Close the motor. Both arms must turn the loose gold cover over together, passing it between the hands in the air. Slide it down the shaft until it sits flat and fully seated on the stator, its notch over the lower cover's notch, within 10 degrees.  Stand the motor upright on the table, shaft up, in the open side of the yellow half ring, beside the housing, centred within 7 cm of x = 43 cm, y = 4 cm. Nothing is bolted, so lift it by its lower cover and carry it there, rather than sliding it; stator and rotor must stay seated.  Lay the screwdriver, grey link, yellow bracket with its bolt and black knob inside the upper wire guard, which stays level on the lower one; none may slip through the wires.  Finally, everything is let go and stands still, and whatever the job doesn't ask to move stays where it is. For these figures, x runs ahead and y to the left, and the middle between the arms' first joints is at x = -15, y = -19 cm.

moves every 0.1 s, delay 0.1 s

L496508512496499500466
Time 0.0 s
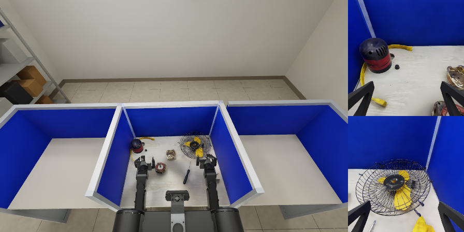C549 R557758372497532595600500503099e571773255 L445762370498537593600501502099e435773254

L492514526493498499466
L490514534493497499480
L489515535493497500470
L488521532492497500472
L489520529493497499484
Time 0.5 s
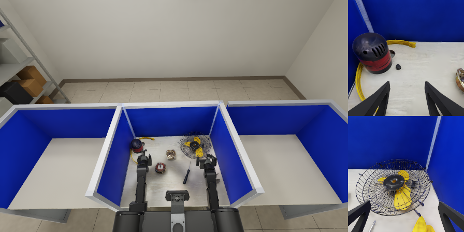C549 R557758372497532595600500503099e571773255 L442768380496547588600500505043e435772265

L488519529493497499500
L487519527493497500500
L488517525494497500500
L490510516496498500500
L491509513497498500500
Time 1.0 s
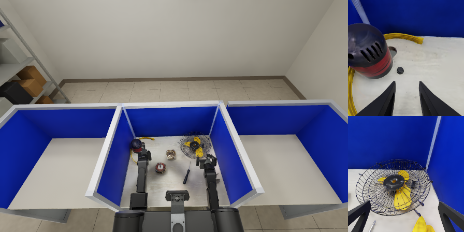C549 R557758372497532595600500503099e571773255 L439777391493557582600499508035e435770276

L491509513497498500500
L491508515497498500500
L491504513
L492503511
L492504509499499500500
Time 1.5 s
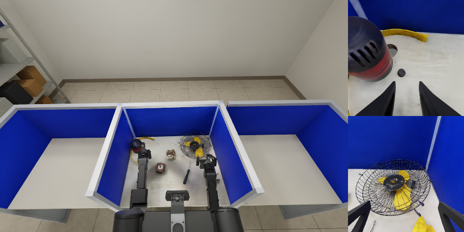C549 R557758372497532595600500503099e571773255 L438783395493561579599499510035e435769282

L492503510498499500500
L491501510
L492501510499498501500
L493501507
L495498506
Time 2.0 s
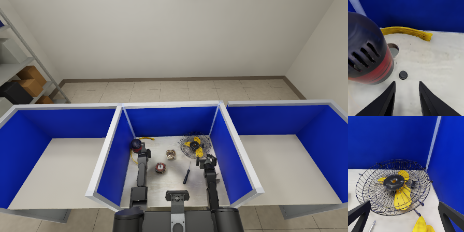C549 R557758372497532595600500503099e571773255 L436785398491564577599500511035e434768284

L496496505
L496497504
L496497504
L497497503
L497498502
L498499501
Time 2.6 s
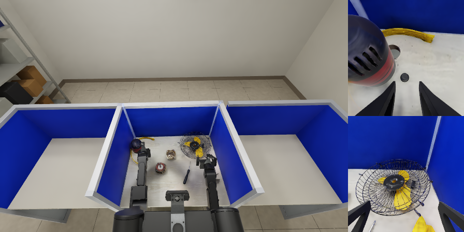C549 R557758372497532595600500503099e571773255 L436784399491564577599500512035e434768285

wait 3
L499502502
L499504504
L499506505
L499507505
L499507504
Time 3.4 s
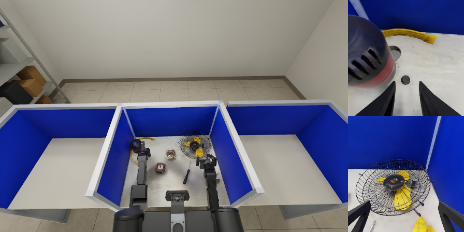C549 R557758372497532595600500503099e571773255 L435786401490563577599500512035e434767287

L499507504
L499506504
L500506504
L500507504
L500508504
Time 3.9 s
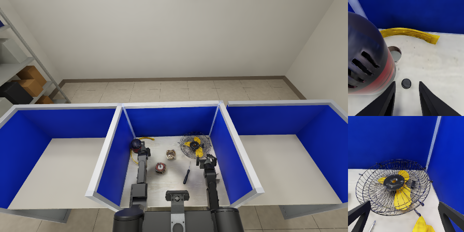C549 R557758372497532595600500503099e571773255 L434789403490563577599501512035e434767288

L500508504
L500507504
L500507504
L500507503
L500508502
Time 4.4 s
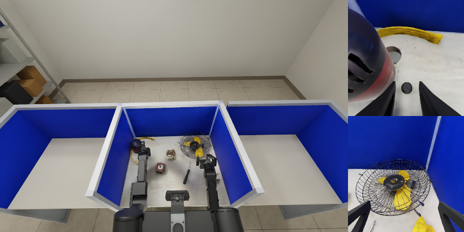C549 R557758372497532595600500503099e571773255 L434791405490563577599501512035e434766290

L501509501
L501509502
L501508502
L502507502
L502506501
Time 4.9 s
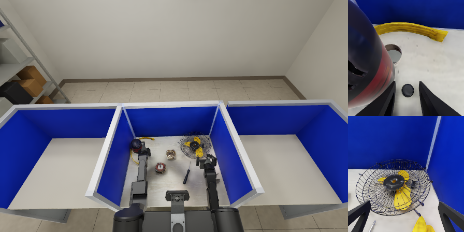C549 R557758372497532595600500503099e571773255 L433795406490563577599501512035e434766291

L502504500
L502502500
L503500501
L502500501
L502500500
L503500500
L502500500
L502500500
hold
L501500500500501499474
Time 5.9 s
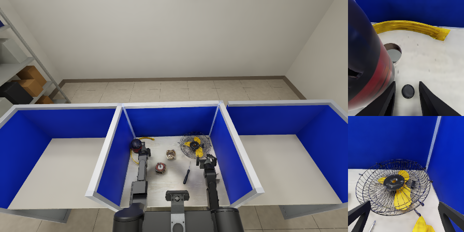C549 R557758372497532595600500503099e571773255 L433796406490564576599501512035e434765291

L501500500500501499474
L500500500500500500486
L499500500500500500494
L499500500500500500494
L499500500500500500494
L500495499500500500485
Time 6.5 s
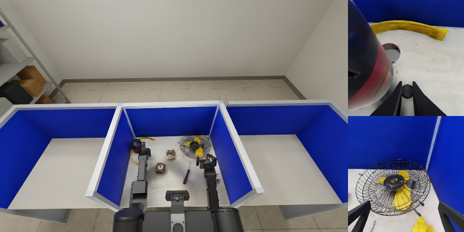C549 R557758372497532595600500503099e571773255 L433796406491564576599501512015e434765291

L500489499
L501479497
L501470497
L500476498503500500490
L499490498
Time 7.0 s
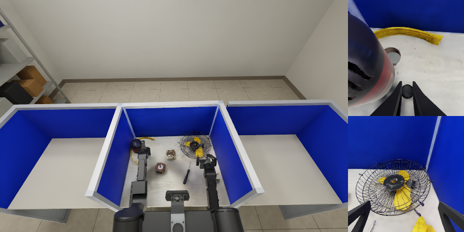C549 R557758372497532595600500503099e571773255 L434788406491564577599500511015e434765291

L500500497
L500502497
L500502497
L500502496
L500502497
L500501497
hold
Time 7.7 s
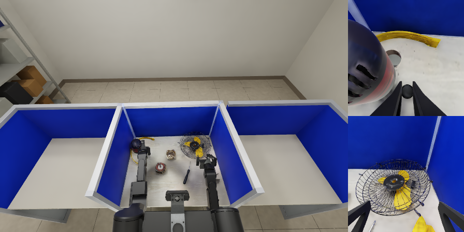C549 R557758372497532595600500503099e571773255 L434788405491564577599500511015e434766291

hold
hold
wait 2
L518486494499507500490
L536472488498514500490
L541466491501514501490
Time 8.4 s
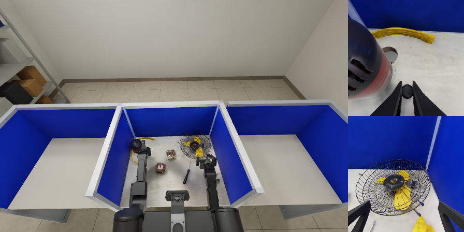C549 R557758372497532595600500503099e571773255 L440785402498567574600499503015e434766290

L538470495502512502490
L537478495500512501490
L540481497500512500490
L542482500500511500490
L545482501500511499490
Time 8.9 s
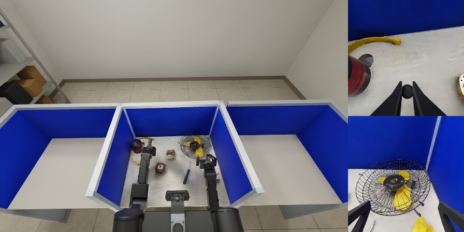C549 R557758372497532595600500503099e571773255 L453777398509568572599501486015e434766290

L547481505501511499490
L545480508502511500490
L546483507501511500490
L531489506501507500490
L532491507501507499490
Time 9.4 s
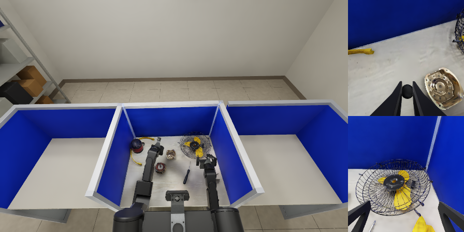C549 R557758372497532595600500503099e571773255 L471772399521569569595501470015e439765294

L537494507499508500490
L547493508499510500490
L536493507500507500490
L532496506499507500490e505490518
L536498507499508501490e505488521
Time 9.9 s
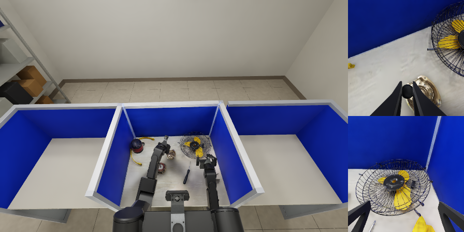C549 R557758372497532595600500503099e571773255 L487769400531569566591498459015e444762301

L542495509500510503490
L528496508499506502490
L533498506499507500490
L539499505499508500490
L545499506499509501490
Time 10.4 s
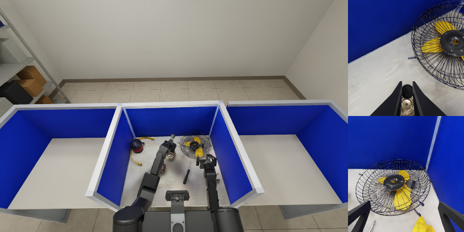C549 R557758372497532595600500503099e571773255 L501769402536571561586500449015e447759307

L533496505500507501490e505486520
L530499505500506501490e503485520
L530503507501507503490
L534506507499507502490
L542505505499508501490
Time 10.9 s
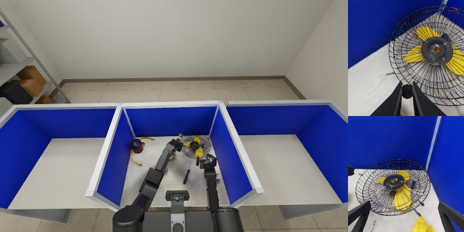C549 R557758372497532595600500503099e571773255 L514770404542570557580500440015e451754314

L546505504499508501490
L541506504499507502490e516477523
L539510505499507502490e515475523
L533512506501507504490
L527512504499505503490
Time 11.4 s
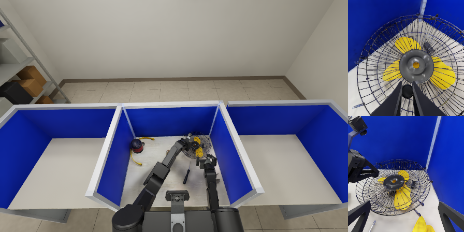C549 R557758372497532595600500503099e571773255 L534773407550570551572499431015e459746322

L521514502499504503490
L514514504500502502490
L509514504e506484512
L507509502500501503490e503486511
L502506503501502505490
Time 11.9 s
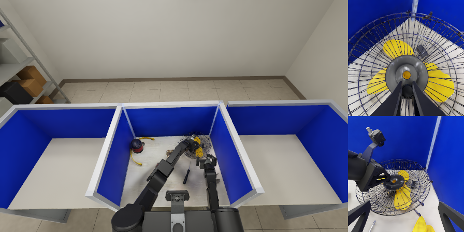C549 R557758372497532595600500503099e571773255 L543780406553570548569497428015e463741326

L497505506501500503490
L498506505
L499507504
L499507504501501503490
L500506504501501503490e500489508
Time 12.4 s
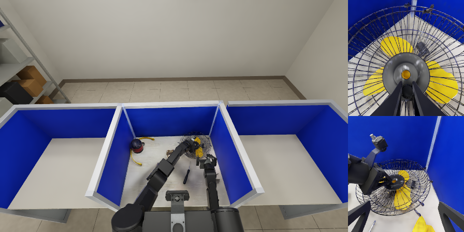C549 R557758372497532595600500503099e571773255 L541783407552571548570497428015e464740327

L500503504502501503490e500489509
L499500504502501503490
L494500506
L495499506
L496499505
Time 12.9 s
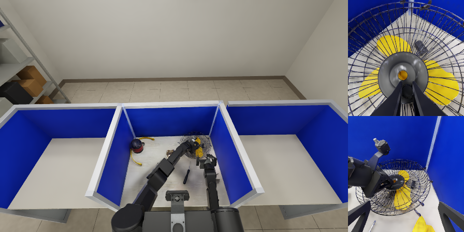C549 R557758372497532595600500503099e571773255 L543784406552571548569498428015e464738328

L496499505
L497499504
L498499503
L498500502
hold
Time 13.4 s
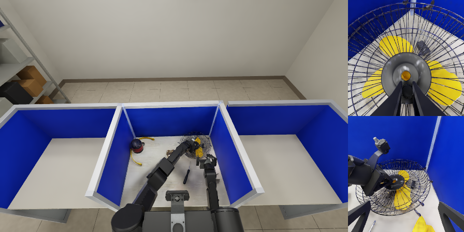C549 R557758372497532595600500503099e571773255 L542784407551571548569500428015e464738329

hold
hold
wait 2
L501500500500500500515
L501500500500500500515
L501500499500500500513
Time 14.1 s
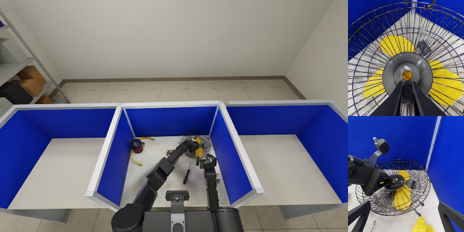C549 R557758372497532595600500503099e571773255 L542784408551571549569500428021e464737329

hold
L502499499
L502499499
hold
L498481496
L494464492
L487459488498496500528
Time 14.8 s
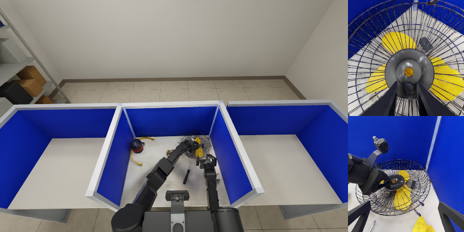C549 R557758372497532595600500503099e571773255 L540781407548574548570501428028e462738328

L481472481491491503528
L478483477489490504540
L476484478490490503529e483506496
L485489488495495501516e485501500
L481494489498498503520
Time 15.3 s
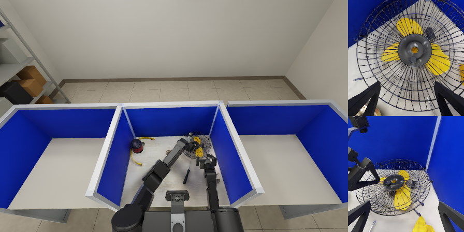C549 R557758372497532595600500503099e571773255 L527770399533585541581497441082e455742326

L474497485494494504517
L478496487496495502510
L476504487497496502500e477504496
L471507485495496502500e472504495
L467508485496497503500
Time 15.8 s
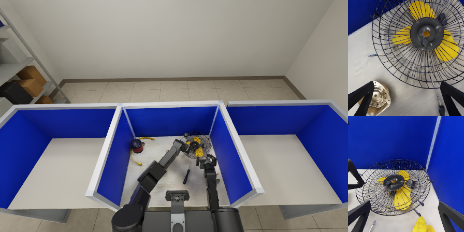C549 R557758372497532595600500503099e571773255 L517769394525589537586497449099e448743325

L469508486497496501500
L471512482496496500500
L470512485497495500500e472505490
L470512487498492501500e474502491
L473512487498492503500
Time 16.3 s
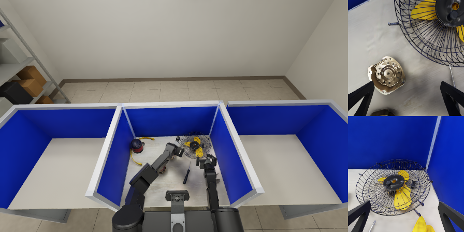C549 R557758372497532595600500503099e571773255 L499774388517593533591497460099e435745320

L487509488499495500500
L490514489499492500500
L488514492499488501500e495503495
L494512492499492500500e495498500
L498510494500492501500
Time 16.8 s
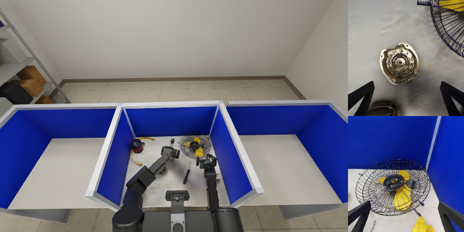C549 R557758372497532595600500503099e571773255 L493779384511594534597498474099e431746318

L499507497501489501500
L502508497501490501500
L508509493499495499500
L505513492498495500500e504498503
L500515494498492501500e503497504
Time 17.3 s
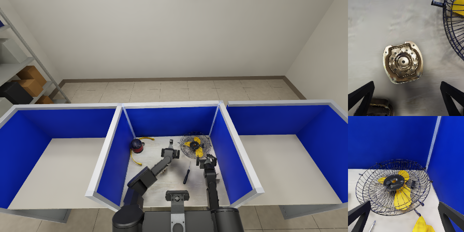C549 R557758372497532595600500503099e571773255 L492780384505593538600499490099e433747318

L500513497499493502500
L497507502501490501500
L502504501500494500500
L505504498e503498503
L502503498e500497503
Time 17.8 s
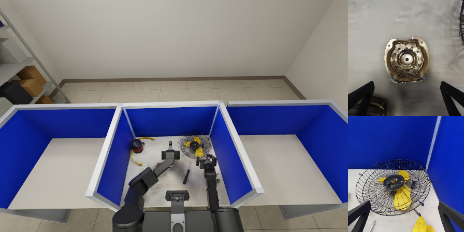C549 R557758372497532595600500503099e571773255 L492785383500593537600499503099e435747319

hold
L498499502
L498499502
L498499502
L498500502
L498500501
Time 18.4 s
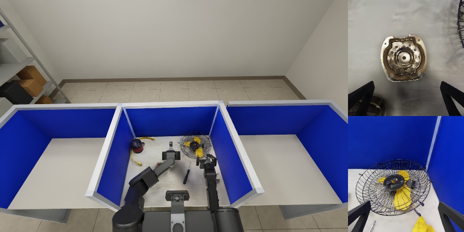C549 R557758372497532595600500503099e571773255 L493785382499593537600500502099e436746320

hold
hold
hold
hold
R495496502498497507500 L500503501
R490493504496494513500 L500506502
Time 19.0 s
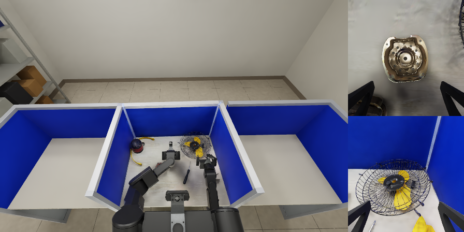C549 R556759371494535593600505505099e571773256 L492785383499593537600500502099e435746320

R493487507497494515500 L500509501
R494482509498494516500 L500510500
R494484508497494515500 L502511498e499497502
R493486508497494515500 L502511498e499497503
R493486508497494515500 L499509500
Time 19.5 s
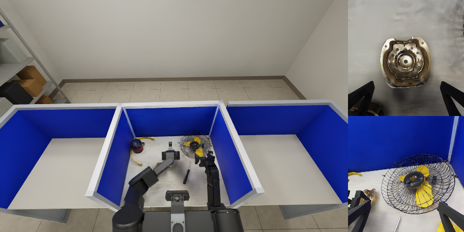C549 R550754373471538588593534516099e571773262 L492789383500593536600499502099e435746320

R493488508496494515500 L498507502
R492489509496494516500 L499508501
R491489509496494517500 L500509501
R490490509495494517500 L501509501
R490490508495494516500 L502509500e501499502
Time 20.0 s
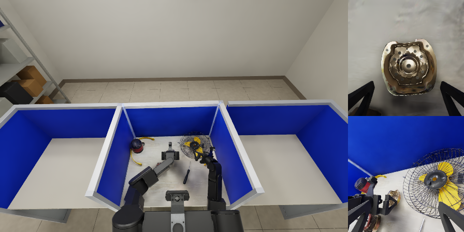C549 R545749375452535580579557523099e570773269 L490791386498593538600501503099e435746320

R490489509496494517500 L503508500e502498502
R490489509496494517500 L502504503
R490491509495494517500 L503502505
R489490508495494517500 L504502505
R489489509495494517500e500496515 L505502505
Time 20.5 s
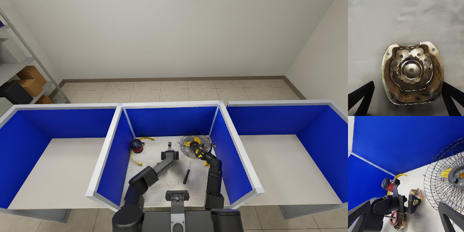C549 R539744377433526570556579525099e566772276 L489794387498593537600501503099e435745321

R489488509495493517500e504496514 L507501505
R490492508495492514500 L507500505
R491491508495493515500 L507500505
R492491508495494515500 L507500505
R492491507497495514500e506496509 L507500504
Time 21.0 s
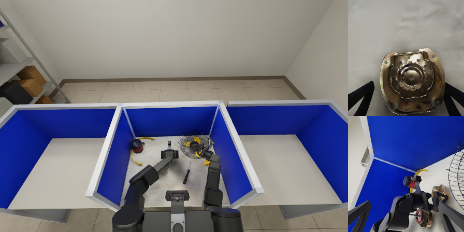C549 R534739380420511559528593521099e565771282 L489795390498593537600501503099e436744322

R492493506497496511500e511496507 L507500503
R496502503497496502500 L507499502
R498497504499497504500 L508499501
R496493504499496507500 L508499502
R495493505498496508500e505497507 L508500502
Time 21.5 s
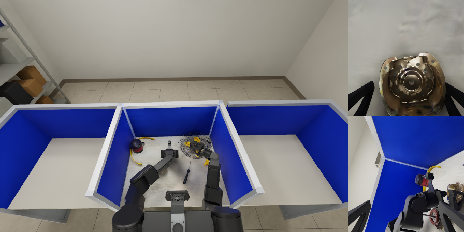C549 R531737381415500553512598519099e566770284 L489796391497593537600502503099e437744322

R495494506497497509500e506497507 L508499502
R496498503498497503500 L508499501
R500499503 L508499500
R501499502 L508498500
R501499502 L508498499
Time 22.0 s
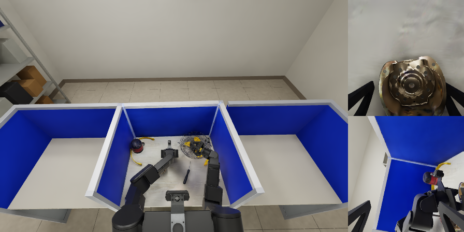C549 R529735382414494550502599516099e567769286 L488796392497593537600502503099e438744323

R500499502 L508498499
R500499502 L507499500
R500499501 L504499500
R500499501
R500500500
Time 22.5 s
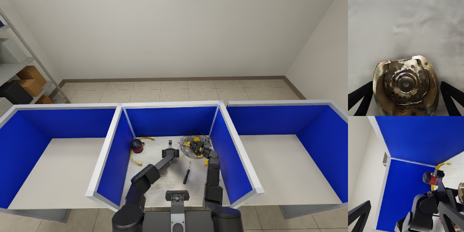C549 R529735382414495550503599516099e567769287 L491796392499593537600500503099e439744323

hold
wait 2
L500500500500500500460
L500500500500500500460
L500500500500500500460
L500500500501500500460
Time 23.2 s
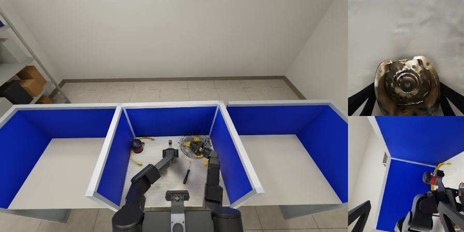C549 R529735382414495550503599516099e567769287 L491796392499593537600500503086e439744323

L500500500500500500460
L500489499
L500478500
L501466503503501500490
L501459506504502501490
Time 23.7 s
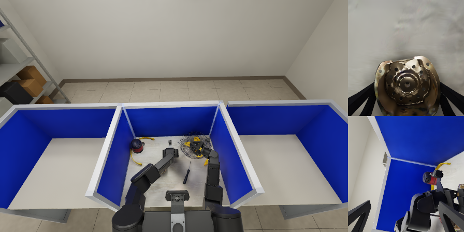C549 R529735382414495550503599516099e567769287 L491791391499595532600499504086e438742324

L500471506504502501490
L500485505504502501490
L499497500
L498499499
L497498499
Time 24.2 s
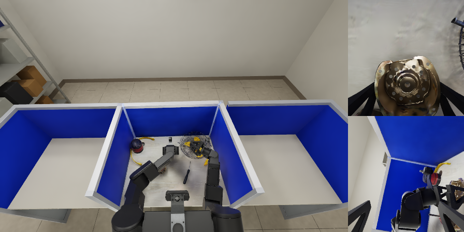C549 R529735382414495550503599516099e567769287 L491784392499594534600499503086e437739326

L498498499
L499500499
hold
hold
L500501500501501500490e498502498
L500500503504503499490e497505495
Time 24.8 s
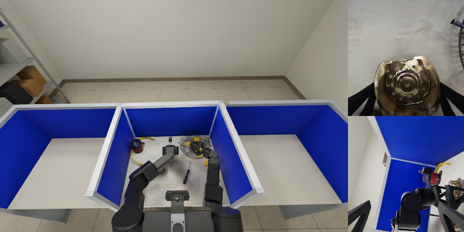C549 R529735382414495550503599516099e567769287 L491784392499593536600500502086e436739326

L501500505508505499490e494510491
L501500506512507498490e492515486
L504497508515509496490e490518482
L504493508518510495490e489520478
L505488507521511495490e488521475
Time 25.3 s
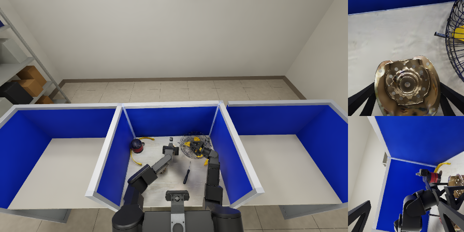C549 R529735382414495550503599516099e567769287 L493781398509580559599500486086e432746319

L506483503524512494490e487522472
L507478499525513492490e486523468
L506472494526513491490e485522466
L504467489528513490490e485520464
L503464482528514491490e485519463
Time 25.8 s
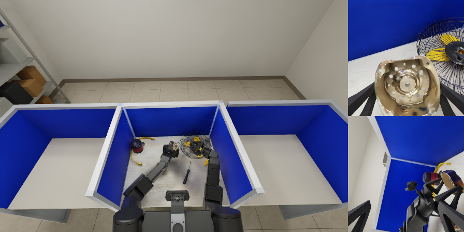C549 R529735382414495550503599516099e567769287 L498769397536540584592503460086e426756304

L501464474526513491490e486517462
L499463468525513490490e486515462
L498464463524514491490e487512463
L495467462521512491490e487510464
L493471461519511492490e489508467
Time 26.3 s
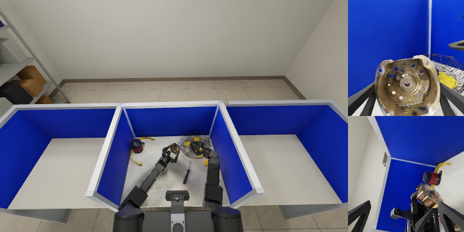C549 R529735382414495550503599516099e567769287 L501751380561494579579513440086e420762286

L494474461517511493490e490506470
L493479465513510494490e491504474
L493484471511508495490e493503479
L493487478508505496490e495502484
L494493488504502498490e497501489
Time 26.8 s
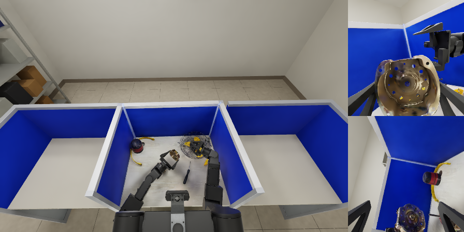C549 R529735382414495550503599516099e567769287 L500742363572472563569522431086e416764275

L496496495e499501495
L497497500
L498498500
L497498500
L497498500
L497498500
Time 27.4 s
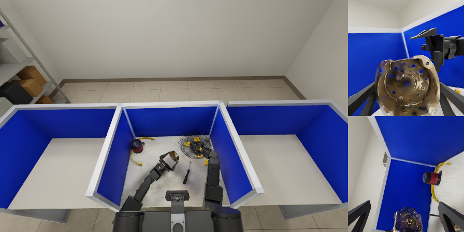C549 R529735382414495550503599516099e567769287 L499741362573470562568523431086e415765273

hold
hold
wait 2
R487504495498493502500
R474508490496486503500
R466512490494484503500
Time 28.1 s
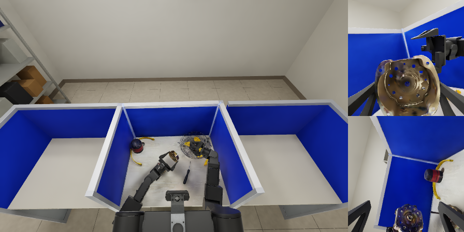C549 R527736380411494544501599515099e567769287 L499741362573470562569523431086e415765273

R465510491494483504500e507495510
R464507490495483504500e510494512
R468513491496484500500
R483508496497491501500
R484504496497494502500
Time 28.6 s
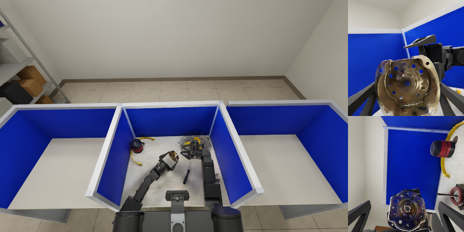C549 R511742374402492518493600504099e570767290 L499741362572470562569523431086e415765273

R481500493499494502500e508496505
R478500492499494502500e511495506
R488505494499495498500
R495501498
R493499497
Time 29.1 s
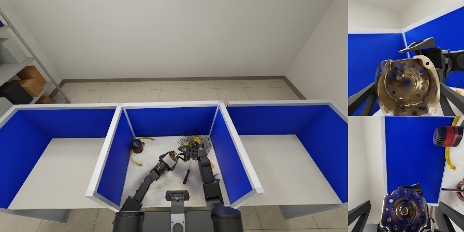C549 R504742370401490510490600502099e572766292 L499741362573470562569523431086e415765273

R491498495e507498501
R491498493500499500500e508498501
R493500492
R495498495501499500500
R493499493
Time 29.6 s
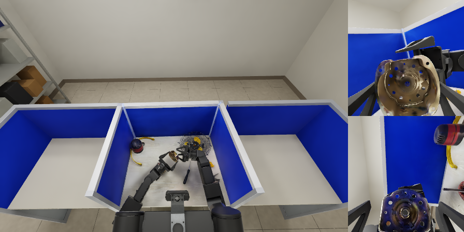C549 R502742369401490510491600501099e574765292 L499741362573470562569523431086e415765273

R494500495
R495500495e503500499
R496501497e503500499
R498502496
hold
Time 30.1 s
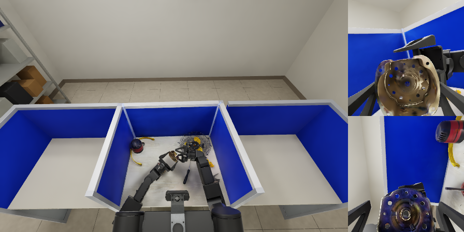C549 R500741367401490509490599501099e574765292 L499741362573470562569523431086e415765273

hold
R498501495
R495501491
R493501489
R491501488
R491500491
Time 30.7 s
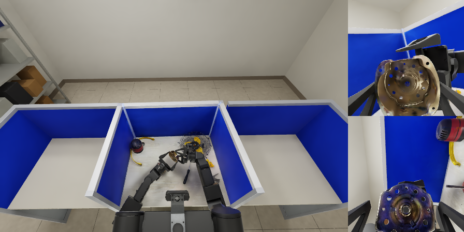C549 R499741365401490509490599502099e574766290 L499741362573470562569523431086e415765273

R493500493
R494500496
R494500496
R495501498500500500460
R495500498500499500460
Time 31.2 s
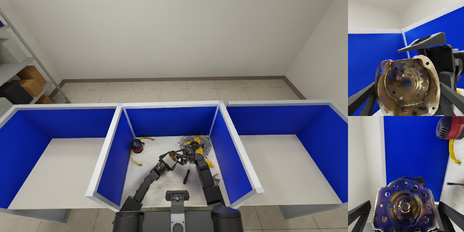C549 R498741363401490509490600502092e574767288 L499741362573470562569523431086e415765273

R495500498500499500460
R495500499500500500460
R495500499500500500460
R495499498500499500460
R496499498 L501501500500501500514
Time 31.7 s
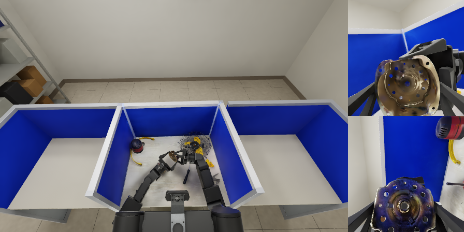C549 R498742362401491509491600502079e574767288 L498741362572470562569523431086e415765273

R497499499 L502501500500501500511
R497499499 L501501501500500500510
R501498501 L501502501
R504498502 L501502500
R504499502
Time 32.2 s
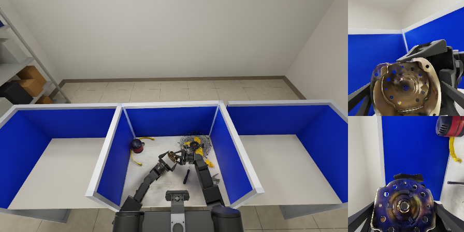C549 R496742362401491508491600501079e573767288 L498741362572469562569523431095e414764271

R503499502 L491506493
R503499502 L481510485
R503499502 L472516478
R503499502 L471515476
R502500501 L475511479493495502500
L479510480487490503500
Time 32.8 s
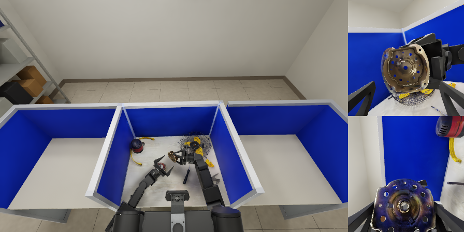C549 R496742362401491508491600501079e573767288 L488747354571474565570521432095e408762261

L482506476487489502500
L483505475487490501500
L482506479488490502500
L482509480488489503500
L484513482487489503500
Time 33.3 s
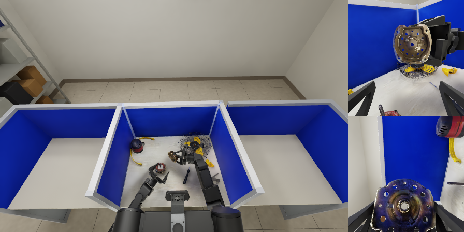C549 R496742362401491508491600501079e573767288 L480753346558494581581511443095e406761245

L486515482487489502500
L488518486487489501500
L490521487487489502500
L490527490487488503500
L491529491487488502500
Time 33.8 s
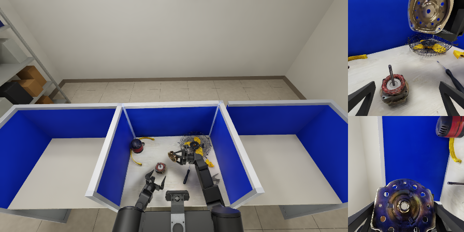C549 R496742362401491508491600501079e573767288 L472764339540519590591503459095e410760232

L492531493487489502500
L493530494489491502500
L494528496490493502500
L496521496493496501500
L497517497495496501500
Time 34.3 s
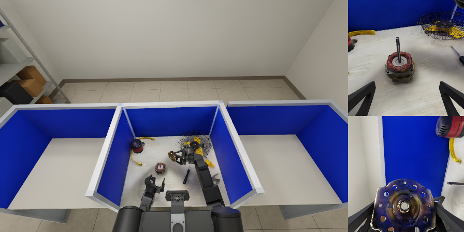C549 R496742362401491508491600501079e573767288 L469775337526536590596500472095e418763227

L495519496494495502500
L497519496494495501500
L497517495494496501500
L497516496495497501500
L497515496496497501500
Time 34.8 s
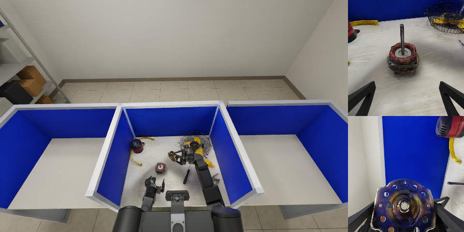C549 R496742362401491508491600501079e573767288 L468780337520542589598499478095e421764226

L497515496495497501500
L498515496495497501500
L497512497497498501500
L498509497497499501500
L498507497
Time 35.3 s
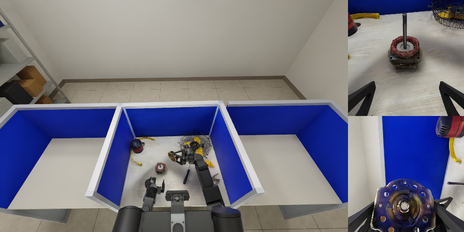C549 R497742362401491508491600501079e573767288 L467783336517546587598499481095e423764226

L498505498
L499505498
L498505498
L499505498
L499504498
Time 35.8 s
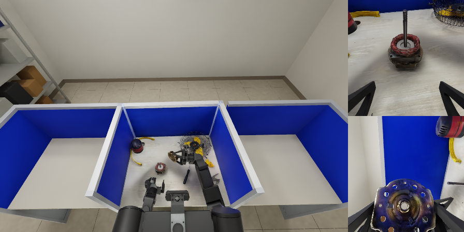C549 R497742362401491508491600501079e573767288 L467784336517547587598500481095e423764226

hold
hold
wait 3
R499500501501500499490e499500500
R496502502504501497490e499499502
R492504503509501494490e497499505
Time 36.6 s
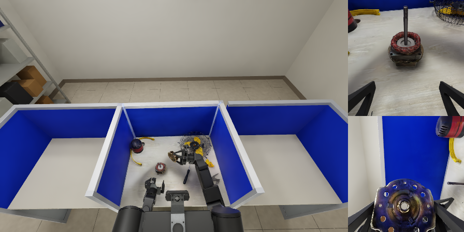C549 R497742362401492509492600504079e573767289 L467785336516547587598500482095e423764226

R485505503514500491490e495498508
R478505503517499488490e493497512
R474502503521498486490e491495516
R470500501525496485490e488495518
R466501499526494484490e485495519
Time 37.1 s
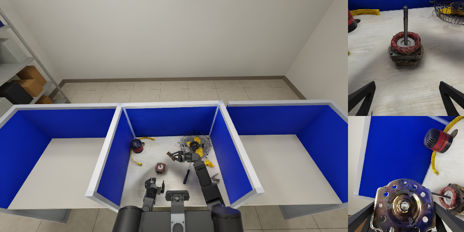C549 R492747365401511512515593533079e573766292 L467785336516547587598500482095e423764226

R464503497527492484490e485494520
R465505496528491482490e485493520
R467508494528489481490e485493520
R468507493528487482490e485493519
R470509494526487482490e485492519
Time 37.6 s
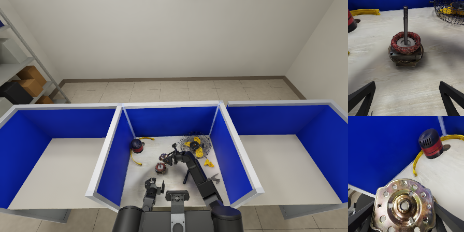C549 R479755363410542512533549581079e568763300 L467785336516547587598500482095e423764226

R473509494524487482490e486492518
R476509494521488484490e486493516
R479507494518489486490e487493514
R482505495515490488490e488494512
R485502497511492491490e490495511
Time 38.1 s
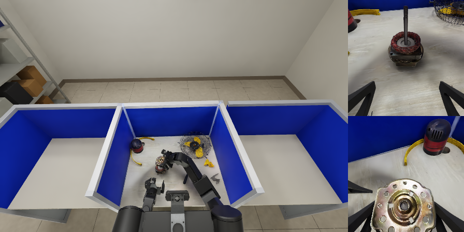C549 R474762361423562515526510596079e565761305 L467785336516547587598500482095e423764226

R487497498507495496490e491496508
R489495498503497499490e493497506
R490494498
R490493498
R490493499
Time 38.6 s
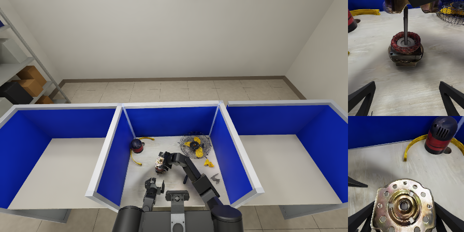C549 R473764361427566516522501598079e564760307 L467785336516547587598500482095e423764226

R490492499
R492494499
R496497499
hold
hold
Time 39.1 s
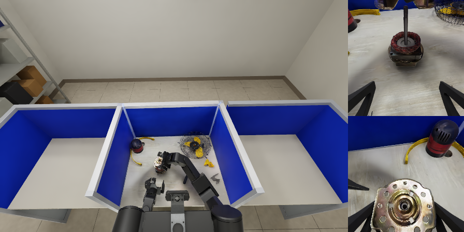C549 R470763360426565515520501598079e562759308 L467785336516547587598500482095e423764226

hold
R499504500
R500509500
R501510500
R502512500
R502513499
R503514498
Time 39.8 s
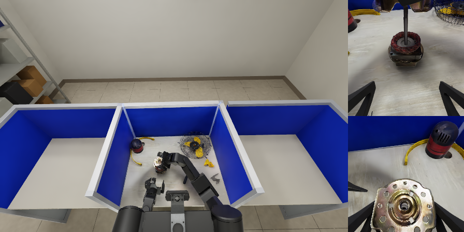C549 R469764361425564516520500598079e562759308 L467785336516547587598500482095e423764226

R503516498e507500498
R504516499e508500499
R507518498
R511516502500502497490
R510513501
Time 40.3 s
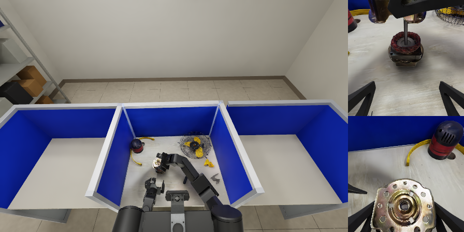C549 R468767361424564516520499598079e562759308 L467785336516547587598500482095e423764226

R508511499
R508510499
R508510499
R508510500
R508510500
R507508500
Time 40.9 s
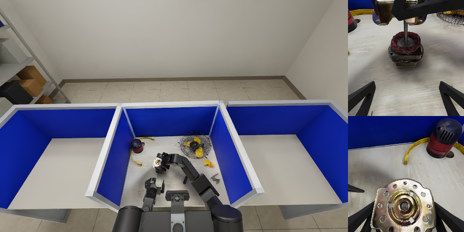C549 R469768361425564516520499598079e563759308 L467785336516547587598500482095e423764226

R504505498
R502503499
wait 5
R501501499
R502501499
R502504499
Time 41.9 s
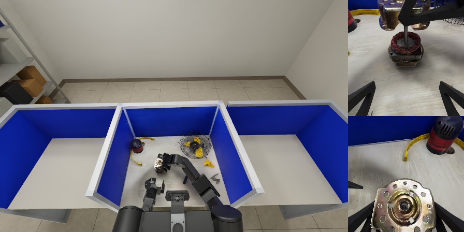C549 R470770361426565516521499598079e564759307 L467785336516547587598500482095e423764226

R501504499
R500506499
R500507499
R500508498
R500510498
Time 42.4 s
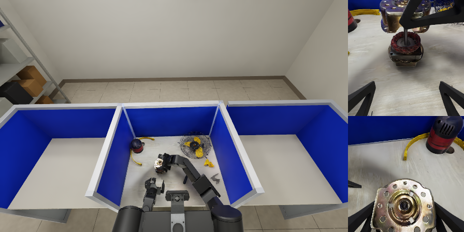C549 R470771361426565517521499598079e565760307 L467785336516547587598500482095e423764226

R500509498
R500509498
R500509499
R500508498
R500509498
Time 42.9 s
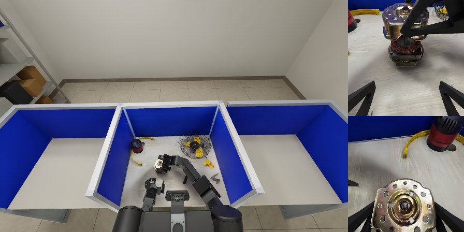C549 R471775361426565517521499598079e565760306 L467785336516547587598500482095e423764226

R499509498
R500509499
R500509498
R500509498
R500508498
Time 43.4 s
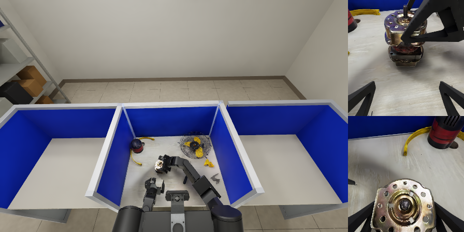C549 R470778361426565517521499598079e565760305 L467785336516547587598500482095e423764226

R500509498e503498502
R500509499
R500508499
R499506500
R499506500
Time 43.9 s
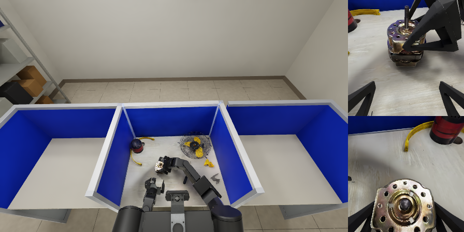C549 R471782360426565516521499598079e566760305 L467785336516547587598500482095e423764226

R499506500
R499507500
R499507499
R500506499
R500505499
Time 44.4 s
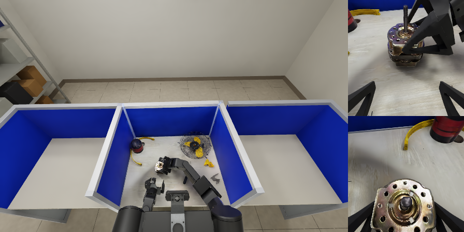C549 R470784361426565517521499598079e566760305 L467785336516547587598500482095e423764226

R500505499
R500506499
R500507499
R500507498
R500500500500500500490
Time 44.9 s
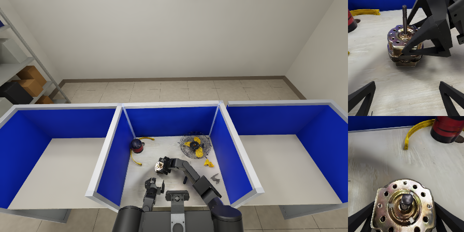C549 R470785361425564517520498598079e566760305 L467785336516547587598500482095e423764226

hold
hold
hold
R500500500500500500518
R500500500500500500518
R500500500500500500516
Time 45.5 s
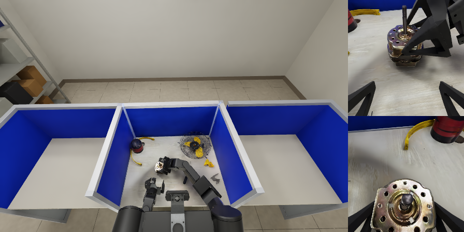C549 R470785361425564517520498598086e566760305 L467785336516547587598500482095e423764226

hold
hold
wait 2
R500491500500500500505
R500483500500500500505
R498473500
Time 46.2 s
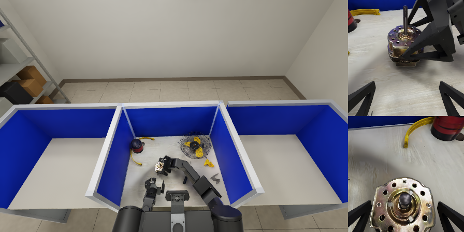C549 R471785360426566516520499598098e566760305 L467785336516547587598500482095e423764226

R498470501
R510470505501508503474
R521471508502517504474
R528475504502520505460
R529485497501519503475
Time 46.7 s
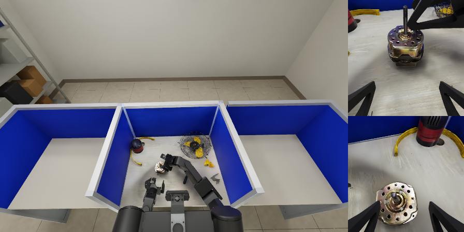C549 R478773363430564530539499592060e568763300 L467785336516547587598500482095e423764226

R528485498501519503467
R529484499502519503481
R529490497501519502491
R529494495500519502500
R528496494500519502500
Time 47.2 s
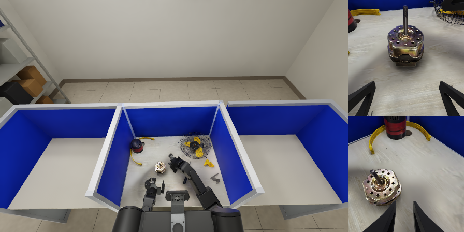C549 R491770363442564551566500575025e569769286 L467785336516547587598500482095e423764226

R527498493501520502500
R524500491500520502500
R522500490499519503500
R522499492500519503500
R525501493500520502500
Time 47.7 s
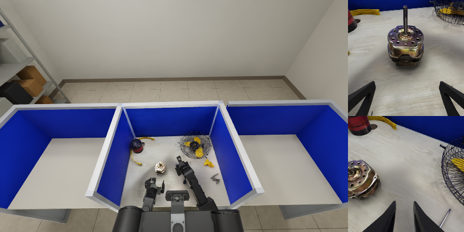C549 R507772361465564568588498547026e567773270 L467785336516547587598500482095e423764226

R524503491499519503500
R523503491500519503500
R527503493500519502500
R527505493498519503500e494501487
R532505496498518502500e502500493
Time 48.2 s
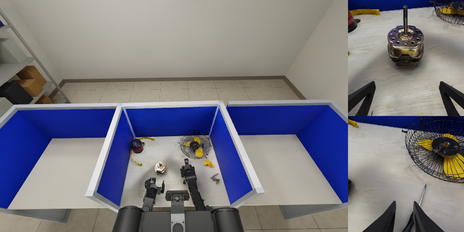C549 R524775358493565576600500509026e561774259 L467785336516547587598500482095e423764226

R532505497498514500500
R523504497498508500500
R527505498497508500500
R534506499497510501500
R532505500498509500500e514498500
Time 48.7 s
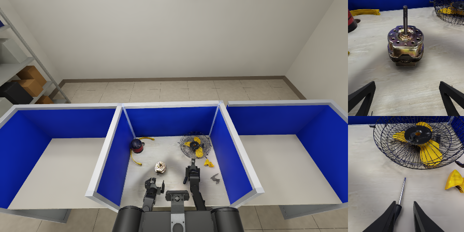C549 R537777358506568573600501491026e563774257 L467785336516547587598500482095e423764226

R532506500496507500500e518498502
R533506502496506501500
R533504504497507501500
R535504505497507501500
R534505507496506501500
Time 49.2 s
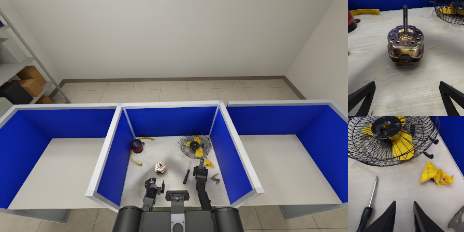C549 R552781357513573567598501481026e569773257 L467785336516547587598500482095e423764226

R536504506496507500500
R523502506498504501500
R517502505499503501500
R517502504498504501500
R519502505498504501500
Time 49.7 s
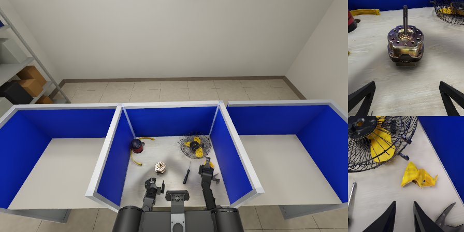C549 R563783358517576562597499474026e574772258 L467785336516547587598500482095e423764226

R516500505499503501500
R513501504
R511501504500502501500
R511501504499503501500
R510500504
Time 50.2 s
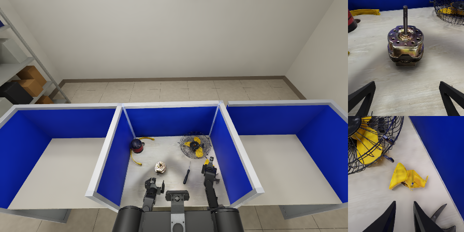C549 R568784359519578560596499471026e576772259 L467785336516547587598500482095e423764226

R510499504
R509500503
R507500503
R503500503
R502500503
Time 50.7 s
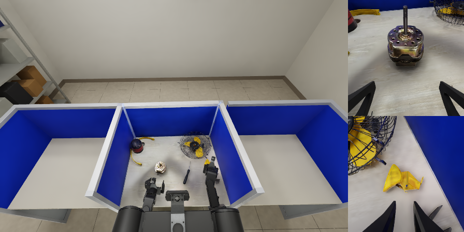C549 R571784359519578559595499470026e578772259 L467785336516547587598500482095e423764226

R502499503
R502499503
R502499502
hold
hold
hold
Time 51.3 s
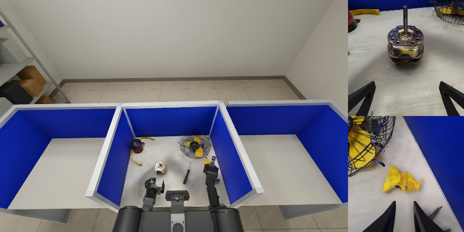C549 R571784360519578560595500469026e578772260 L467785336516547587598500482095e423764226

hold
L501507513503500499500
L503513525505501499500
L501513523
L501507524503500500500
L503506522503500499500
L503508524
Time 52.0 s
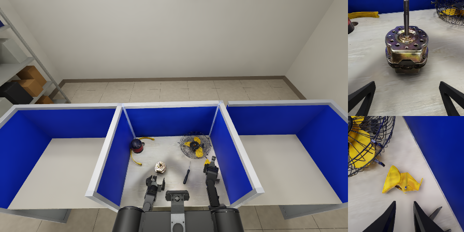C549 R571784360519578560595500469026e578772260 L467791344517543589598501481095e424767232

L502503518502501499500
L502501515
L501502514
L502499516
L503498514
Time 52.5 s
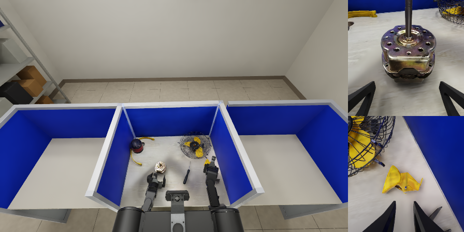C549 R571784360519578560595500469026e578772260 L468793350517542589598501481095e425768237

L503499512
L503500512
L503499513
L503497512
L503497509
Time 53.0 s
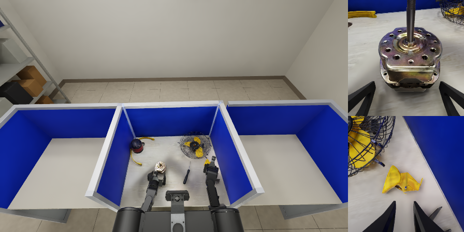C549 R571784360519578560595500469026e578772260 L468794353517542589598501481095e426769240

L503496506
L503496505
L503496505
L503496505
L503496505
L502496504
L501498502
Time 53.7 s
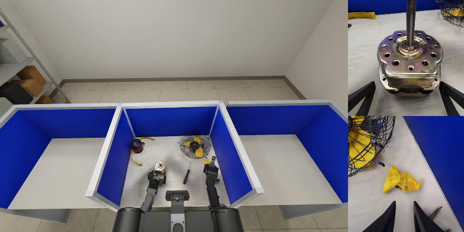C549 R571784360519578560595500469026e578772260 L469794354517542589598500481095e426770242

hold
hold
L503500507
L506500514
L507499519
L505500519
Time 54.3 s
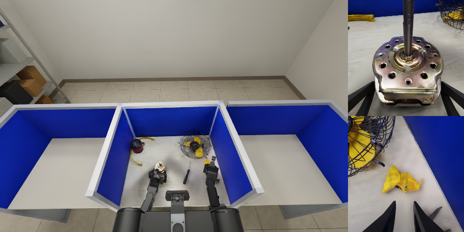C549 R571784360519578560595500469026e578772260 L470793358518541590598500480095e427770245

L502502513
L501503509
L501503504
L501502502
L500500501500500500460
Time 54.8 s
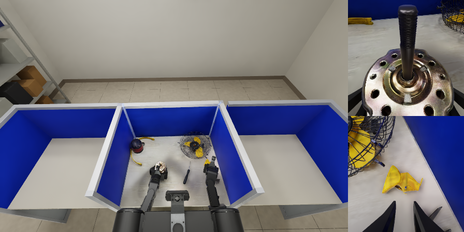C549 R571784360519578560595500469026e578772260 L471793363518541590598500480095e429771250

L500500500500500500460
L500500500500500500460
L500500500500500500460
L500500500500500500460
L500491500
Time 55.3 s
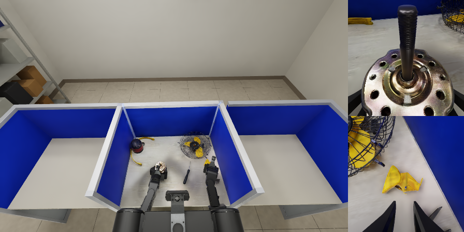C549 R571784360519578560595500469026e578772260 L471793363518541590598500480091e429771250

L500482500
L500475500
L500467500503500500490
L500468502505500499490
L500469504508500498490
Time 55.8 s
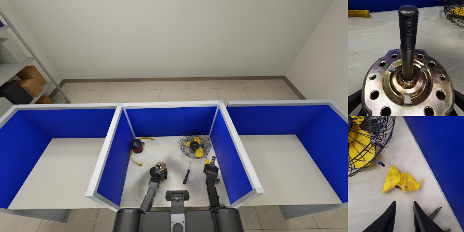C549 R571784360519578560595500469026e578772260 L471793361517549586598500480091e429771251

L499471506508500499490
L500472505508500499490
L500472505508500499490
L499472505507500499490
L500478504506500499490
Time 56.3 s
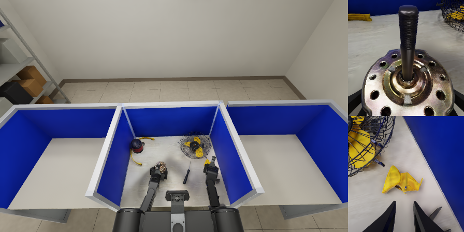C549 R571784360519578560595500469026e578772260 L472790362518546587598499480091e429771251

L499486504504500500490
L498494503
L498496502
L498496502
L499496502
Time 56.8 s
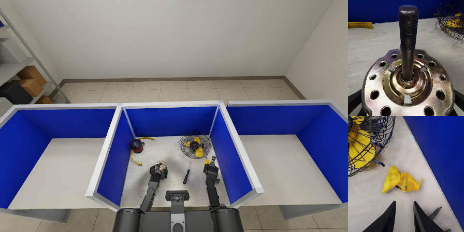C549 R571784360519578560595500469026e578772260 L472786362518543588598499480091e429771251

L492497515501498500490
L484498528501495500490
L477500539500493500490
L476505539499493500490
L481509534498494499490
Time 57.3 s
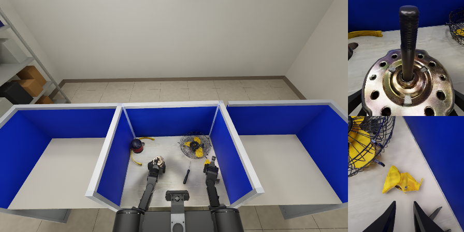C549 R571784360519578560595500469026e578772260 L466783373513540591599502486091e429771258

L482511532497495499490
L481510534497494499490
L481506536498494499490
L482505536499494498490
L483506534499494498490
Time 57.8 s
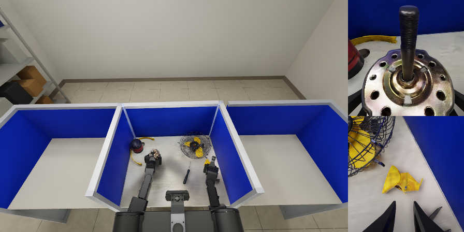C549 R571784360519578560595500469026e578772260 L456784388505541591600502494091e428770271

L490508521498496498490
L493511517498497498490
L494512517498497498490
L495511514497497498490
L496510511499498498490
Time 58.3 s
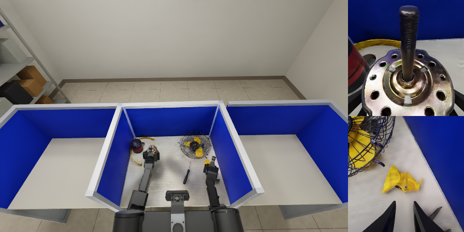C549 R571784360519578560595500469026e578772260 L450787398499542591600503500091e429768279

L499513508
L500518505498499498490
L501518503497499498490
L501514503
L502509503
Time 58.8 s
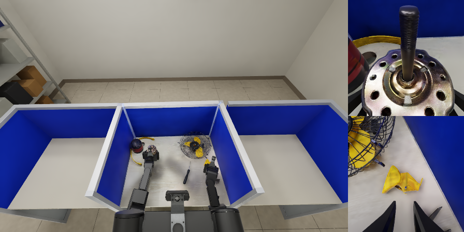C549 R571784360519578560595500469026e578772260 L449791399498541591600502501091e430768281

L502508503
L502508504
L502511503
L502512503
L502511502
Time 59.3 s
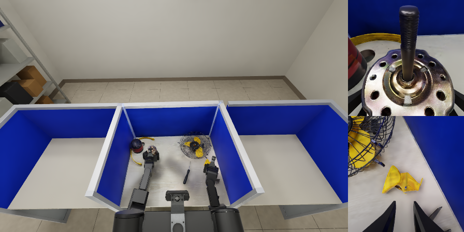C549 R571784360519578560595500469026e578772260 L449793400498540592600502501091e430768281

L502512501497499498490
L502512500497499498490
L502512500497499498490
L502511500497499498490
L502511500497500498490
L502511498
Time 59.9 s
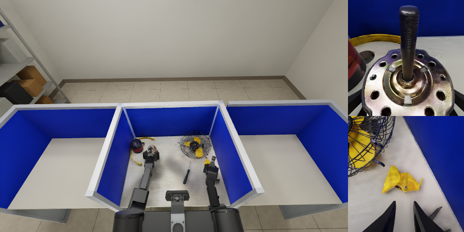C549 R571784360519578560595500469026e578772260 L449793401498540592600501501091e430768282

L501511497
L501511496
L501509497
L501508497
L501508497
L501508497498500500514
L501508496
L501508496
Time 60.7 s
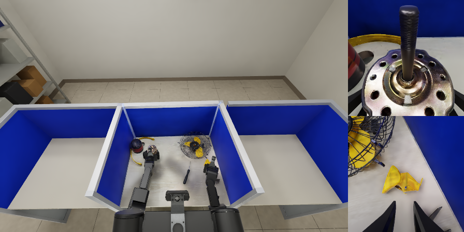C549 R571784360519578560595500469026e578772260 L450793401499540592600500501097e431768282

L500507496499500500495
L499506496499500501493
L499506496
L500503497
L500503498
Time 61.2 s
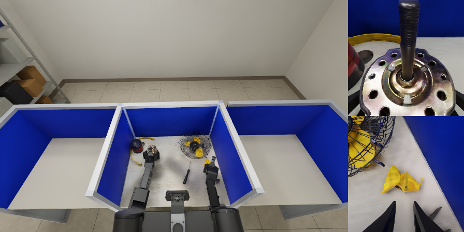C549 R571784360519578560595500469026e578772260 L449794401498540592600500502092e431768281

L500503498
L500502490499500500508
L501500482499500500508
L500497476500500500505
L499489479
L496479479502500501500
L495476477501500501500
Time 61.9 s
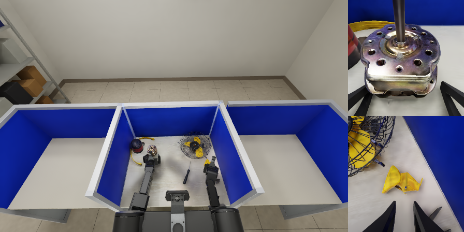C549 R571784360519578560595500469026e578772260 L451796391500545589600499501099e430770273

L496476480501500501500
L496473475500500501500
L496467469499499501500
L495473479
L497481494504500501500
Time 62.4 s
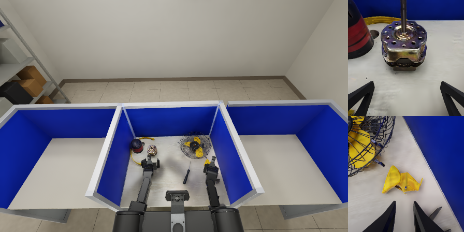C549 R571784360519578560595500469026e578772260 L451789378500550586600499501099e428771264

L495488503503500501500
L495489503503499501500
L495489503503499501500
L496489503
L496492503
L496495502
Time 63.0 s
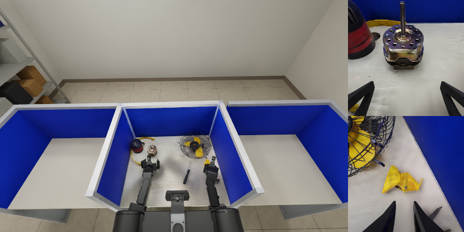C549 R571784360519578560595500469026e578772260 L451787377500549587600499501099e428771262

L497497502
L498497502
L498498501
L499498501
L499498501
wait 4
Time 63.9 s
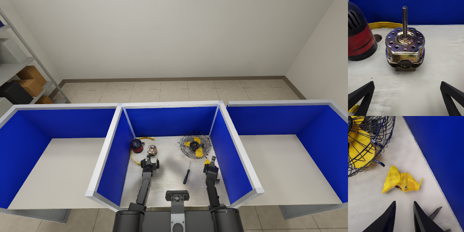C549 R571784360519578560595500469026e578772260 L450786377499548588600500501099e427771262

hold
R502506506
R505512511
R504512509
R506511506
R504510507
R505511507
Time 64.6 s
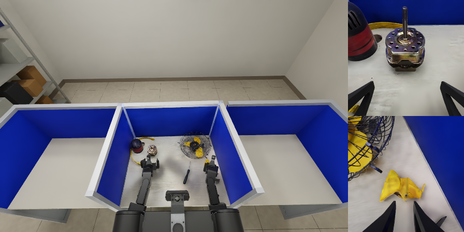C549 R572788364519578560595500470026e578771262 L450786377499548588600500501099e427771262

R504510506
R503509504
R502508504
R502507504
R502505503
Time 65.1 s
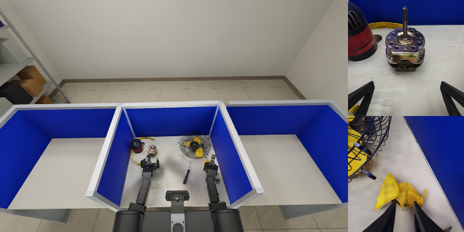C549 R574792367519578560595500469026e578771264 L450786377499548588600500501099e427771262

R502504503
R501505503
R501504501
R501503500
hold
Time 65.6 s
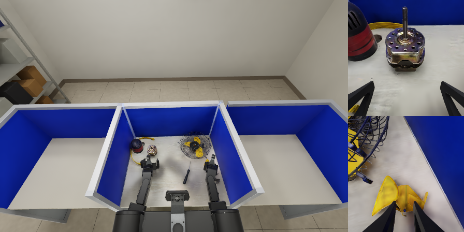C549 R574793368520578560595500469026e578771264 L450786377499548588600500501099e427771262

hold
R500501500499500500482
R500501500499500500482
R501500500499500500492
hold
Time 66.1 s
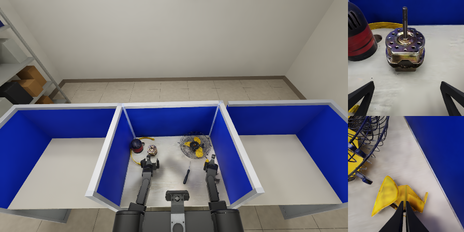C549 R574793368519578559595500469004e578771265 L450786377499548588600500501099e427771262

hold
hold
R495496499500500500496
R490491499
R482482499
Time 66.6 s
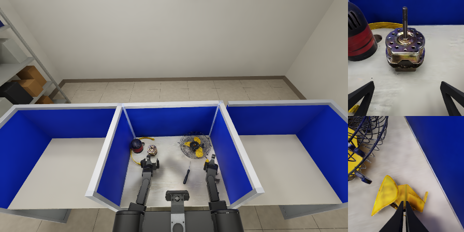C549 R574793367520579558595499469003e578771265 L450786377499548588600500501099e427771262

R475474499
R476478503504498501500
R483486504504498502498
R491495501
R491496501
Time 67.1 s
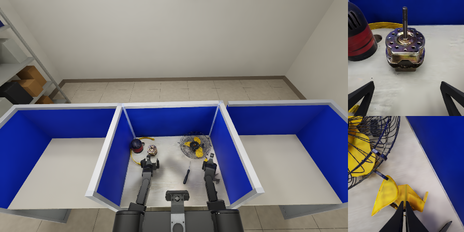C549 R570788367520579558595498469003e576771266 L450786377499548588600500501099e427771262

R492496501
R492496501
R492496500
R494498500
R497499500
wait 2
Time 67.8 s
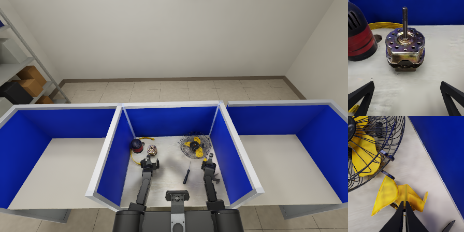C549 R568787367519578559595500470003e573772266 L450786377499548588600500501099e427771262

R486486489504503498498
R473471478508505496498
R459467477509502499498
R465473478507502499498
R478475491505502499498
R483477500503500500498
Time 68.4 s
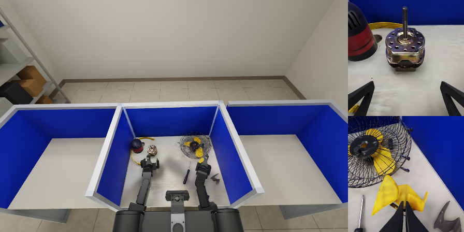C549 R556771360529568567593498462003e564774265 L450786377499548588600500501099e427771262

R492481514
R498478526502498500498
R505482535500497500498
R511493535496496501498
R517498533496498500498
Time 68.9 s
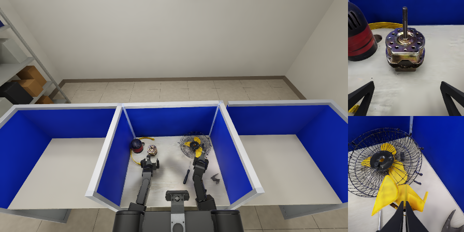C549 R551762371522569569595501468003e561772277 L450786377499548588600500501099e427771262

R523498533496500499498
R519500534494499500498
R519500534495499500498
R520502535495502501498
R520507535493505501498
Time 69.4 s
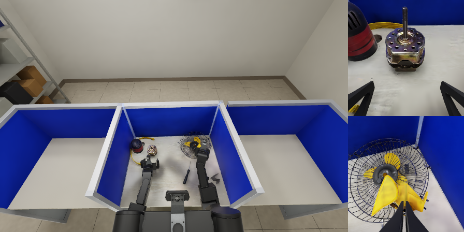C549 R556759387520573566595501470003e564767293 L450786377499548588600500501099e427771262

R515507529494504501498e497488526
R511510528493507503498e490487527
R507517530491511505498
R502513523493507503498
R501515521493510502498
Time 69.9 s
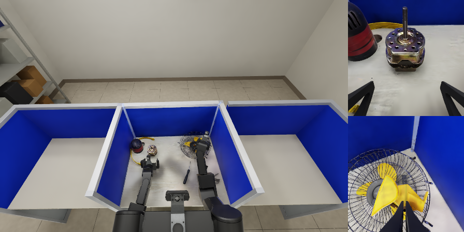C549 R559760402524579557592501460003e560759308 L450786377499548588600500501099e427771262

R504520523492516503498
R497526528490514505498
R498522524492511504498
R502521512493507502498
R504524504494504501498
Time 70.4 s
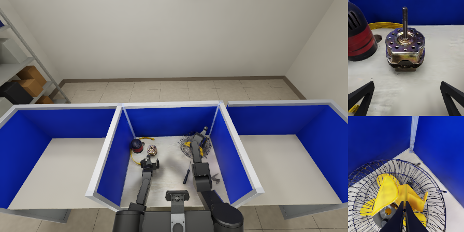C549 R559766412531584545582501442003e553751319 L450786377499548588600500501099e427771262

R504523502496503501498e506495505
R502520503497502502498e507495505
R505514503
R509512500
R510512499
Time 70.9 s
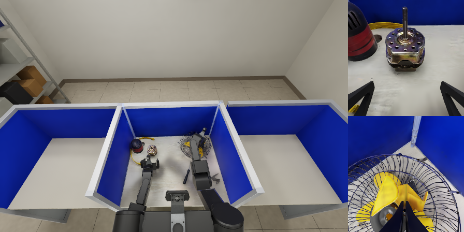C549 R558774414531585542580500440003e553749321 L450786377499548588600500501099e427771262

R509513498
R509514498e512499501
R508515497e512499500
R513511497498501497498
R511509497
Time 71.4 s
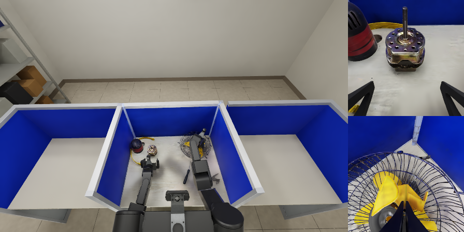C549 R558776414531585542580501440003e554749321 L450786377499548588600500501099e427771262

R509509497
R509508497
R509507497
R509507497
R508506497
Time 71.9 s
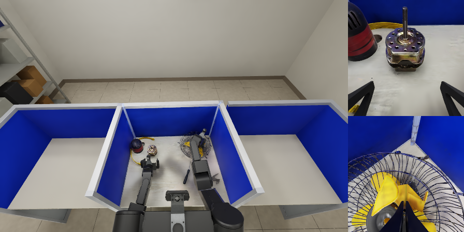C549 R559777414532586541579500439003e555749321 L450786377499548588600500501099e427771262

R504504498
R501502499
hold
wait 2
R501500500500500500515
R501500500500500500515
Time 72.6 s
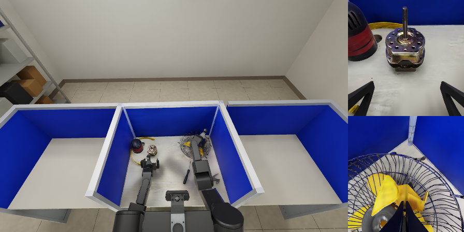C549 R560778414532586540579499439005e556749321 L450786377499548588600500501099e427771262

R501500500500500500512
hold
hold
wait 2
R496482496
R493464493
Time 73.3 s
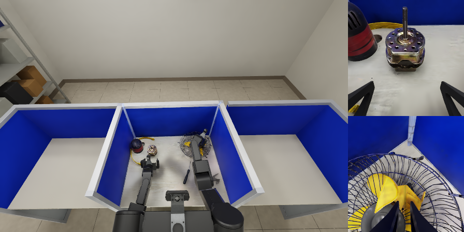C549 R560778413531587539579499439016e556749321 L450786377499548588600500501099e427771262

R501466485506501496520
R507484473508503494520
R511503461506504494512
R506506473503502497500
R506497477505502496520
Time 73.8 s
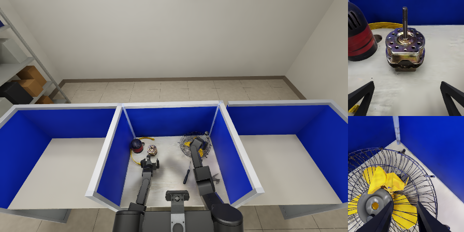C549 R561772400537583542577498436036e559756312 L450786377499548588600500501099e427771262

R508492473507504495519
R508497463507504495511
R505504472503502496500
R505500475504502497520
R508496471505503496520
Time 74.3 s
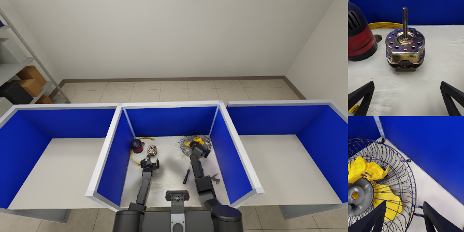C549 R564770388545576546573498432062e560764299 L450786377499548588600500501099e427771262

R509499462505503495512e492519461
R506504473502502497500e488514470
R503502473503504501508
R501498470504503500508
R504501461504504499505
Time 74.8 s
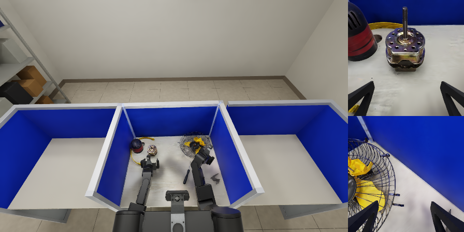C549 R569770375551570549570499429080e559770287 L450786377499548588600500501099e427771262

R502504472502503499500e486509471
R502500475502502499500e485507473
R502501468502504501500
R505504459502504500500
R504504471
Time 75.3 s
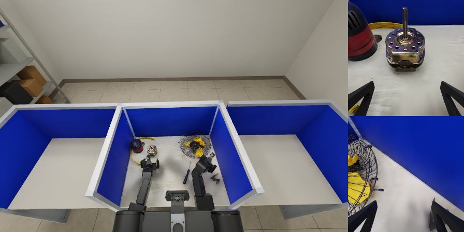C549 R570772362554568549568499427080e557773274 L450786377499548588600500501099e427771262

R505500473
R506499469501503500500
R507503459501504499500e490503459
R506503472500503499500e490501471
R504506474500504502500
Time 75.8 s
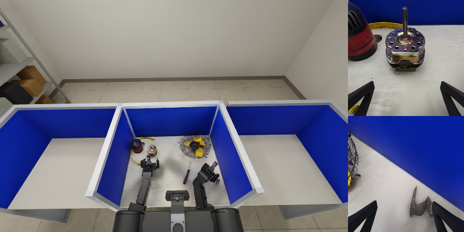C549 R574775345557568547566498425080e557775258 L450786377499548588600500501099e427771262

R503507475501504502500
R503511471499504502500
R501510479498503502500
R500509490500503502500
R500511494500504502500
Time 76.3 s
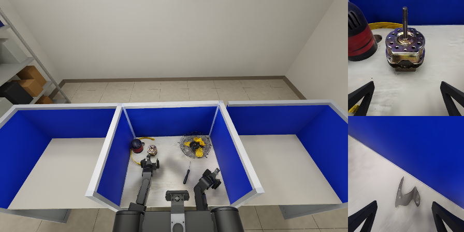C549 R575777338558568546563498422080e557774249 L450786377499548588600500501099e427771262

R499515492498503502500
R498517493497503503500
R498515492497503503500e502500497
R498513494498503502500e503500498
R498511496
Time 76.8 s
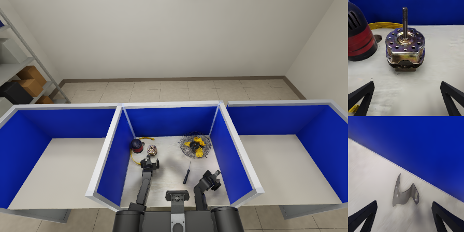C549 R576781336558569543559501419080e557774249 L450786377499548588600500501099e427771262

R500512496498501501500
R501511495
R501507496
R501504496
R501504496
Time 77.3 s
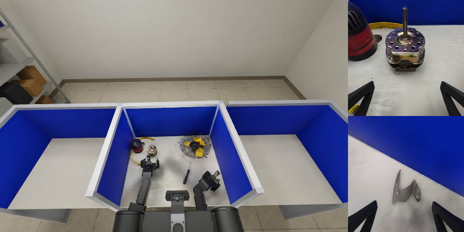C549 R575784336557571542558501419080e557774248 L450786377499548588600500501099e427771262

R502503496
R501504496
R502502497
R501501499
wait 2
R506509503
R510517506499501500500
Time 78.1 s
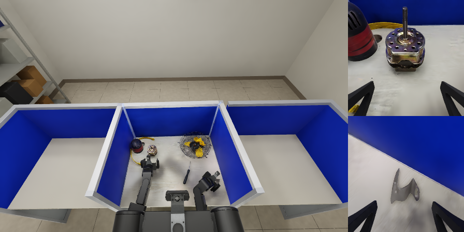C549 R575786335557571541558501419080e558774248 L450786377499548588600500501099e427771262

R509514504
R507511505e514499508
R507511507501501500500e516499509
R509509510
R501505510
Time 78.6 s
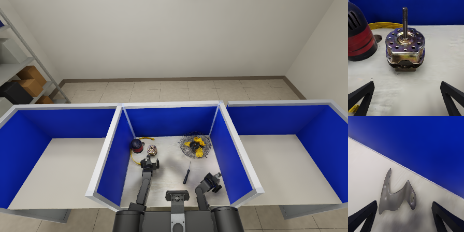C549 R581795335559571538557497418080e564774248 L450786377499548588600500501099e427771262

R499502509
R500503509
R501503509
R501503509
R500502508e506500510
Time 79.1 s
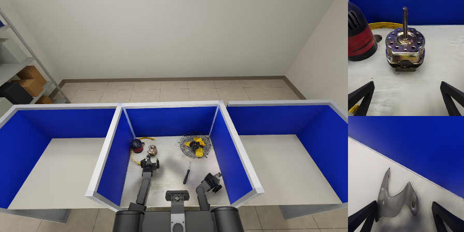C549 R582797337559571539557498418080e566774249 L450786377499548588600500501099e427771262

R500503507e506500509
R500505506
R498504505
R497504503
R497504503
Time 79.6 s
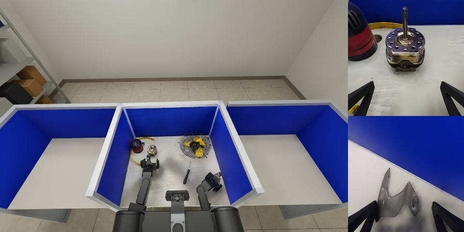C549 R583797338559570540557499418080e568773250 L450786377499548588600500501099e427771262

R497504503
R497504503
R497504503
R497504503
R497504503
R497506503
R497509503
R497509503499501502460
R496510501498501502460
R495503500498500502460
R493495499498500502460
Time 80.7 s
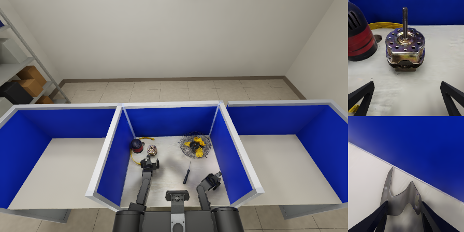C549 R583797339560569541556500417039e567774251 L450786377499548588600500501099e427771262

R490484497499500501469
R487472497501499501487
R488478500503499502500
R490490502503500502500
R492499501
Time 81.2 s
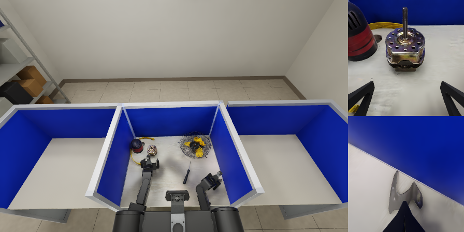C549 R582790337560570539556498417000e567774251 L450786377499548588600500501099e427771262

R492499501
R493499501
R493499501
R495499501
R497499501
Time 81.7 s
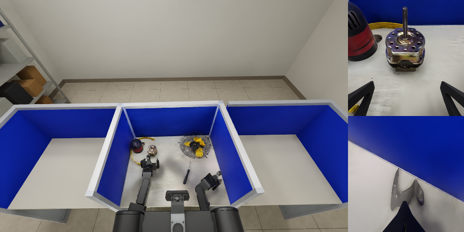C549 R580791337559571539556499417000e566774251 L450786377499548588600500501099e427771262

R498499501
hold
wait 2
R505501502503501496540
R510503503505501493540
R507508501502500496540
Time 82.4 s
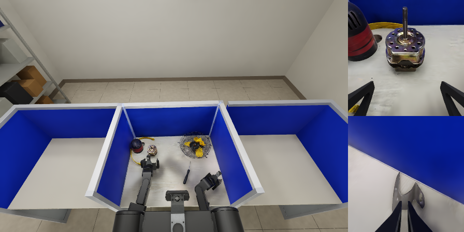C549 R581790339562566542555501417029e566774251 L450786377499548588600500501099e427771262

R509509499499500497540
R512510499499500498540
R512509499499500497533
R511508498499500497516e502499496
R510510498499500498505e501500496
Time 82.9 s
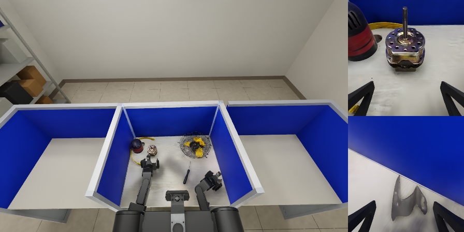C549 R583792340565562545556501417088e567774252 L450786377499548588600500501099e427771262

R511512495
R507510496
R507506496
R507505496
R507504496
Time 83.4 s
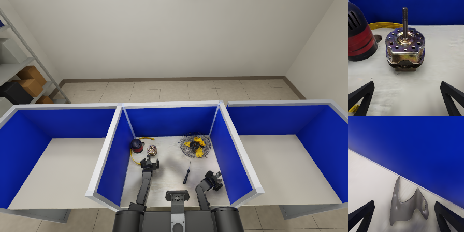C549 R584793340565561544556500417088e567774251 L450786377499548588600500501099e427771262

R506504496
R506504496
R505504497
R503503498
R503501499
R502500500
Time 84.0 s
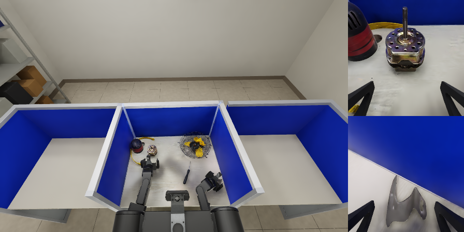C549 R585795339566562543555499417088e567774251 L450786377499548588600500501099e427771262

R502500500
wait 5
R501502500
R502504500
R503505499
R503505498
R502505498
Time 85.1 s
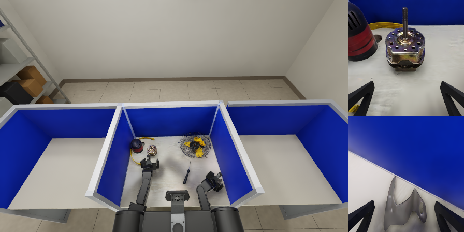C549 R586796339566562543555500416088e568773250 L450786377499548588600500501099e427771262

R501504499
R500504500
R499504500
R499504500
R499504499
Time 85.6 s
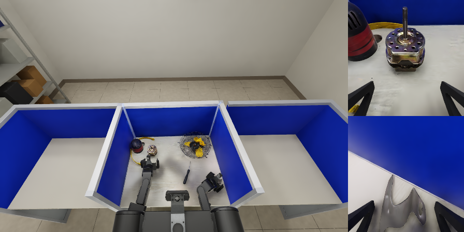C549 R586798339566562543555499416088e568773250 L450786377499548588600500501099e427771262

R498504500
R498505500
R498505499
R500500500500500500500
hold
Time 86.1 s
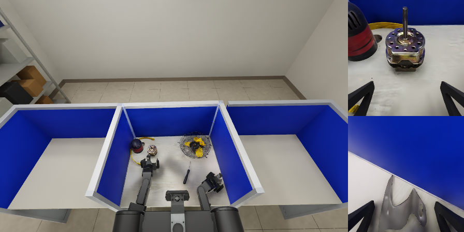C549 R587798339566561543555500416088e568773250 L450786377499548588600500501099e427771262

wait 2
R499501500501500501500
R498501499
R498502498501501502460
R498502499500501501460
R500500500500500500500
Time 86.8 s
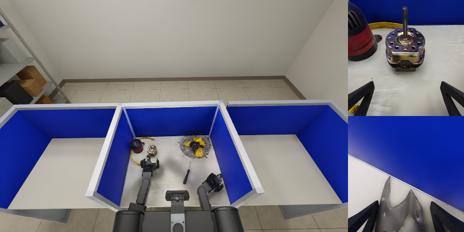C549 R588798338568560543553500416064e568773249 L450786377499548588600500501099e427771262

R500500500500500500512
R499500500500500500512
R499500500500500500510
hold
hold
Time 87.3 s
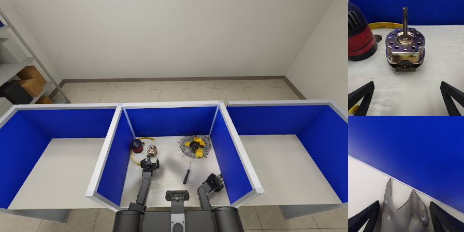C549 R588798338567560543554500416074e568773249 L450786377499548588600500501099e427771262

hold
R499500500500500500496
R499499500
R498499500500500500493
R498500500500499500493
R498500501500499500495
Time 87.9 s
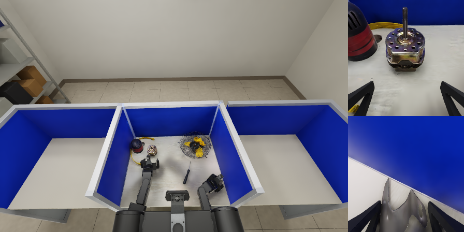C549 R589798337568560542553500415065e568773249 L450786377499548588600500501099e427771262

R498499502
R498499501
R498500501
R498500501500500501495
R498500501500500500495
R498500501500500500495
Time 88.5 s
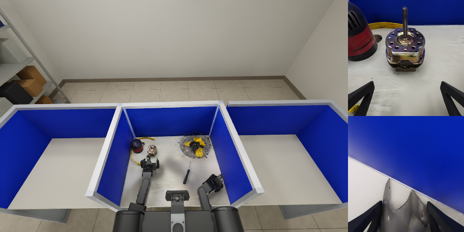C549 R588798337568560543553500415065e568773249 L450786377499548588600500501099e427771262

R498500501500500500506
hold
R496493500
R494487499
R491478498501499501500
R488470496501499502500
R492477499e492501496
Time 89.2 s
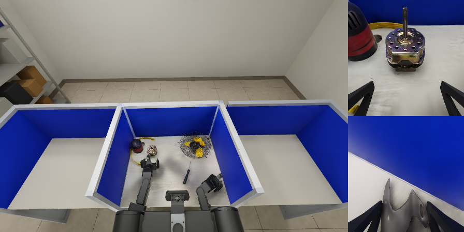C549 R586794336567562541554497416064e568773249 L450786377499548588600500501099e427771262

R495491500503500501500
R497500497
R501500496
R501500496
R501500497
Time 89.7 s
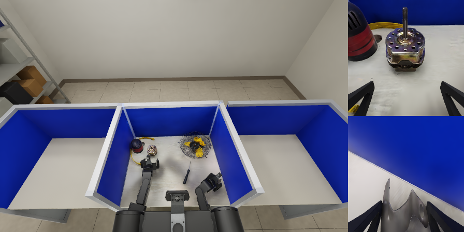C549 R584790336567561543555498417064e566774249 L450786377499548588600500501099e427771262

R501500498
hold
hold
hold
hold
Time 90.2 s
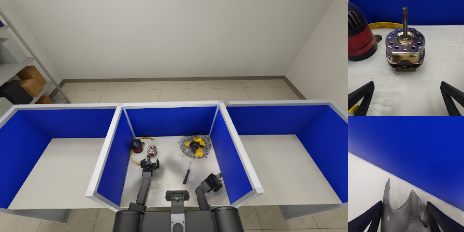C549 R584790336566561543555499416064e566773248 L450786377499548588600500501099e427771262

hold
R494479499499496501500
R488458497499491502500
R486447505503489501500
R486451511503489501500
R484462523502488501500
R484464534504488499500e491503529
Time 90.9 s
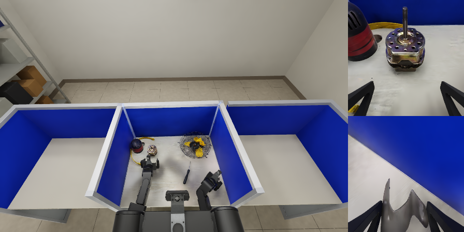C549 R577776336555568549568498426064e566773248 L450786377499548588600500501099e427771262

R484474541503488498500e489503533
R484485537502491501500
R486491536501491501500
R487494537500490499500
R485495539499489498500e499498531
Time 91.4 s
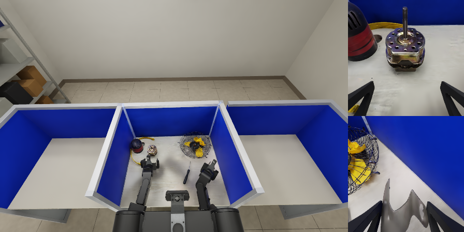C549 R568767352544567560580501440064e563774261 L450786377499548588600500501099e427771262

R487495540499490498500e499497531
R494497526500495500500
R492497526500495499500
R488498532499492499500
R485495541500490499500
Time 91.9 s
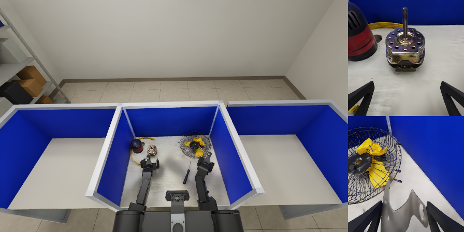C549 R562766366534568565588500453064e563773271 L450786377499548588600500501099e427771262

R492494528501494498500
R492498525499494498500
R489498531499491498500
R488494541500490497500
R496495527500495497500
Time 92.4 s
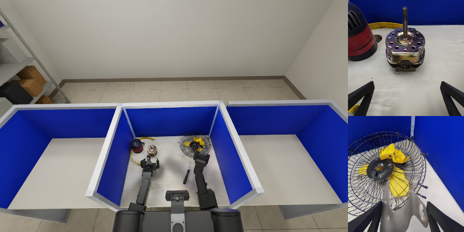C549 R553765382522568570595503468064e563770284 L450786377499548588600500501099e427771262

R496500525500496497500
R491503531500494497500
R488502536499494497500
R487502537499495498500
R484507536499496499500
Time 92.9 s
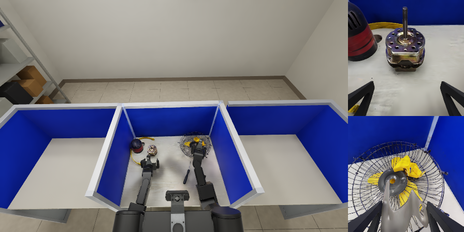C549 R549765395517568572597501475064e562766294 L450786377499548588600500501099e427771262

R482509534499496499500
R480511533499497499500e495485528
R482512533e496483529
R483512532499498497500
R484515530
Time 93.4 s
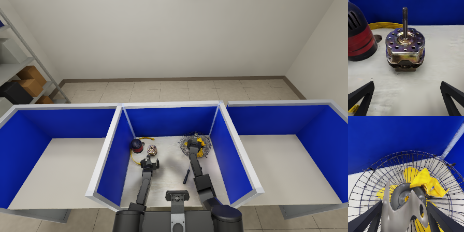C549 R542770409515567573598502478064e559761305 L450786377499548588600500501099e427771262

R484516527
R488514522
R494514516
R498513512e505490513
R501513509e507491511
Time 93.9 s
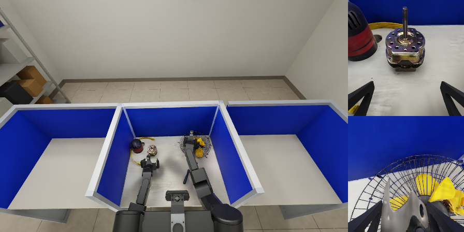C549 R535779418513568572598504478064e554756312 L450786377499548588600500501099e427771262

R503504508500499495500
R510503506500500497500
R509504505
R509505505
R510506504
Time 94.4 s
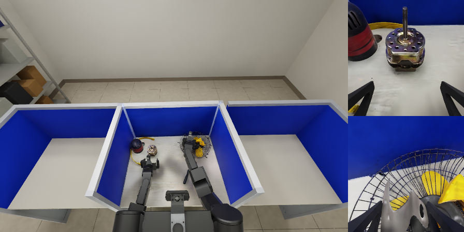C549 R533782419513568572598502480064e555755314 L450786377499548588600500501099e427771262

R509506504e511495506
R509506504e512494506
R511502505501500495500
R512498505501501497500
R509496505500500497500
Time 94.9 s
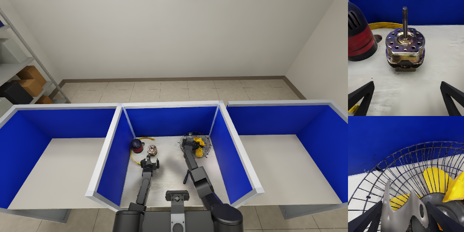C549 R533786419513568572598503480064e556755314 L450786377499548588600500501099e427771262

R509496505
R509495505501500497500
R510495505501500497500
R508497504
R505498503
hold
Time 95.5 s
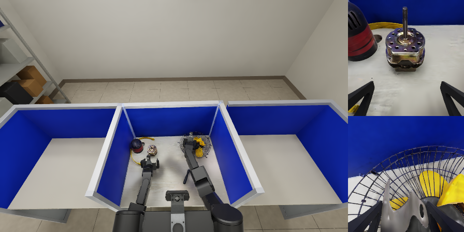C549 R535785420514567573598501480064e557754315 L450786377499548588600500501099e427771262

hold
hold
hold
R501500500500500500514
R501500500500500500514
R500500500500501500510
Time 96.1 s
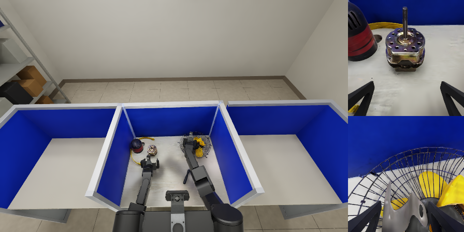C549 R535785420515567573598500480076e557754315 L450786377499548588600500501099e427771262

hold
hold
R498500500
R497482495
R496464490
R493462481504499500495
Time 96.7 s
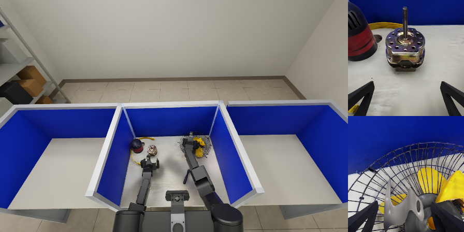C549 R535783418515570570598500479077e557754315 L450786377499548588600500501099e427771262

R494479470504500500495
R494498459501501500495
R495506470e509512482
R495497473501500500495e510509486
R496493469500500499495
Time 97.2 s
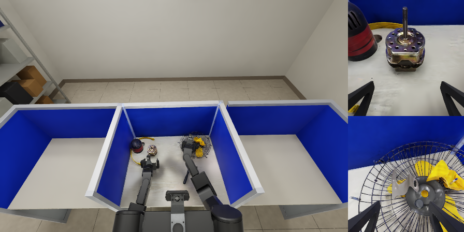C549 R533774405517569571597500477069e560760307 L450786377499548588600500501099e427771262

R492491462502501500493
R492501471500500501495
R493501472500500501493
R495497467500501500493
R491499458500500501493
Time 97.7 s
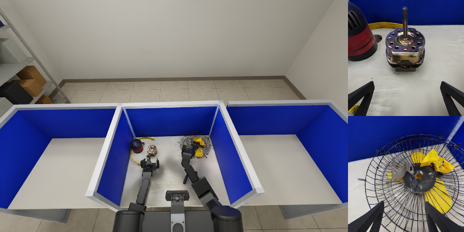C549 R531771393519568571597499475058e562763301 L450786377499548588600500501099e427771262

R494502471
R496501472
R497500467e504509479
R493503457500501500500
R495504471
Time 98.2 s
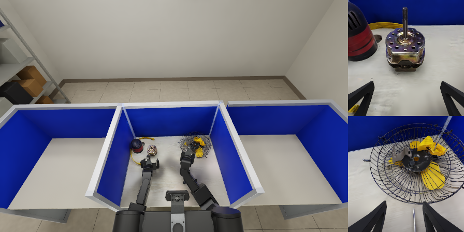C549 R528770378520568571596499474053e562767292 L450786377499548588600500501099e427771262

R493502473
R493502466
R489505457500500502500
R491505469e487510467
R491502472e484509466
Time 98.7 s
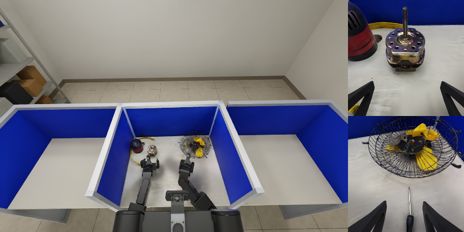C549 R526772362521568571597497474053e561772279 L450786377499548588600500501099e427771262

R491501466501502503500
R491505458500502503500
R492505471
R489505473
R490505471502501501500e487503465
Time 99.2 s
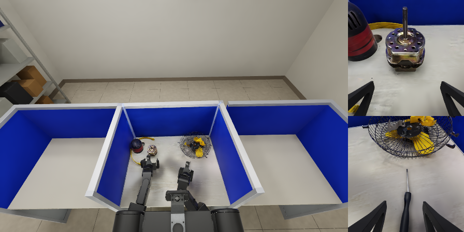C549 R524774350523566571596498471053e558774265 L450786377499548588600500501099e427771262

R489509466e486502459
R490509473498501503500
R495505486503501501500
R496508492505501501500
R495516489501500500500
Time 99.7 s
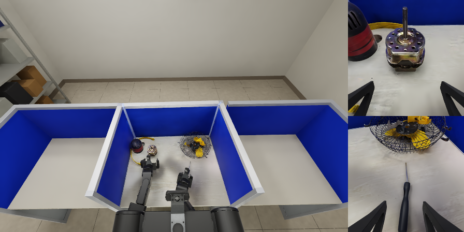C549 R522776342523561575595501470053e556775256 L450786377499548588600500501099e427771262

R498518490
R499516491499500499500e510500501
R500515491500501499500e512500503
R499513494
R499510496501500499500
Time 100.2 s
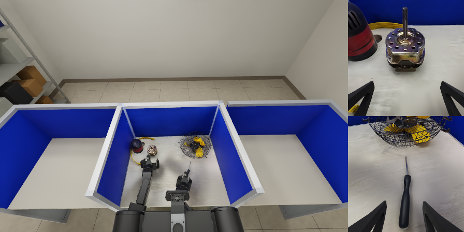C549 R521782339525560576595500469053e558775255 L450786377499548588600500501099e427771262

R499508497
R499508496
R501505496
R501504497
R501503497
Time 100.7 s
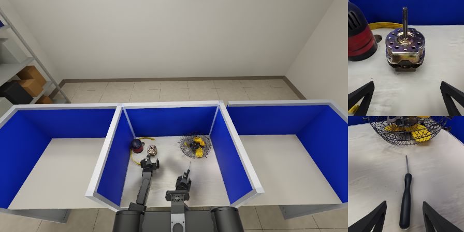C549 R521783339525559577595500468053e559775255 L450786377499548588600500501099e427771262

R500502498
R500501498
hold
R503510505495500502500
R506518511491500503500
R509511512495501500500
R510506515497502500500
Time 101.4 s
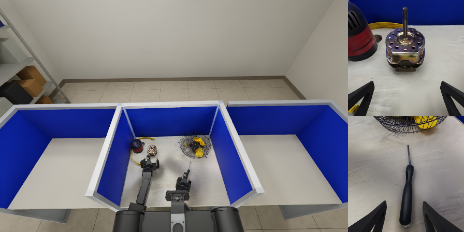C549 R521788339523566572595500470053e560775257 L450786377499548588600500501099e427771262

R506511511495501502500
R508511512496502501500
R508504510e507499514
R505505507e506499512
R502505507
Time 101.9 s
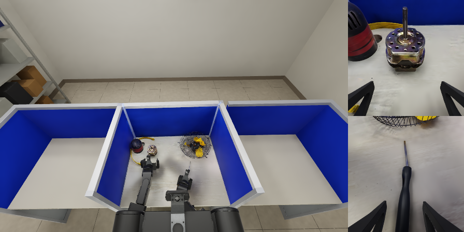C549 R523793342523571567595500468053e561774261 L450786377499548588600500501099e427771262

R500507505
R500506505
R501505505
R501504505
R502504505
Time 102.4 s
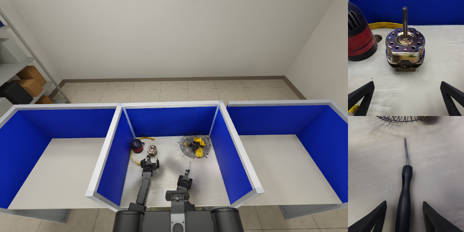C549 R523797343522571567595500468053e562774262 L450786377499548588600500501099e427771262

R502502505
R502499505
R501498504
R501498504
R501498504
R501498504
R501499503
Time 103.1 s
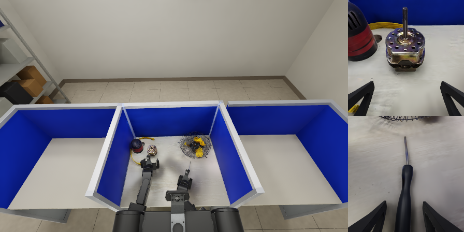C549 R523798344523571567595500468053e563774263 L450786377499548588600500501099e427771262

hold
hold
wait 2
R500499500499500500460
R500499500499500500460
R501498502501500500471
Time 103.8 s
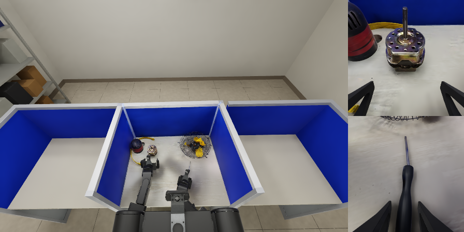C549 R523798344522572566595500468030e563774263 L450786377499548588600500501099e427771262

R501499501501500500489
R500500500500500500489
R500500499499500500489
R499493497
R499486496
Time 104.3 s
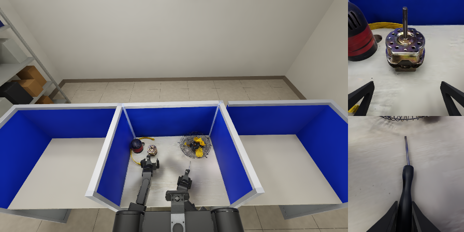C549 R524798344523572566595499468020e563774263 L450786377499548588600500501099e427771262

R494479490
R490474485
R489483488501499503490
R488495490500499504490
R490501492499499503490
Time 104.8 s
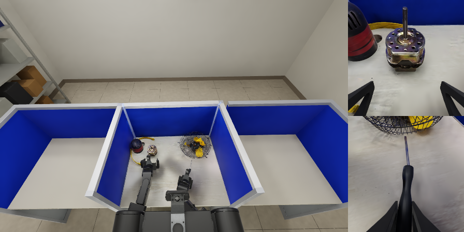C549 R524789342525570567594498467020e562774262 L450786377499548588600500501099e427771262

R490501493
R490501493498499502490
R490501493498499502490
R493500496
R498499498
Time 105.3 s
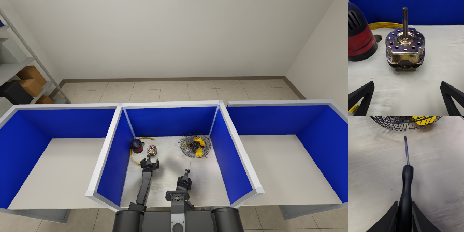C549 R522789341523571566595499468020e561774262 L450786377499548588600500501099e427771262

hold
hold
hold
hold
hold
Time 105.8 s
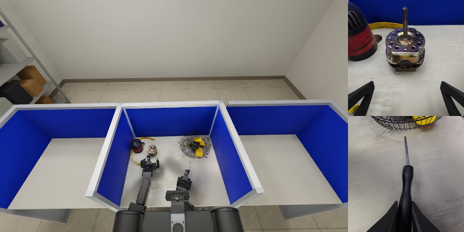C549 R522789341523571567595499468020e560775261 L450786377499548588600500501099e427771262

hold
R498479499503501499490
R496458498506502498490
R495454506506501502490
R502461514504499502490e483500502
R515471527503497499490e498499511
R519477533502497502490
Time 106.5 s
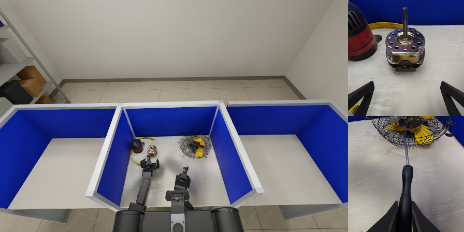C549 R521773343523567571596498471020e556775262 L450786377499548588600500501099e427771262

R515485528502497501490
R522489530502497498490
R522498532498493499490e523496521
R529495541500493498490e526494526
R530496541500495500490
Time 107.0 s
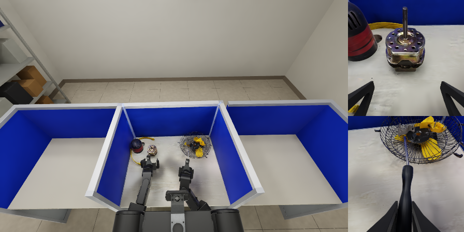C549 R525769357510570571599501484020e562773272 L450786377499548588600500501099e427771262

R528497540499494498490
R529499541498494497490
R523499528500497498490
R524500528500499498490
R521503532498495499490e517490519
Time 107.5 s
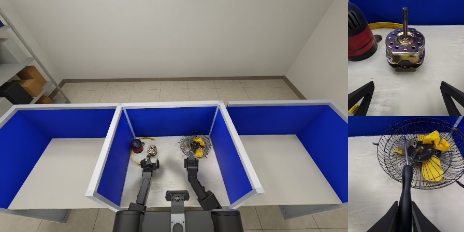C549 R530769370502571571600501496020e571769282 L450786377499548588600500501099e427771262

R530500541499496497490
R534501541500499498490
R531506540500500498490
R528508536499501499490
R528510534
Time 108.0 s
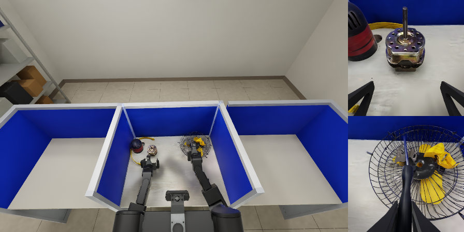C549 R537772385496572570600501505020e577765290 L450786377499548588600500501099e427771262

R527510532500502499490
R525510526
R521512519
R517512514
R516512511
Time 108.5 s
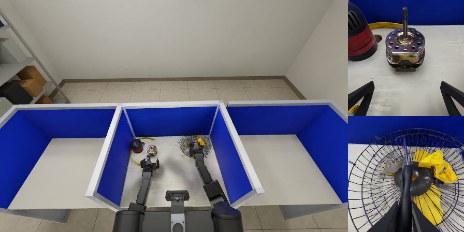C549 R542778396496571570600500506020e578763295 L450786377499548588600500501099e427771262

R514505509
R513503508
R511502507
R511503506
R510504505
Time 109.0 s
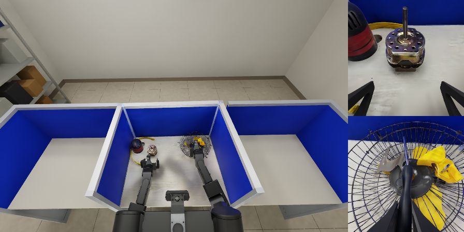C549 R543782397496572570600500505020e578763295 L450786377499548588600500501099e427771262

R510506505
R509508504
R509506503
R509503503
R509500504
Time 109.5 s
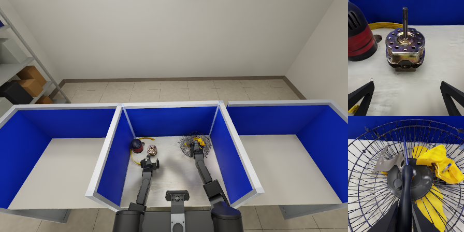C549 R543784398497571570600499505020e578763295 L450786377499548588600500501099e427771262

R509499504
R509499503
R509500503
R507500502
R505500501
R504499501
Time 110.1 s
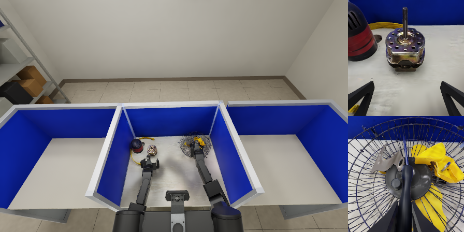C549 R544785398497572570600501504020e579763295 L450786377499548588600500501099e427771262

R504499501
R503499501
R502499501
hold
hold
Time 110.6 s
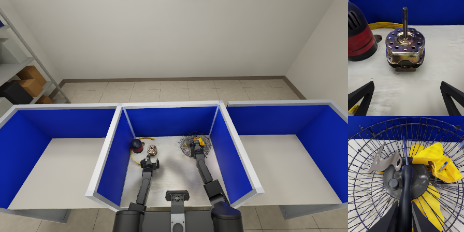C549 R545785398497572570600500504020e579762295 L450786377499548588600500501099e427771262

R500499501501500500515
R500499501501500500515
R500500501500500500512
hold
hold
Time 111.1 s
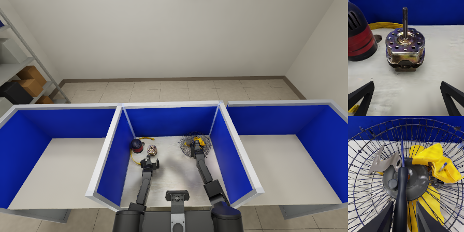C549 R545784398497571570600500504033e579762295 L450786377499548588600500501099e427771262

hold
hold
R500482495
R500463490
R496455487506503499500
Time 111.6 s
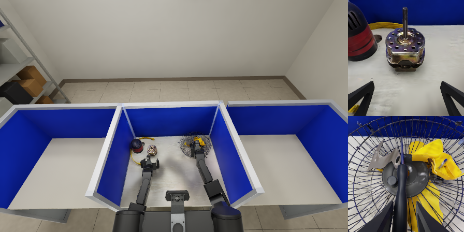C549 R545783396497574567600501504033e579762295 L450786377499548588600500501099e427771262

R492460484509507499500
R483472477506507501500
R476479473504506501500
R476491481
R481497491501498502500
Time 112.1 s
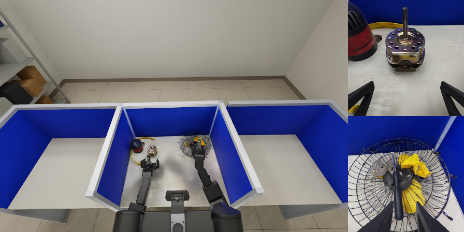C549 R546766390509567573599498489033e577764294 L450786377499548588600500501099e427771262

R490502495
R491502495
R491502495
R491502495
R491503495
R494502497
R498501499
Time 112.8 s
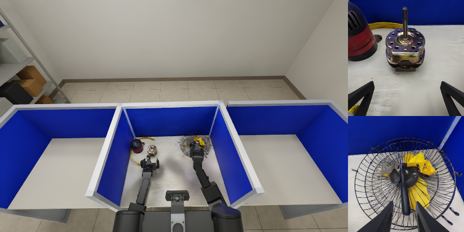C549 R543766388508567574600500490033e575765293 L450786377499548588600500501099e427771262

R499500500
hold
hold
hold
hold
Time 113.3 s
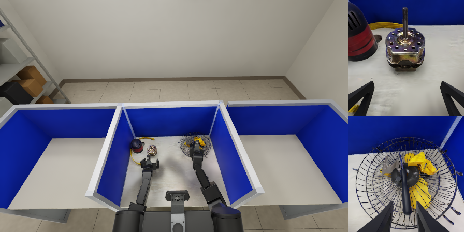C549 R543766388507567574600500490033e575765293 L450786377499548588600500501099e427771262

hold
hold
hold
hold
hold
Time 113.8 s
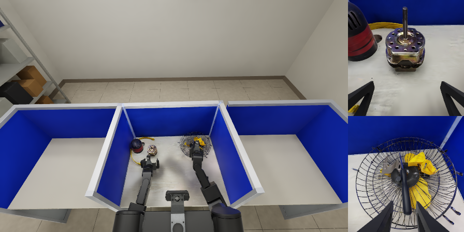C549 R543766388507567574600500490033e575765293 L450786377499548588600500501099e427771262

hold
hold
hold
hold
hold
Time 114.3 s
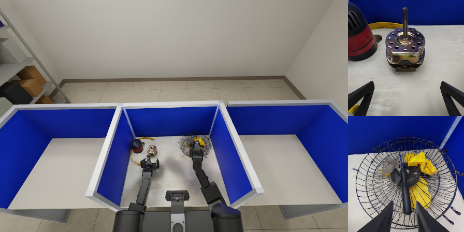C549 R543766388507567574600500490033e575765293 L450786377499548588600500501099e427771262

done
